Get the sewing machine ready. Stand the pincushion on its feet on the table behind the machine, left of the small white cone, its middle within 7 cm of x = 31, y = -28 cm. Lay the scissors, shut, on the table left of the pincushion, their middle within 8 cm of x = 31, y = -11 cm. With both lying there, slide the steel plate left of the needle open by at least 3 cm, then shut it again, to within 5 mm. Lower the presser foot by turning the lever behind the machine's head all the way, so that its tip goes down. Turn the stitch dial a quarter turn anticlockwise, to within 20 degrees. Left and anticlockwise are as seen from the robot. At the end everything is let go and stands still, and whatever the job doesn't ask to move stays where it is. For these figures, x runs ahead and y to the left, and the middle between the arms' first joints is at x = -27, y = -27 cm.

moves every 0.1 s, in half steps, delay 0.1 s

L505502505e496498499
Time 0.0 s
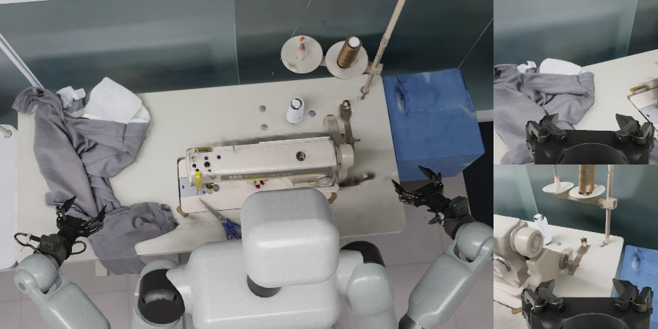C574 R611920366460556572589505546090e589900240 L392917346525557578595500470090e430895224

L521508517497504504500e489490494
L547518530494510507500e476480489
L574528540494516511500e464470485
L602538541494518511500e457462481
L628544534492522511500e451454480
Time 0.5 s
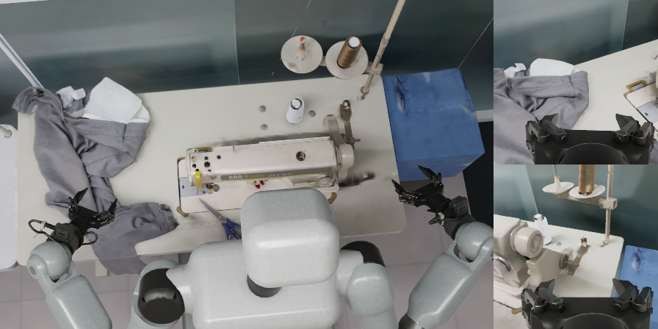C574 R611920366460556572589505546090e589900240 L401922353526561575593505464090e424891222

L652550517492524509500e446448483
L666550497493524507500e444444484
L677550473489524502500e443442488
L675542452490522500500e444444495
L667534434490520498500e447444497
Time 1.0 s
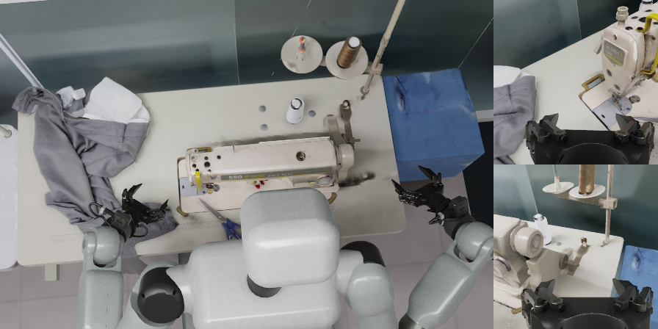C574 R611920366460556572589505546090e589900240 L438934354533568566585509448090e410878218

L653526421489518494500e453448503
L631516419489514494500e458454506
L603508425489510494500e466462507
L576500438491508494500e474472505
L545500460495504497500e485482503
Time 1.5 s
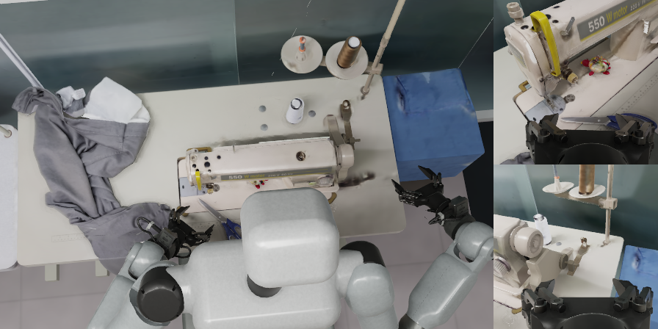C574 R611920366460556572589505546090e589900240 L469939337542571556579502438090e400867219

L520500482e494494501
L506500493
hold
hold
hold
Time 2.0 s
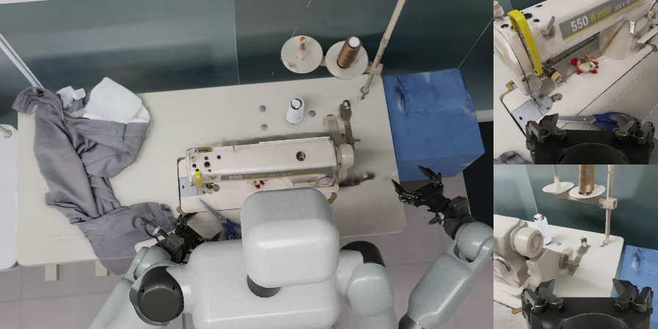C574 R611920366460556572589505546090e589900240 L473939334544572554578500437090e399865219

hold
L511504504
L523508507500502500500
L546514516502504498500
L561520521503504496500
L556516518e505552538
L553518519502502498500e508550540
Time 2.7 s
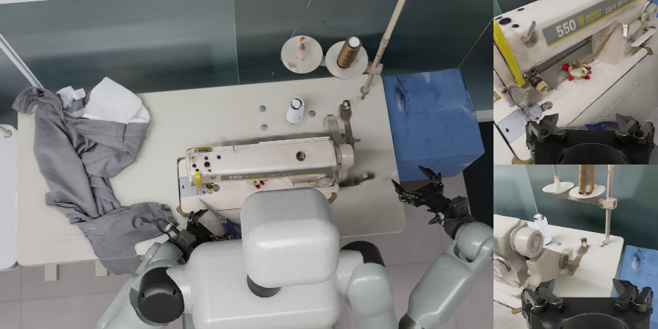C574 R611920366460556572589505546090e589900240 L482941337546571554576500436090e401875224

L561522523502504498500
L568524526503504496500
L541516519
L536518526503496496500
L541526541503492496500
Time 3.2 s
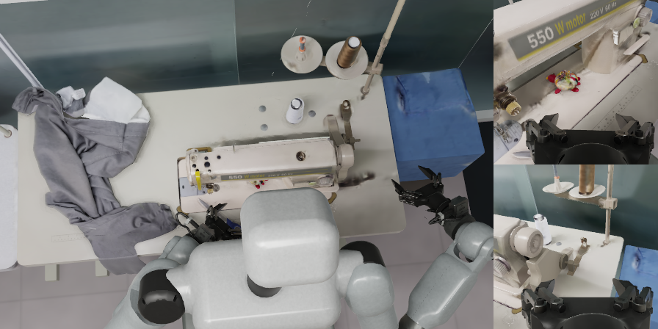C574 R611920366460556572589505546090e589900240 L495946342548568555575500434090e406887232

L548530543503492496500
L529520528502494498500
L519518526500492498490
L514518533502490498490e529526516
L514518531502490498493e527524518
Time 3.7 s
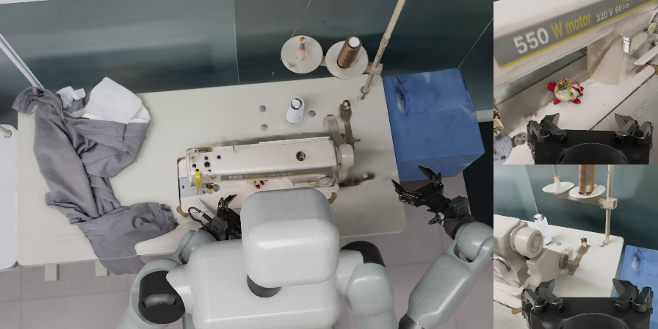C574 R611920366460556572589505546090e589900240 L502951352544566561581500441082e417898236

L511514525502492498500
L512510521502494498500
L509508518500494500500
L506504511
L506504509
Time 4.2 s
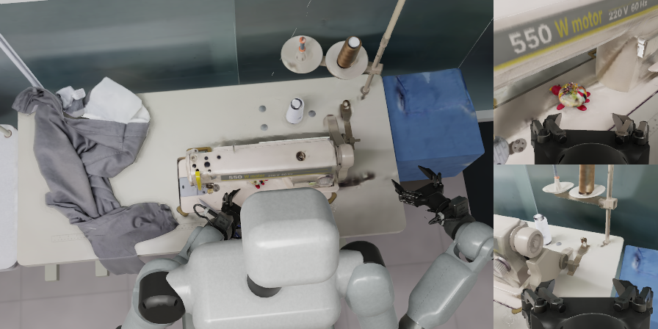C574 R611920366460556572589505546090e589900240 L504954357541565563584500445081e422901238

L504506509502498498500
L506506509
L505506507500496500500
L504504511
L506504509500496500500e500506512
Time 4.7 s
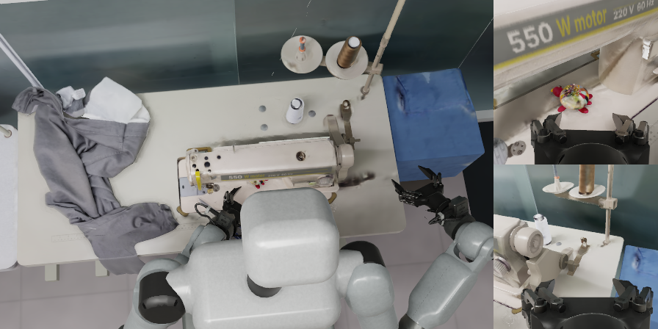C574 R611920366460556572589505546090e589900240 L505955359540565565585500448081e424903239

L505502505
L504502499
hold
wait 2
L502504511
L504506521502496500500
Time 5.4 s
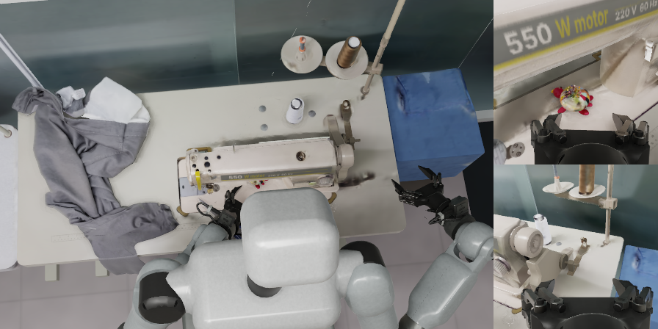C574 R611920366460556572589505546090e589900240 L505955360539565565586500449081e425904240

L507514544502490498500
L510522559500486498500
L505516546500490500500
L503520535500494500500e512516531
L505526536500494500500e507514536
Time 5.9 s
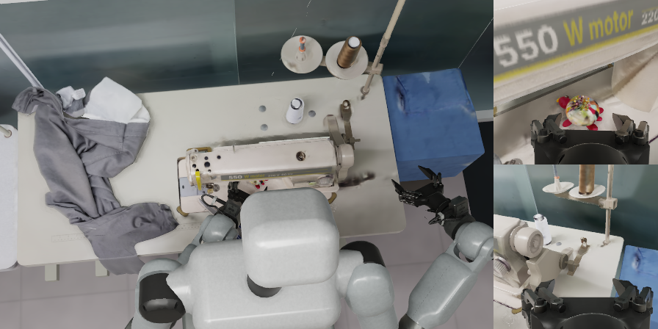C574 R611920366460556572589505546090e589900240 L507959371534564569590500456081e432909246

L507520528
L509516518
L509518516
L509512508500500500460
L504504501500500500460e492500509
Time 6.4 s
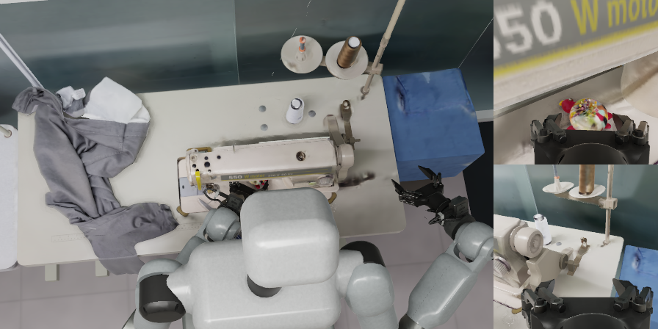C574 R611920366460556572589505546090e589900240 L508964376533564569590500457070e434911252

L502498500500500500467e491500506
L502500500500500500485
L502500500500500500488
L502500500500500500488
L502500500500500500488
L499490494
L496482489
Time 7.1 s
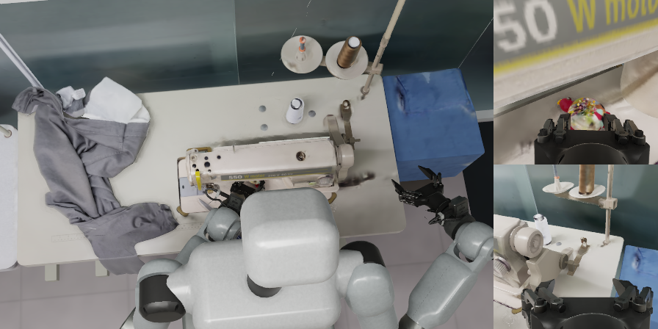C574 R611920366460556572589505546090e589900240 L508964376533564569591500457049e433911252

L493476486
L490476488e472490496
L491484494e475494503
L498492500
hold
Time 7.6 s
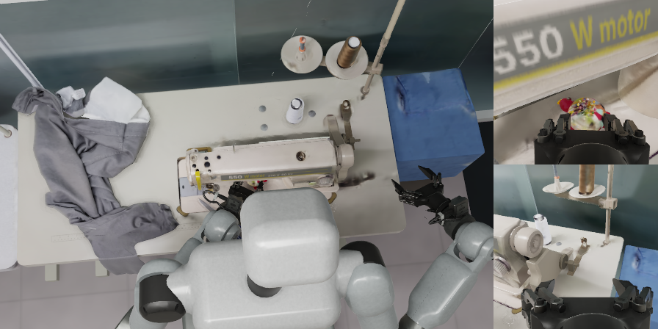C574 R611920366460556572589505546090e589900240 L507960373533564569591500458049e429909251

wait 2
L497494487500504500490
L497490475500506500490
L492486451500510500490
L487480434500514498490
L484480440500514498490e427458479
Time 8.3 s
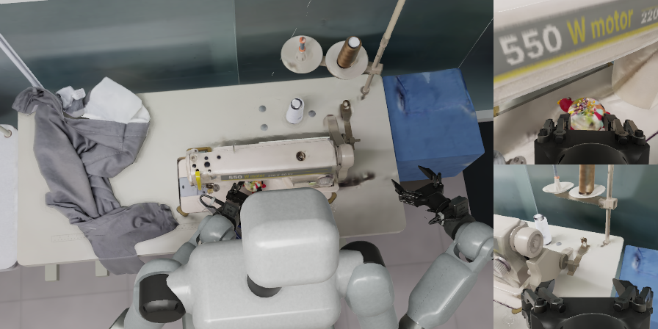C574 R611920366460556572589505546090e589900240 L505958366536564567588500452049e423906248

L472484449500512500490e421452486
L459488449502512500490
L452492443500514500490
L464494464500508500490
L461492472502508500490
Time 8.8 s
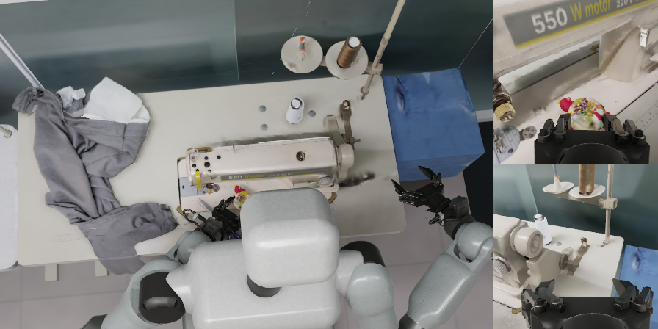C574 R611920366460556572589505546090e589900240 L497955353544564563582500443049e403892244

L452490464500510498490e426426501
L437494459500512502490e417410505
L459494473502508502490
L458488477500510500490
L446480473500512498490
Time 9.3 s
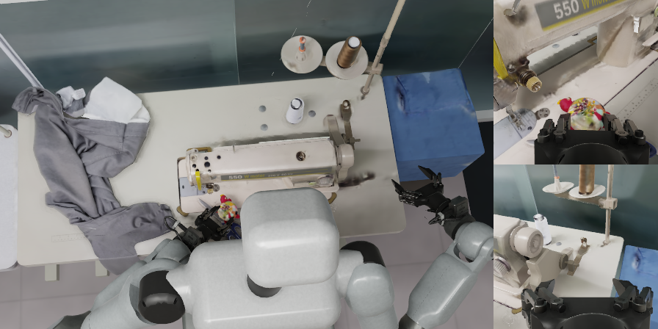C574 R611920366460556572589505546090e589900240 L486953344550564559577500436049e388875244

L430480475502512502490
L457488479500510502490
L455484491500510502490
L444476495500514498490
L429476500502516502490
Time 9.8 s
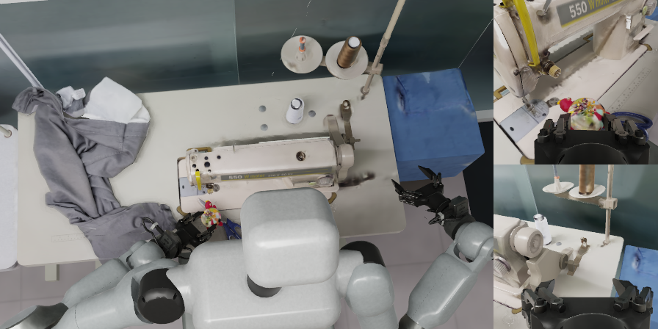C574 R611920366460556572589505546090e589900240 L473948339556563553570499428049e376853251

L449490498500510502490
L453492511500510502490
L443490521500512500490
L428488534501516504490
L449498518499512504490e506432579
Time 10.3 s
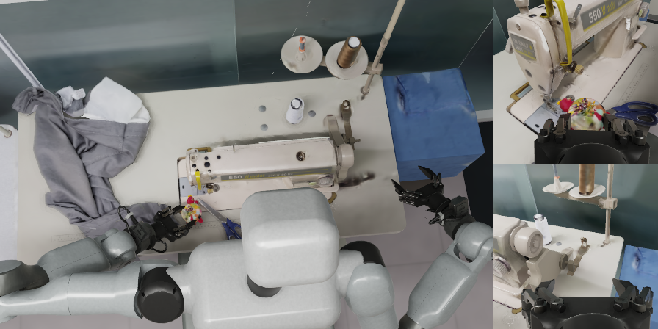C574 R611920366460556572589505546090e589900240 L459943342562563547561499421049e368827274

L455498530502510502490
L455496540500512500490
L443492560502514502490
L458494546504510503490
L467496550504508501490
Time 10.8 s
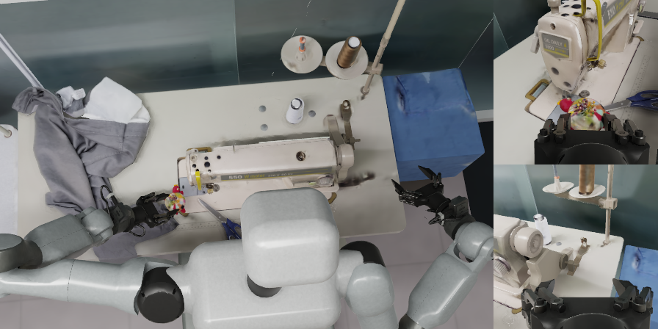C574 R611920366460556572589505546090e589900240 L447942350566564540552499415049e369818286

L474496556500512500490
L466494577502512500490
L477496554502508500490e506502538
L483502552502508502490
L491502562500510500490
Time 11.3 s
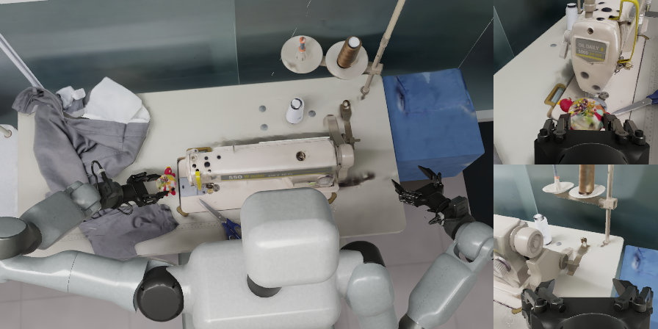C574 R611920366460556572589505546090e589900240 L442941363569564534544499410049e371818295

L490498580502510500490
L489500555502506502490
L493502554502508502490
L501502564500510500490
L502500580502510500490
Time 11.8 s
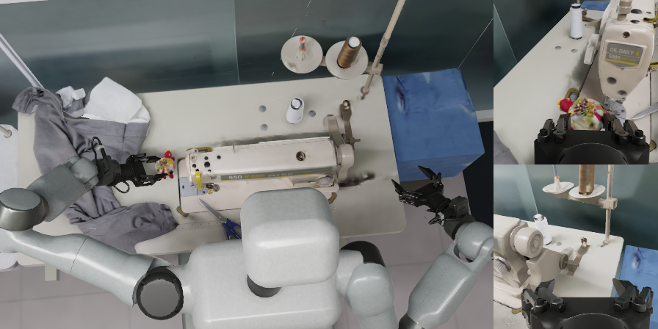C574 R611920366460556572589505546090e589900240 L441941378572564528537499407049e376818310

L499502555502506500490
L508504551502506500490e516520534
L520506559502506500490e524526544
L529504575502506500490
L519504549
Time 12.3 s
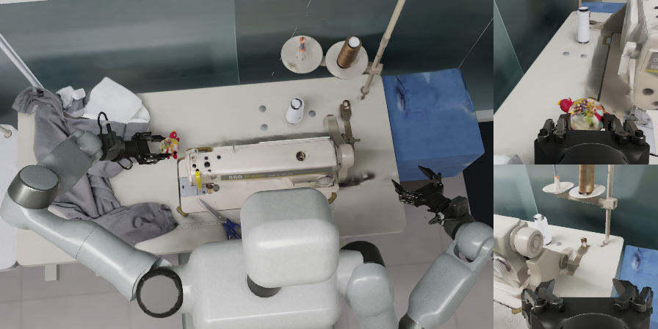C574 R611920366460556572589505546090e589900240 L444942393573564524531500405049e383822323

L524510542502504500490
L538514545500504500490
L554510554500506500490
L533506539
L536510532
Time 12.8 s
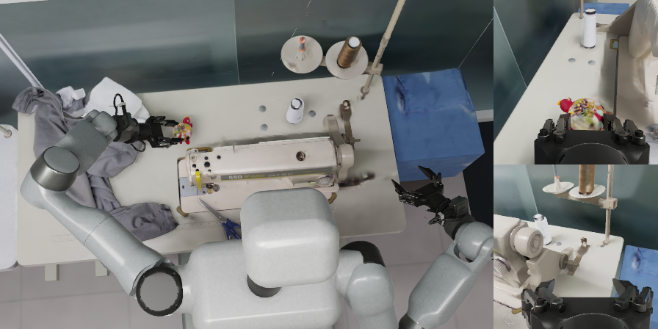C574 R611920366460556572589505546090e589900240 L453944405574564521527500404049e391826334

L548516532
L566514536500504498490e534528534
L541508527e521522519
L542510525
L554514527
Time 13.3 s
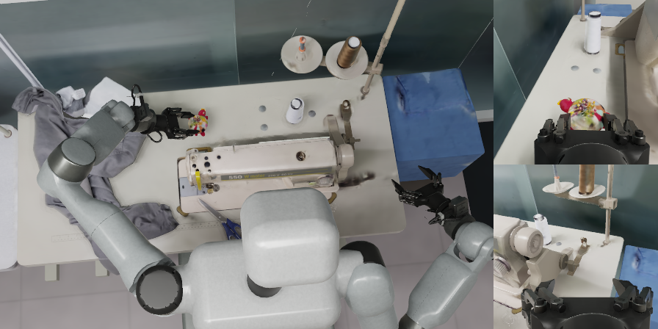C574 R611920366460556572589505546090e589900240 L464947412574564520526500403049e398831341

L572514527
L547510520
L545512521
L554514527
L572514529
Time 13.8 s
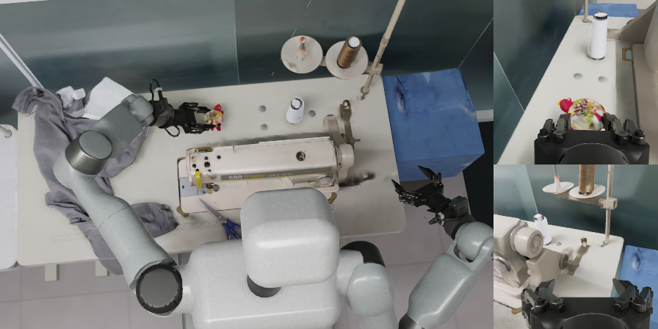C574 R611920366460556572589505546090e589900240 L478951417574564519526500403049e406835347

L547510522
L543514521
L546518524
L555518521
L533512517e536510515
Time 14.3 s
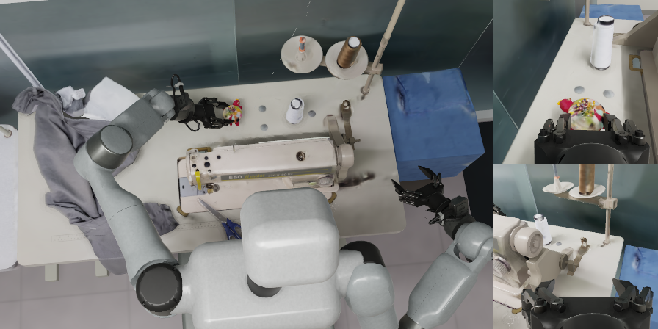C574 R611920366460556572589505546090e589900240 L492955423575564519525500403049e415840352

L518518514e530510512
L513524509
L511524506
L509520504
L507512504
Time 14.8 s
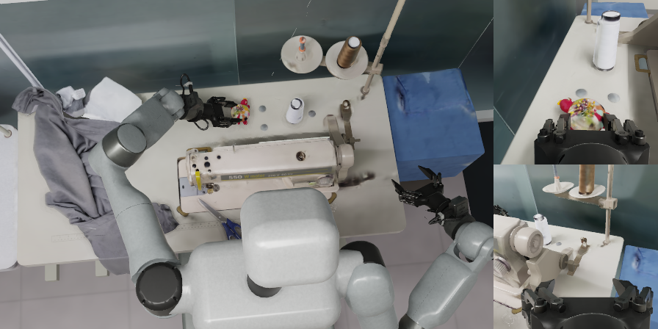C574 R611920366460556572589505546090e589900240 L497960425574564519526500403049e422844355

L505508503
L507506504
L507508504
L508508502
L505508503
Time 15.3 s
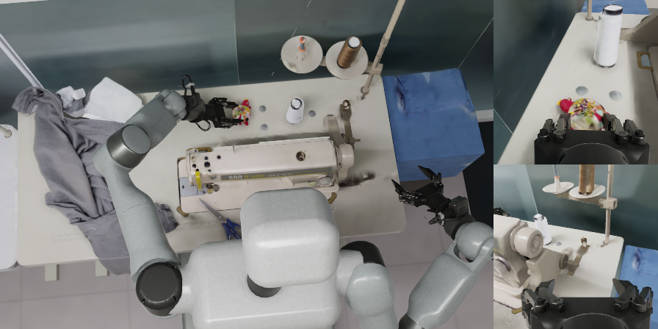C574 R611920366460556572589505546090e589900240 L498962425574564519526500403049e424847355

L505506503e513502505
L505502503e511498504
hold
hold
hold
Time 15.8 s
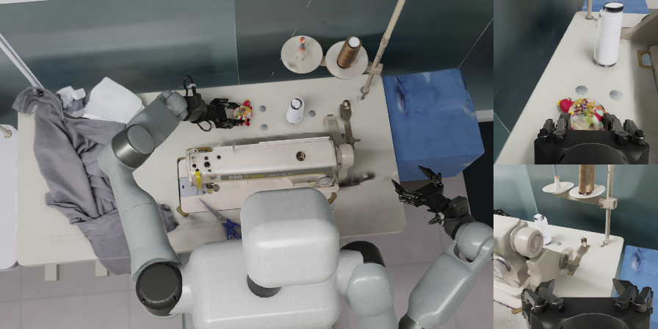C574 R611920366460556572589505546090e589900240 L499964426574564519526500403049e426848356

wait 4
L500500500500500500518
L500500500500500500518
L500500500500500500514
hold
hold
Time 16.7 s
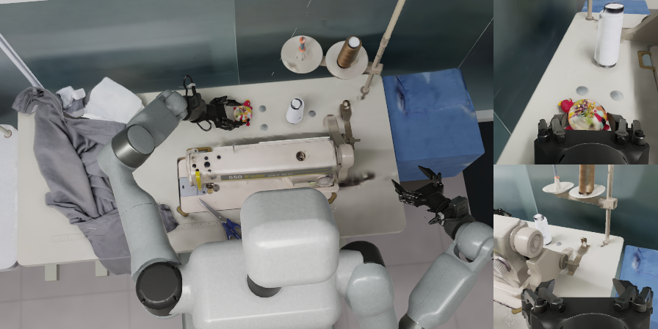C574 R611920366460556572589505546090e589900240 L499964426575564520526500403066e426847356

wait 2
L496488497
L493476496
L476448495501500504500
L464428488498500508500
L439422479496502518500
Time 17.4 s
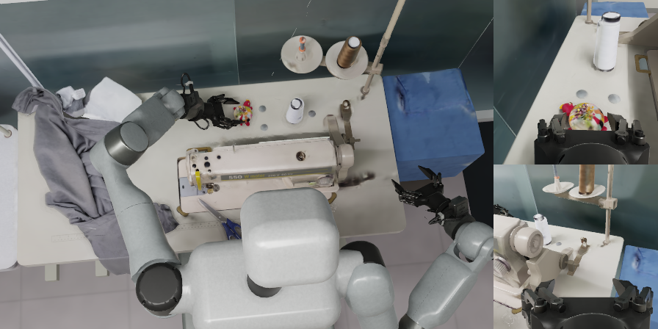C574 R611920366460556572589505546090e589900240 L496956425573565520525500403066e422840355

L419436467495506525500
L421450467495506525507
L434460472496504522507
L442464474496504520505
L459478481495502513500
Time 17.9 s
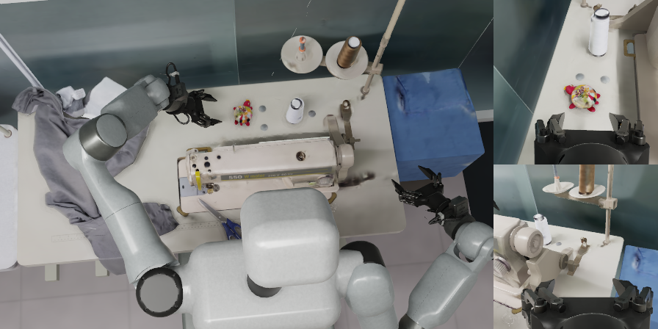C574 R611920366460556572589505546090e589900240 L478942419560579515522502402072e415817352

L459478483497502514500
L448474477496504518500
L437462479496504520500
L458476485497502514500
L459478483497504514506e487474483
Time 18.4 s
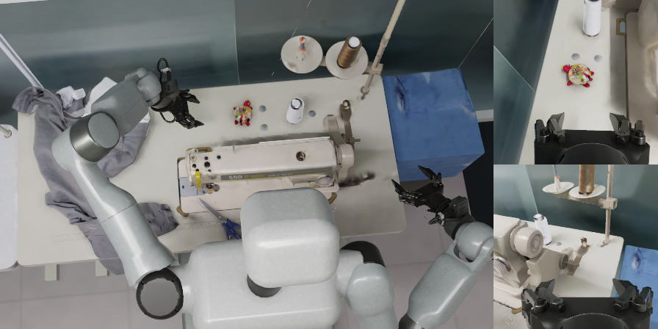C574 R611920366460556572589505546090e589900240 L466935415548587511519502402072e413806348

L448474473494506517506e486466479
L443462478496504520500
L462476484499502514500
L465482472500506512500
L456480456497510516500
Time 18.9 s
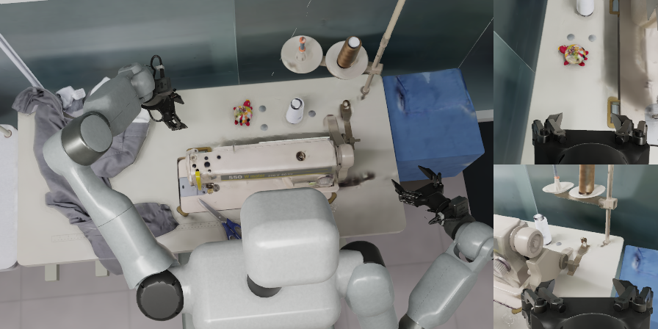C574 R611920366460556572589505546090e589900240 L454928410536593507514502401078e411797344

L446474452496510518500
L466484466498508512500
L474492456498510508500
L474492439498516510500
L469490430498518510500
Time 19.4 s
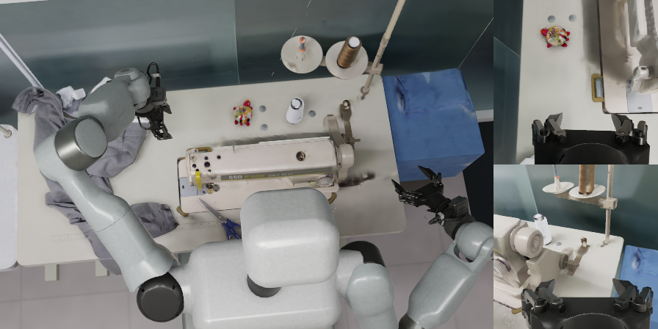C574 R611920366460556572589505546090e589900240 L444924400525597502504501400078e411789338

L483494454499512506500e483482474
L490500449499512504505e479490475
L495502436500518502505
L495504423500520502500
L497504446500514502500
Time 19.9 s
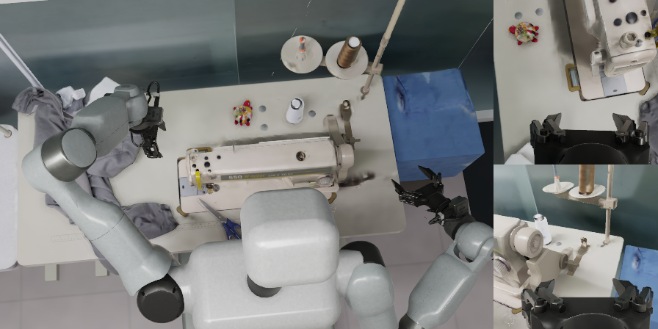C574 R611920366460556572589505546090e589900240 L440923385520598499489501401082e407783331

L503506445498514500500
L501508437500518500500
L500510420500522500500
L503506445498514500500
L503506445498514500500
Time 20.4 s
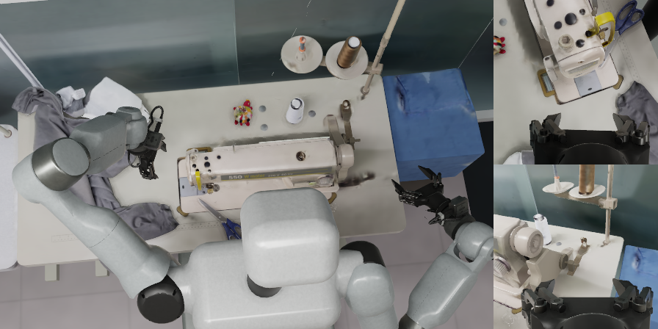C574 R611920366460556572589505546090e589900240 L439924371519598496474501403082e404779326

L499506436500520500500e479496473
L502508421498520500500e476496469
L505506448500512500500
L505506448500514500500
L501508435500520500500
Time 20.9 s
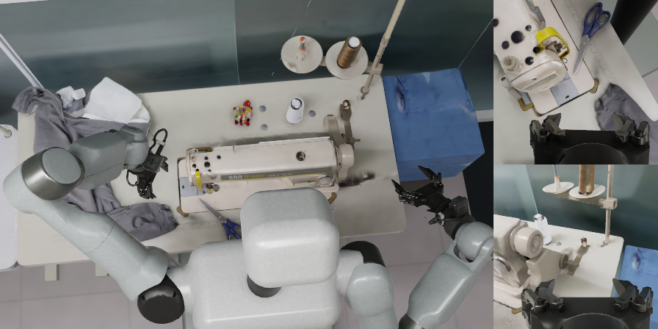C574 R611920366460556572589505546090e589900240 L439926357517598494460501408082e401778321

L502510419498522500500
L503506445498512500500
L503504445498512500500
L501506437502520500500
L504508421500522500500e482500476
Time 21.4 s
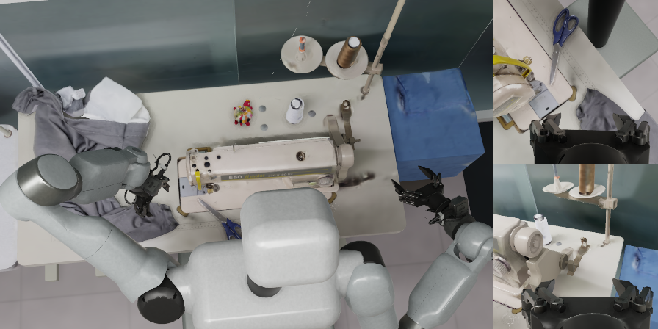C574 R611920366460556572589505546090e589900240 L438928340515599491444501417082e400776317

L505506446498512500500e483504482
L510508449498512500500
L510512439500520500500
L516514420498524500500
L511508445498514500500
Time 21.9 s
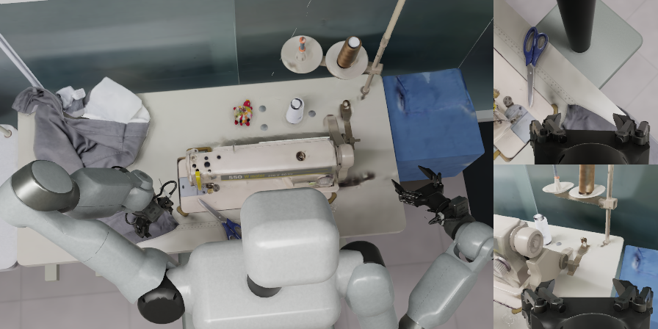C574 R611920366460556572589505546090e589900240 L440930325512599489431500428082e399777316

L531514459498512500500
L548522467502518500500
L564526456500522498500
L542516472498514498500
L545514491498508500500
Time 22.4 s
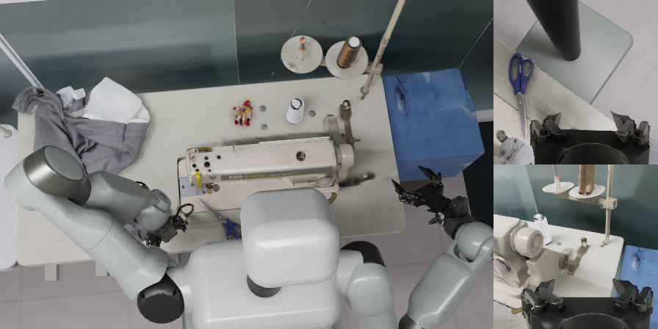C574 R611920366460556572589505546090e589900240 L448935317511599487423500436082e401782325

L560520508500508500500
L574526507500510498500e525560566
L548518506500506498500e514544542
L550516506500506498500
L560522514
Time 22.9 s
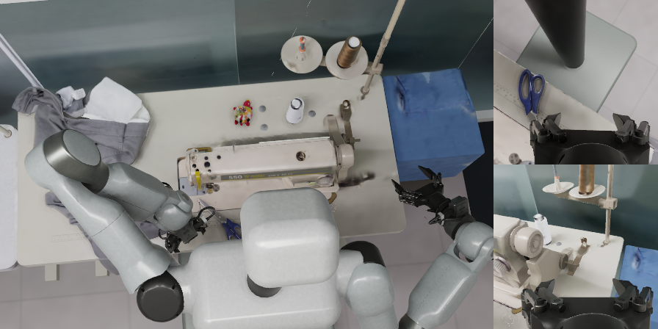C574 R611920366460556572589505546090e589900240 L461939318510599486419500441082e406792337

L572524515500506500500
L549516510
L549516512500506498500
L558522514500506498500
L570524516500506498500
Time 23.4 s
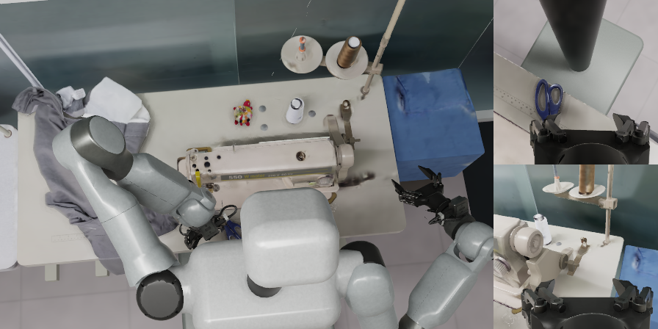C574 R611920366460556572589505546090e589900240 L474944320509599486417500444082e416801348

L549516512
L543514511502504500500
L541514510
L541514508500504498500e513538515
L531512508e500536508
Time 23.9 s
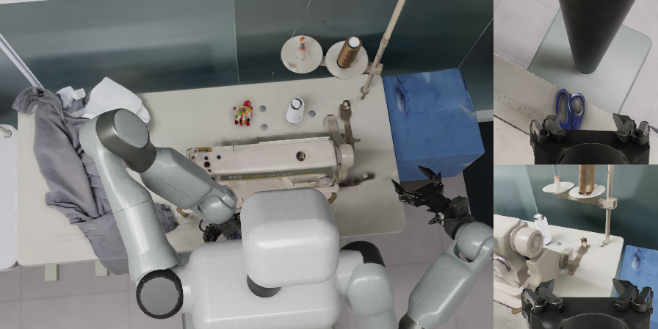C574 R611920366460556572589505546090e589900240 L486948323508599486415499448082e427808355

L527508506
L523506507500502500500
L514504503
L514502503e492520500
L514502501e488524500
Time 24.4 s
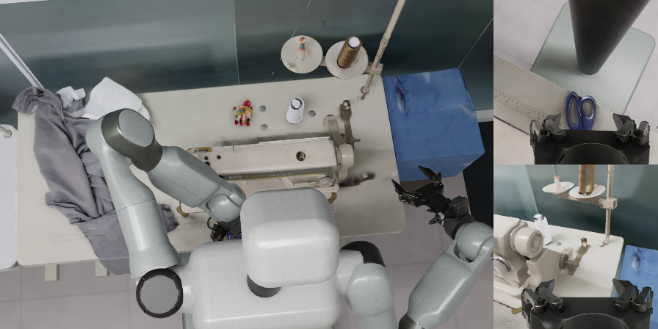C574 R611920366460556572589505546090e589900240 L491950324508599485414499449082e428813357

L516504503
L513504505500502498500
L511504504
L514502503
L510502500e492518500
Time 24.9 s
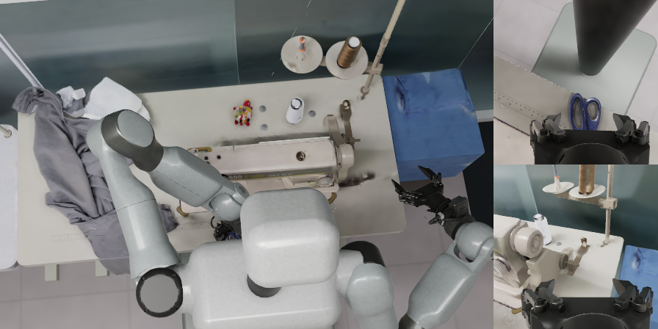C574 R611920366460556572589505546090e589900240 L493951325508599485414499449082e428817357

L506500499e488516498
L504500501
L504500503
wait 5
L500508498
L500516498
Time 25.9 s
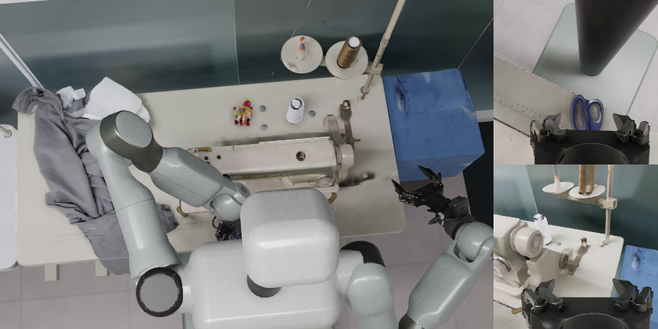C574 R611920366460556572589505546090e589900240 L494951325509598485414500450082e427819357

L501536494500502500500
L499552494500504500500
L497536493e498544502
L497532495e490542498
L503534496
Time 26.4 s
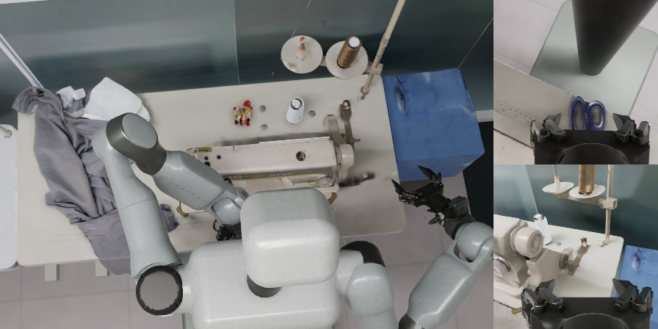C574 R611920366460556572589505546090e589900240 L494960324509599485413500451082e428827358

L500526498
L498520500
L498520500
L499514496500502500463e496518497
L499504496500502500463e495512497
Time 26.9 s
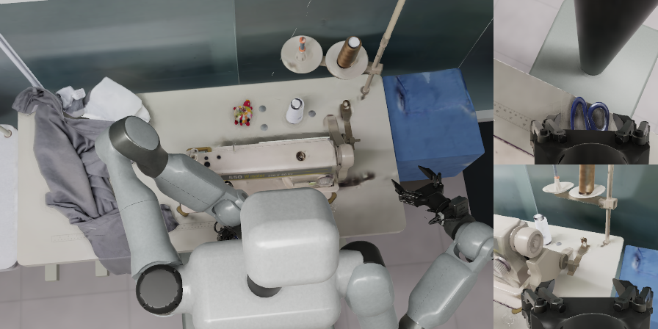C574 R611920366460556572589505546090e589900240 L495965324509599485413501451077e428832359

L500500498500500500473
L500500498500500500487
L500500498500500500487
L500500498500500500487
L499490496
L499480494
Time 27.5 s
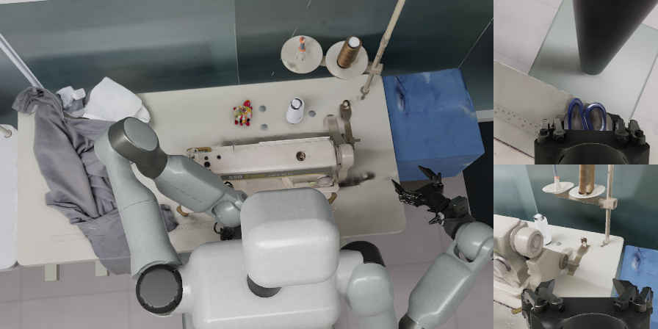C574 R611920366460556572589505546090e589900240 L495966324509599485413501451059e428833358

L499474494
L499472496
L498482498
L498494500e491500496
Le493506496
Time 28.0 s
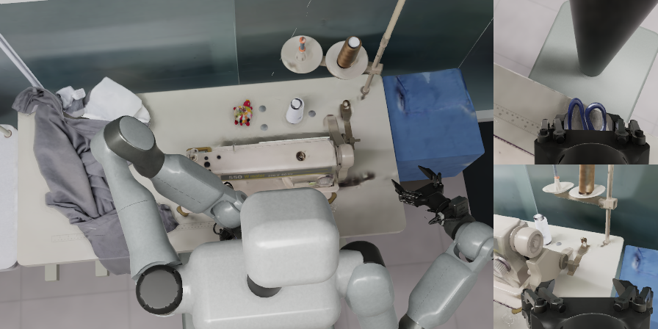C574 R611920366460556572589505546090e589900240 L494961323509599485413501451059e426830358

hold
hold
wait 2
L488496498
L476492497500496500490
L453486492500492500490
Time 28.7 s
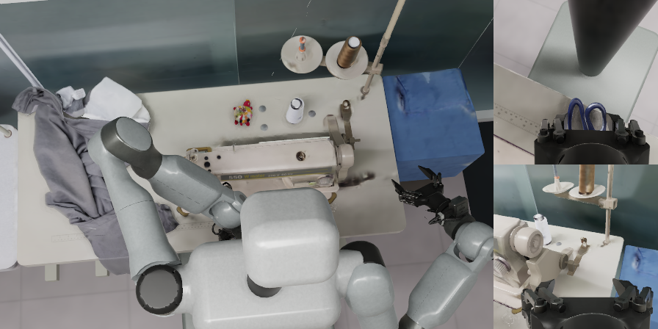C574 R611920366460556572589505546090e589900240 L493960322509599486413501451059e423830357

L435480489498490500490
L437482487498492502490
L439482490500492502490
L435478489500490500490
L429476487498488500490
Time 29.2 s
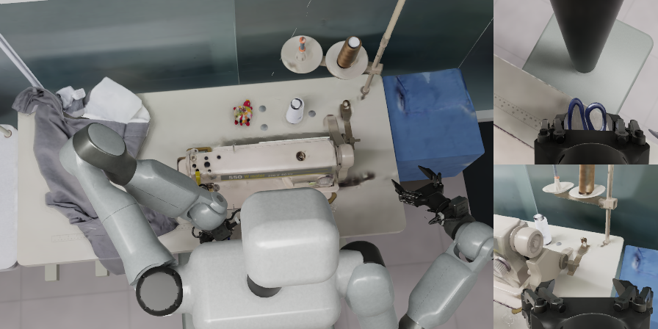C574 R611920366460556572589505546090e589900240 L478956320510599486417500444059e410823349

L453484490498494500490
L454484503500494502490
L444478513500492500490
L433474519500490500490
L454484513500494502490e473462462
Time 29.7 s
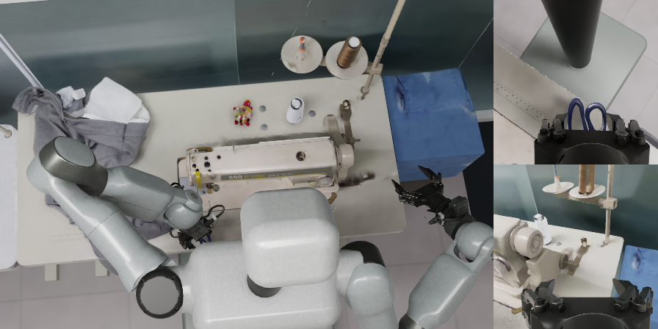C574 R611920366460556572589505546090e589900240 L464950321511598486422500438059e397813338

L462482525500496502490e482464470
L457478538500496500490
L446476554502492500490
L462484537
L467484540
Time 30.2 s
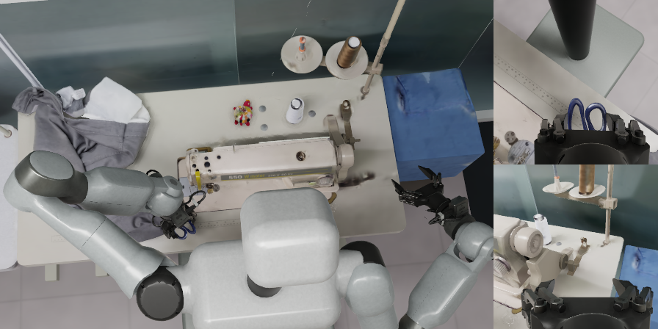C574 R611920366460556572589505546090e589900240 L454945329512598486425500434059e390804327

L464480548500496502490
L456476565502494502490
L470484545
L474488546500496500490
L473486554
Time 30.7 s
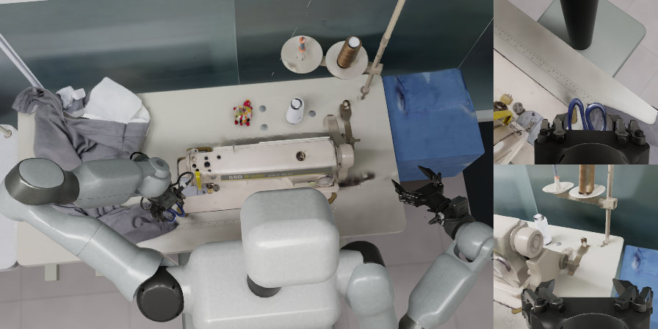C574 R611920366460556572589505546090e589900240 L446940340512598486426499432059e388799322

L466484575502496500490
L477488552
L485492554
L491494563
L487496581502498500490
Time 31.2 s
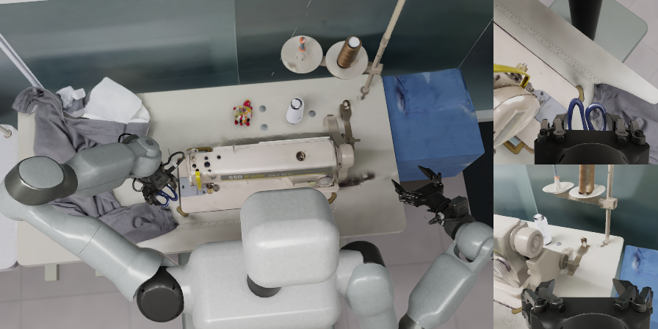C574 R611920366460556572589505546090e589900240 L442938353512598486427499431059e389798323

L489498553
L493500554
L497502563
L496502581
L495502554
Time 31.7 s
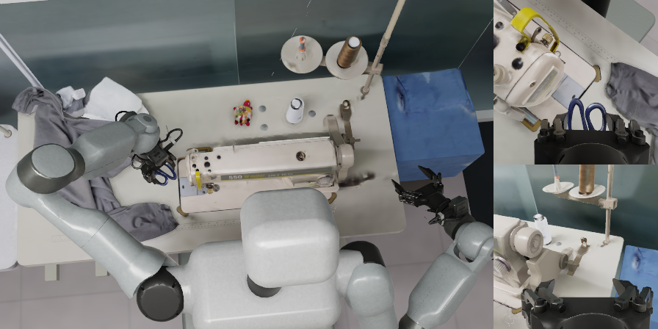C574 R611920366460556572589505546090e589900240 L440937368513598486428500431059e394800329

L499502555
L502504562
L502504580
L499504555
L510508551
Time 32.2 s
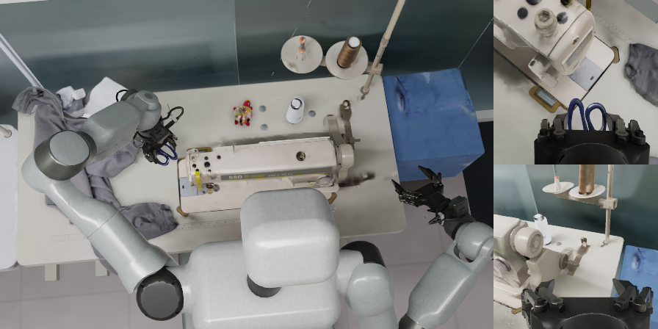C574 R611920366460556572589505546090e589900240 L441938383513598487428500431059e400803337

L521516557
L526518571
L513512548
L523516539
L539526541
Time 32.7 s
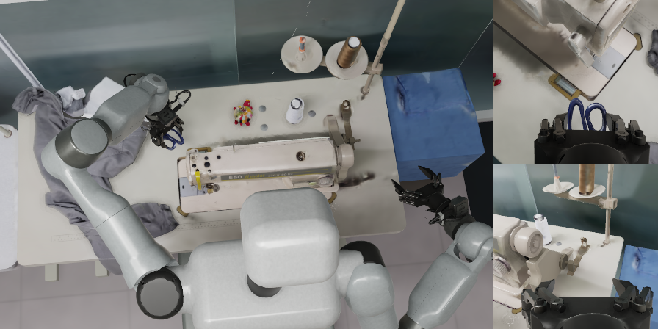C574 R611920366460556572589505546090e589900240 L445942396512598487428500430059e408808346

L552532547
L530520535
L533522529
L545530530
L559536530
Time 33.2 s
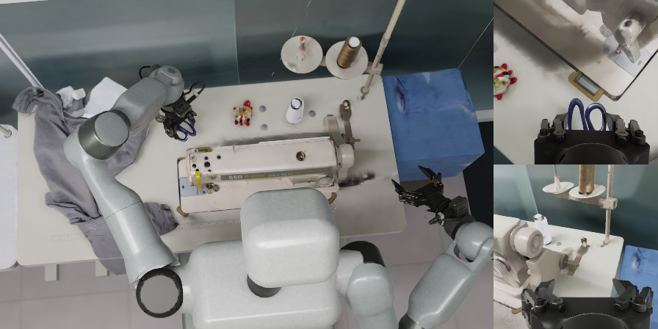C574 R611920366460556572589505546090e589900240 L455948404512598487428500431059e417816353

L536524522
L530526523
L532534523e524546513
L537536518e522550511
L522522513
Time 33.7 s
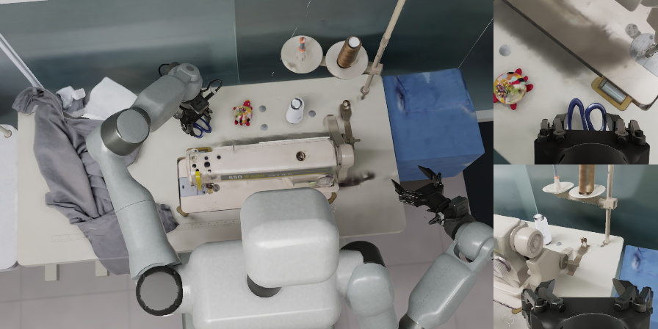C574 R611920366460556572589505546090e589900240 L466956409512598487428500431059e426825358

L512518511
L506522509
L507524504
L507520504
L505512505e496522497
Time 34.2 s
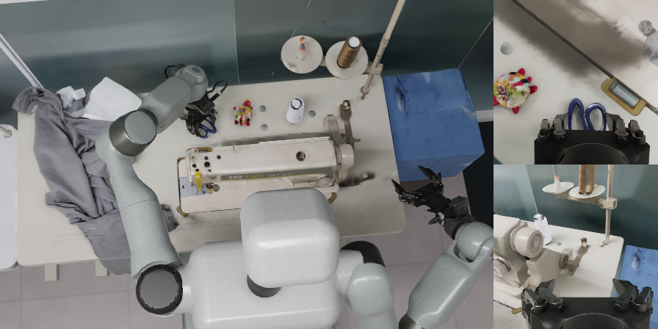C574 R611920366460556572589505546090e589900240 L468962411512598487428500430059e429831359

L504510503e495522497
L504510503
L500510502
L501510504
L504510503
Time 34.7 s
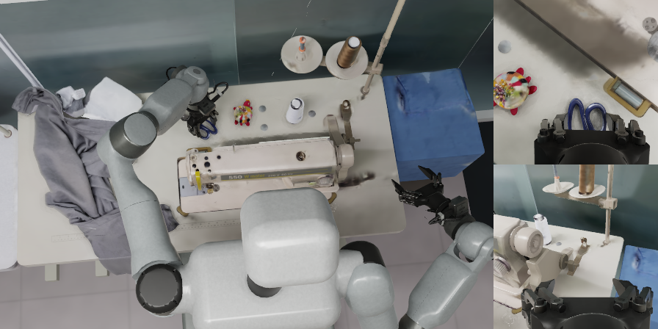C574 R611920366460556572589505546090e589900240 L469965411512598487428500430059e429835358

L504510503
L502506502
hold
hold
hold
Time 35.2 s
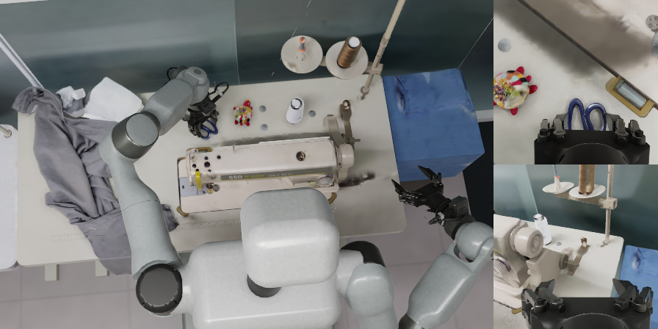C574 R611920366460556572589505546090e589900240 L469966412512598487428500430060e430836359

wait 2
R498500500497502504500 L502502498500500500518
R498500500496504509500 L502502498500500500518
R494500499492508517500e522478480 L500500498500500502514
R495500497489514524500e528472475
R492508488482514529500 L498488500
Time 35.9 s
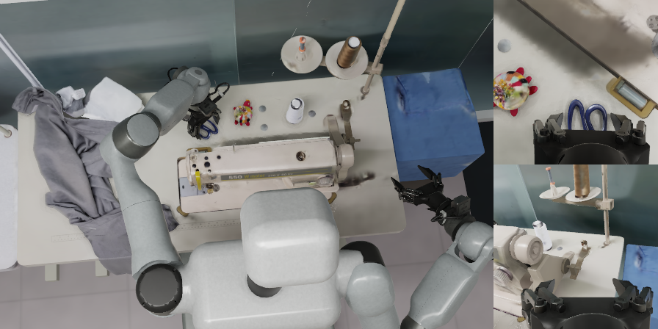C574 R611919366458555573590515541090e592897238 L470966411512598487428500431076e429836359

R494508491483514533500 L496478501
R494510491481514531500e605360428 L486464497500496498500
R492522480476514530500 L479454492499492496500e452472484
R488522477476512530500 L472450486499486496493e443470478
R489516483479514532500e558408485 L475452485499484494493
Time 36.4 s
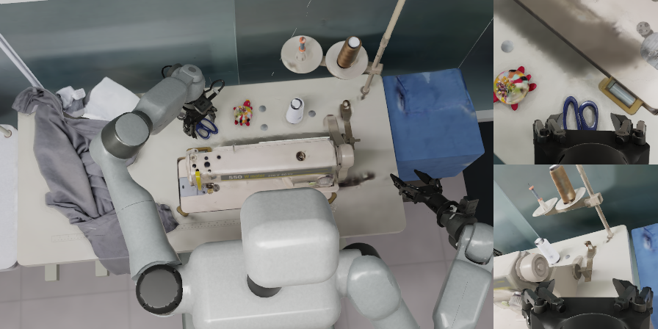C574 R609918366453550573586545523090e608876226 L466959410514598487431500428075e424832357

R491514486479514532500e553416492 L472464478497486493489
R491516484479512530500 L470472479497484493493
R491514486481514531500 L468478477497484493490
R492512488481516533500e532442503 L468476479497484493493
R488512487481514533500e533440507 L470476477497482493489
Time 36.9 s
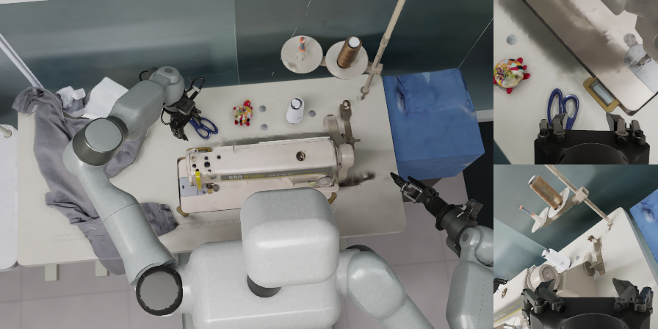C574 R607919364449546573570572504090e617860224 L458951405521597487442502419061e411826350

R488514487481512531500 L470478477497482493492
R486512487483514531500 L470480476498482491489
R486510489483514533500e521462508 L471482474498480491492
R482512488485514536500e524458511 L474486468497478493488
R480516488485512534500 L477490465497478493491
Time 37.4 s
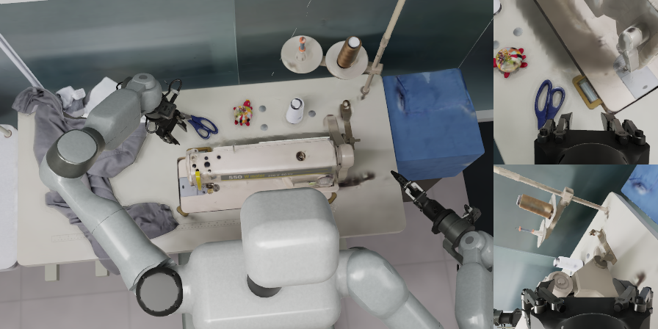C574 R604919363446539575543589485090e623850226 L450947399529595490457504410045e399823342

R477518485485512534500 L482498460496478491488
R476514489486514536500e521468517 L485502456496478491492
R471512490488514536495e528462522 L489508455496478491488
R462522484488510536495 L495510454496480491491
R456522485492510537493 L499516455497480493489
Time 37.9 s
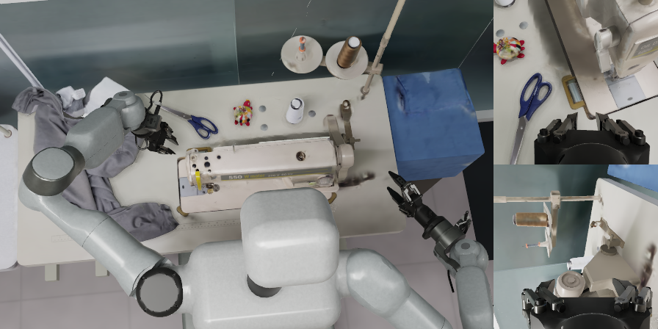C574 R598921361445529578511595472088e627845229 L446947390538592494476504403028e388823331

R453520488496512538495e521498525 L505520454497482493493
R449518490501512537493e524502531 L508522453495484493491
R438530483499506535495 L507522455495482493494
R437528487503506533493 L507524455495482493492
R438522493508508530495e501554523 L507524455495484493495
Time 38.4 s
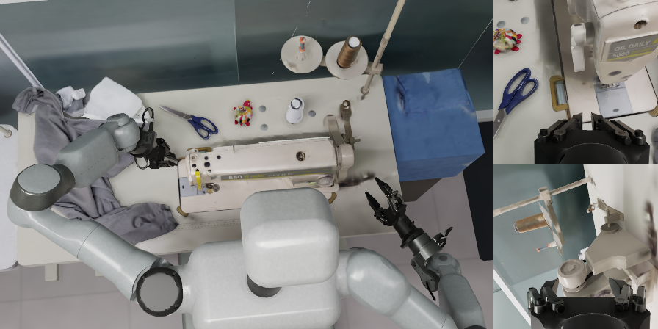C574 R585927358446510584475593473077e629850233 L448952379545589500494503400013e382826322

R440522494510508529492e502554529 L507526456497486493494
R435526491509504526494 L509526457497484493500
R438524493511506525492 L512530460495486495500
R445520497511506525495 L513528468496492497500
R464514499507504518500e478550508 L508520481
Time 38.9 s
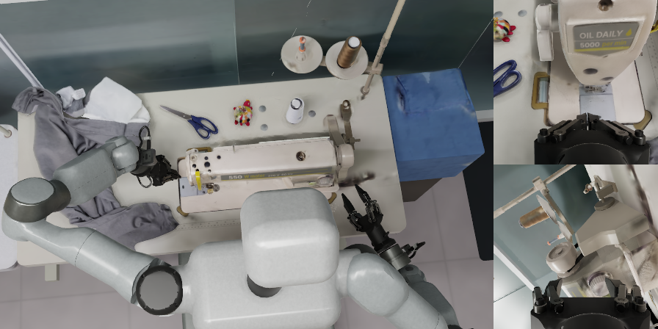C574 R572931356451492587455588483068e625864236 L450958371549587504505501400004e378830317

R471510500505504513494e482538509 L507516487498496500496
R470510498503504513495 L506516489
R470510496503504513500 L508516489
R476508497504502511500 L506512491498498498500
R482508498504502509500 L504510493
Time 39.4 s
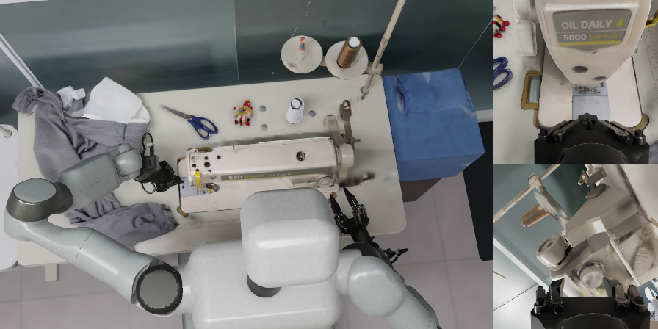C574 R564934356456483588445583489062e619874236 L452962368549587504508500400000e379832317

R488504500503500507500 L501506496
R488504500 L502506498
R490502500501502504500e477516491 L504508499
R488504498503502507500e472520488 L504508499e507496514
R490504498503502507500 L504508499e509494514
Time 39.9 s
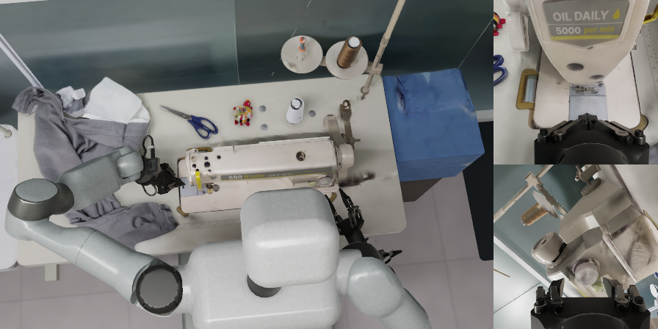C574 R561935355457479588441580491062e615879235 L453964367550587504509500400000e379833318

R492502500 L502508498
R492502500 L502506500
R494500499
R496500499
hold
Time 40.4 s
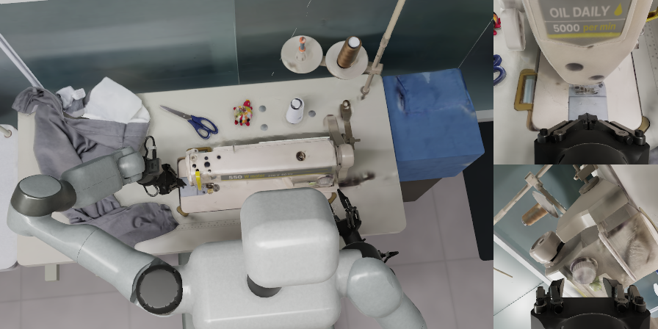C574 R560935355458477588439579492062e612881235 L453965367550587504508500400000e380833320

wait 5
L500502498
L500506498
L500508500
L498508500
L498508500
L500508500
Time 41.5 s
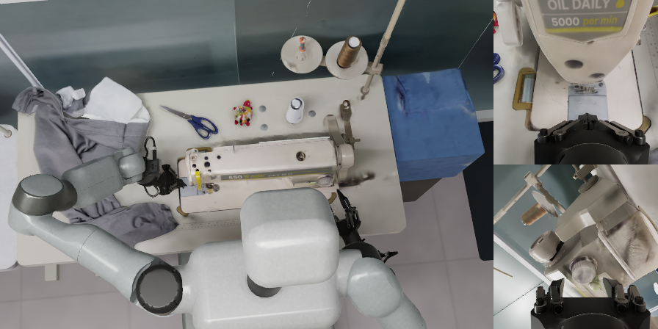C574 R560935355458477588439579492062e612881235 L453967367550587504509500400000e381833321

L500500500
L500500500
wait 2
L498502500
L498504500
L488504500
L476504497
L464504497
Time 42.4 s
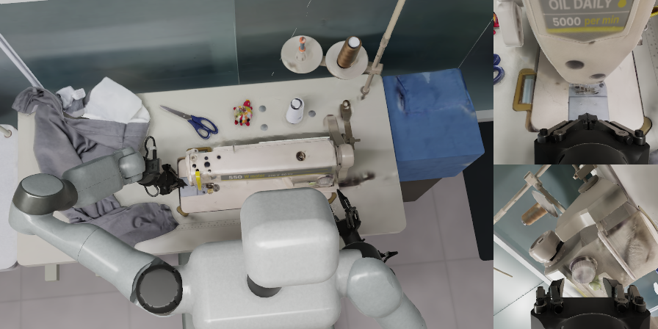C574 R560935355458477588439579492062e612881235 L453967367550586504508500400000e381833321

L462504496
L466504495e497488495
L472504496e498488500
L480504498
L484504497
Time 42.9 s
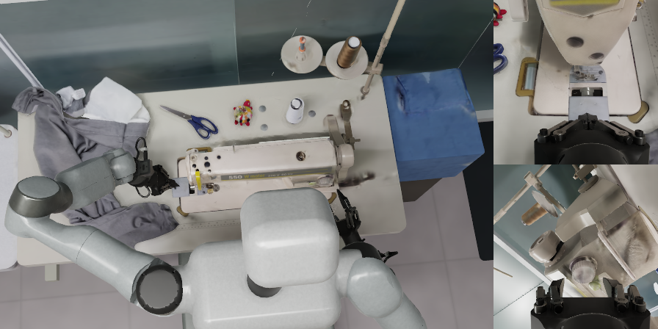C574 R560935355458477588439579492062e612881235 L447967367551586504508500400000e380832319

L482504498
L480504498
L480504498
L480504498
L480504498
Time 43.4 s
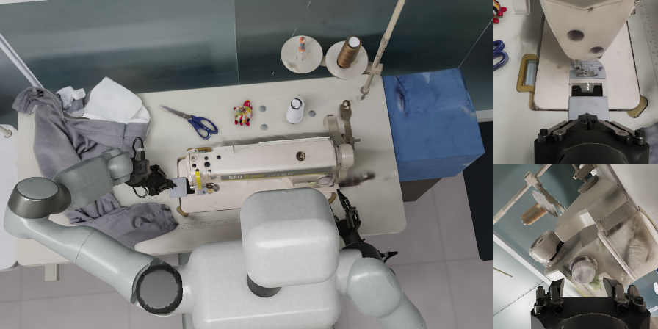C574 R560935355458477588439579492062e612881235 L445967367551586504508500400000e379831318

L484504497
L488504498
L490504498
L492504498
L492504498
L492504498
L492504498
L492504498
L502504498
L514504501
L532504503
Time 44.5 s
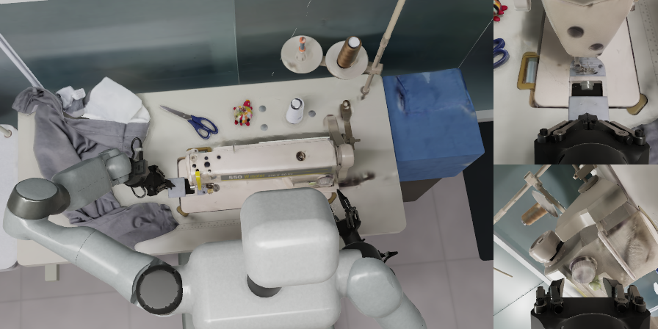C574 R560935355458477588439579492062e612881235 L445967367550586504508500400000e379831318

L542504503
L538504502
L533504501
Re491504496 L518498500
Re491504494 L506492499
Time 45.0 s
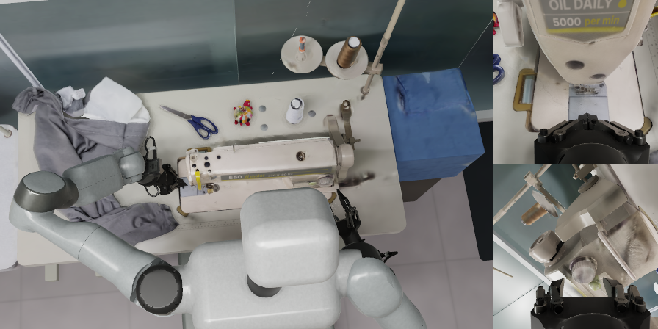C574 R560935355458477588439579492062e612881235 L454967367550586504508500400000e381832322

R504500501 L500482500
L493474503
L487452505501500496500
L482436509
L485450511
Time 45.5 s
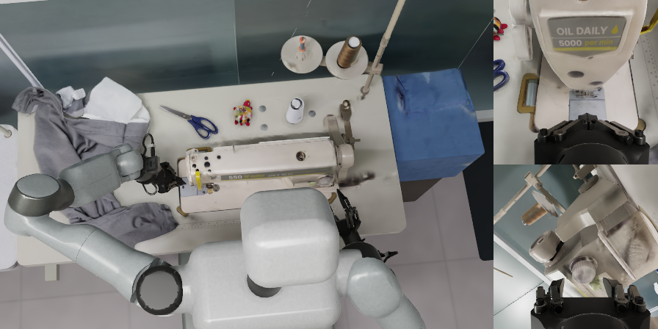C574 R560935355458477588439579492062e611881234 L453960367551586504508499400000e380829319

L493450515502502490500
L490438518501502484500
L483432531504500482500
R497500505 L489430534504500482500
R496498509 L489430533504500482500
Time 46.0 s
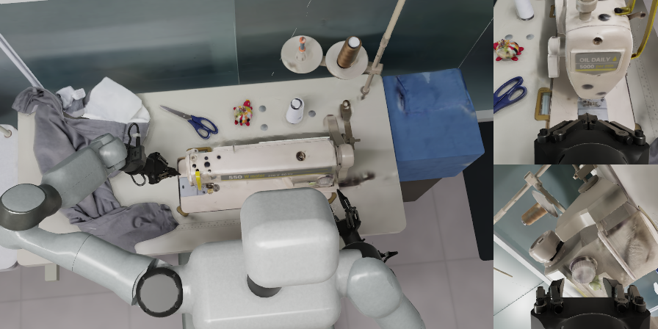C574 R560936355458477588439579492062e611881234 L450945371560580503506499400000e376825312

R495496513 L489430534504502480500
R494492519502502502500 L499432536504502480500
R491492523 L510436541504502480500
R490492520 L515444536504502482500
R490492518 L525474528502502490500
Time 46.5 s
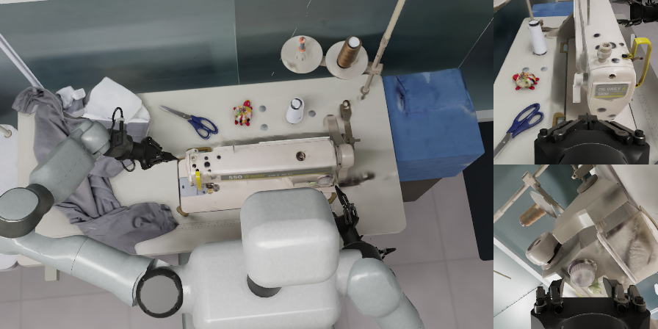C574 R558935358459477588439579492062e610883235 L451928378574567503504500400000e375824309

R492492517 L535496517501502494500
R493494515 L536502512
R496494509502500502480 L527506508
R497496505502500502480 L522508504
R499496504502500500486 L520508502
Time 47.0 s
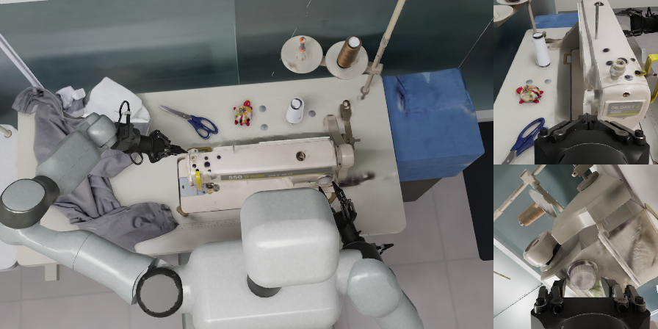C574 R557935361459477588439579492051e610884236 L458928382576565503503500400000e377824314

R500498502 L518504502
L514500501
R498498502500500500488 L512500500
R498498502500500500488 L512502500
R498498502500500500491 L514502501
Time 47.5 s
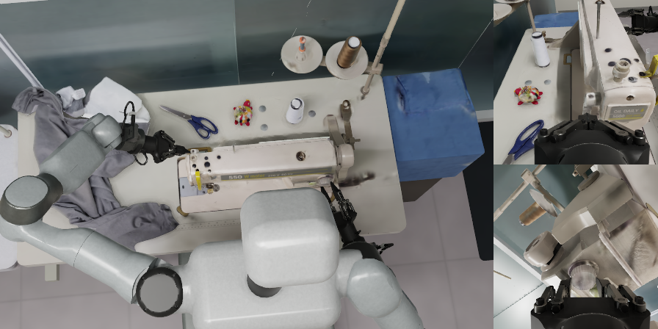C574 R557934361459476588438578492039e610884236 L461929382576565503503500400000e378825316

R498498502500500500491 L514502501
R498498502500500500491 L514502501
L512500500
L510496500
L510494500
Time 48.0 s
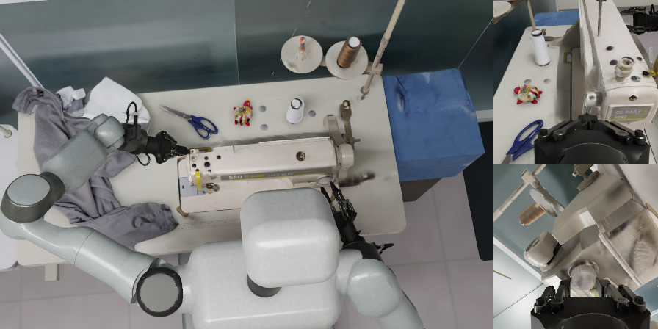C574 R557934361459476588438578492039e610884236 L462931383576565503504500400000e379825317

L510494500
L510494500
L510494500
L510494500
L510494500
R498498502502500492490 L504490499
R498498502504500482490 L500486498
R498500502504500470490 L490480498501502496514
R498500502506500462490 L480478498501500496505
R498500502506500460490e496482479 L467474501
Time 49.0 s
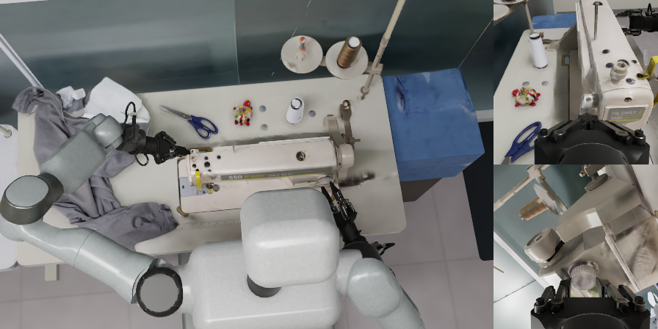C574 R557934361457480588451587495040e611882235 L461929381577564502503500400004e378825315

R498500502506500460490e489484473 L462470498
R498500502506500462490 L456464493502500502511
R498500502504500462490 L452460486501500504513
R498500502504500460490 L455458483501498506527
R498500502506500460490e485484474 L457460481500498510520
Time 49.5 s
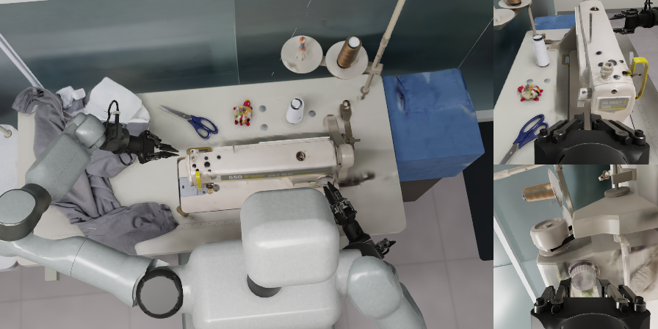C574 R557934361452491587483599501040e610877230 L450921379576565502503500400015e374822306

R498500502506500460490e479488473 L462462478499500514537
R498500502504502460490 L466462479500500518528
R498502502504502462490 L473470482501500516535
R498502502506500462490 L482474486501500515521
R498502502506500462490 L484482487500498512524
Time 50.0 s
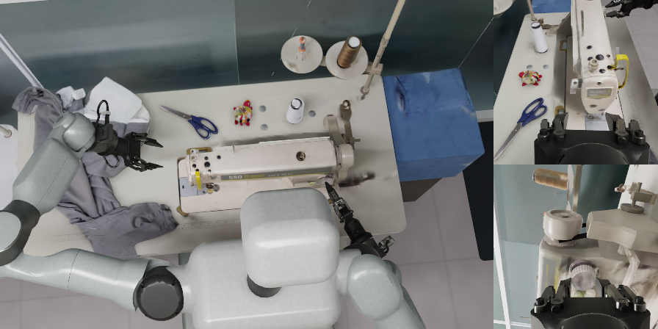C574 R557934361452503588518598506040e609873225 L441913374565576503504500400065e371819295

R498502500504500462490 L488484489500500510514
R498502500504502460490 L491490492500500508514
R498502500504502462490e487486483 L495492495501500506508
R498502500504500462490e485490483 L497496495502500502505
R498502500504500462490
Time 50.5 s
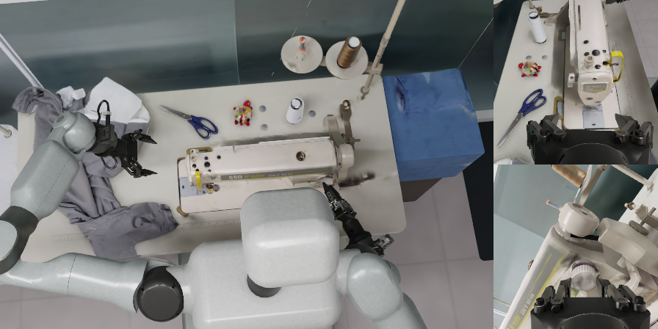C574 R557934362456515589551585511040e608868221 L438910372559580503505500400089e370819291

R498502500504502462490
R498504500505502464490
R498504500504502472490
R498504500502500478490
R498504500500500488520
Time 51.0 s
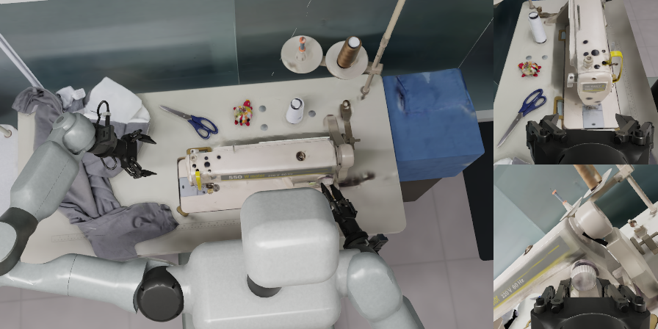C574 R557934362463523590575565515040e606866218 L438910372559580503505500400089e370819290

R498504500499500496520
R500500500498500500516
R500498500500500500505
R500498500
hold
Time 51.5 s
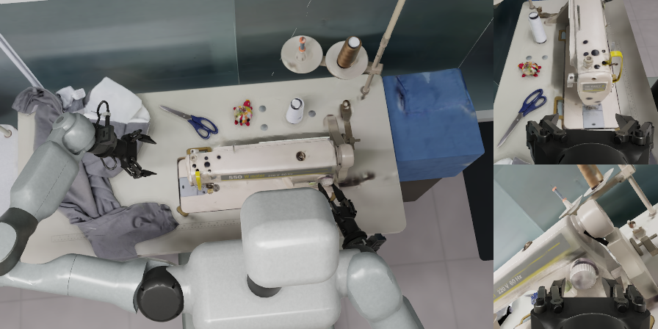C574 R557935362464524590577562514058e606865218 L438910372559580503505500400089e370819290

hold
R504498491
R508494479
R512490472
R512486472
R512486474
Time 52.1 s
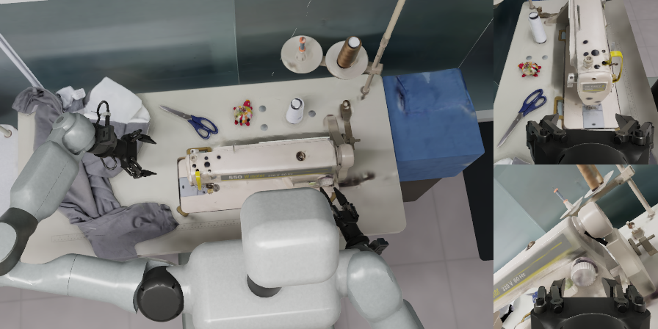C574 R559933358464524590577562515059e606862216 L438910372559580503505500400089e370819290

R510488480
R507490485e489480485
R506492489e488488487
R506492491
R504492493
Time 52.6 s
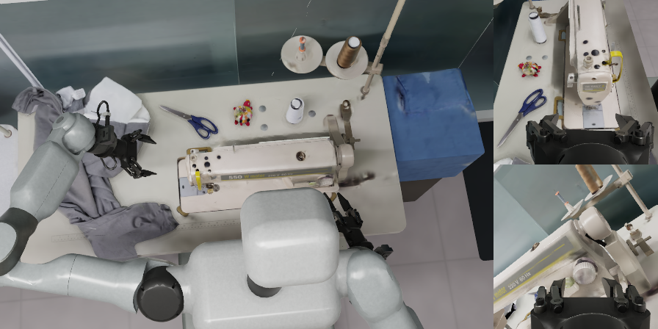C574 R561931353464524590577562514059e604856213 L438910372559580503505500400089e370819290

R504492493
R504492493
R504490493
R503492496
R502496498
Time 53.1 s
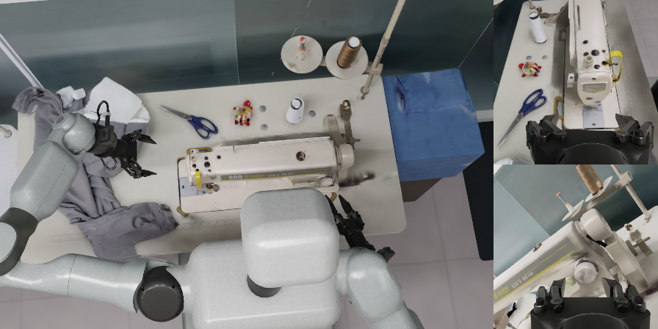C574 R561930351464524590577562514059e604853212 L438910372559580503505500400089e370819290

hold
hold
hold
hold
hold
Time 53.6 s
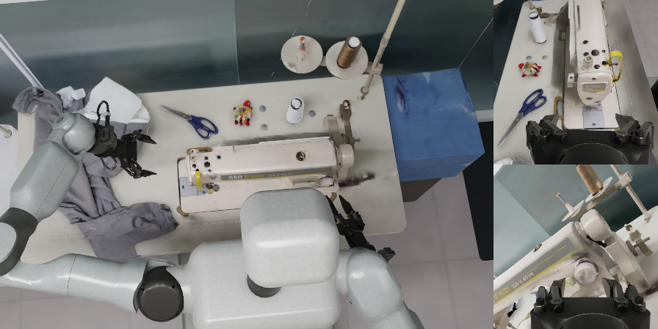C574 R561929351464524590577562514059e604853212 L438910372559580503505500400089e370819290

hold
hold
hold
hold
hold
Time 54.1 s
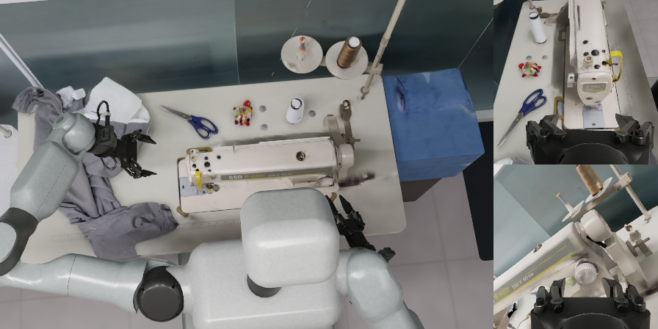C574 R561929351464524590577562514059e604853212 L438910372559580503505500400089e370819290

hold
hold
hold
hold
hold
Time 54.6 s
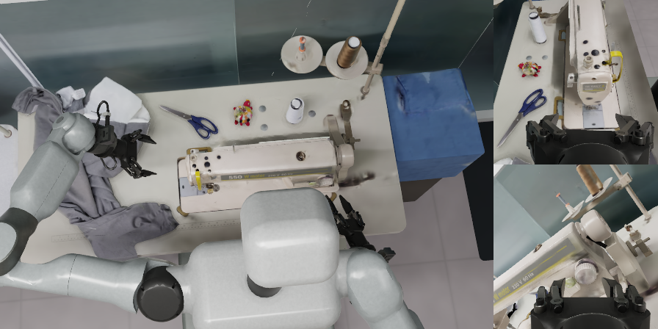C574 R561929351464524590577562514059e604853212 L438910372559580503505500400089e370819290

done
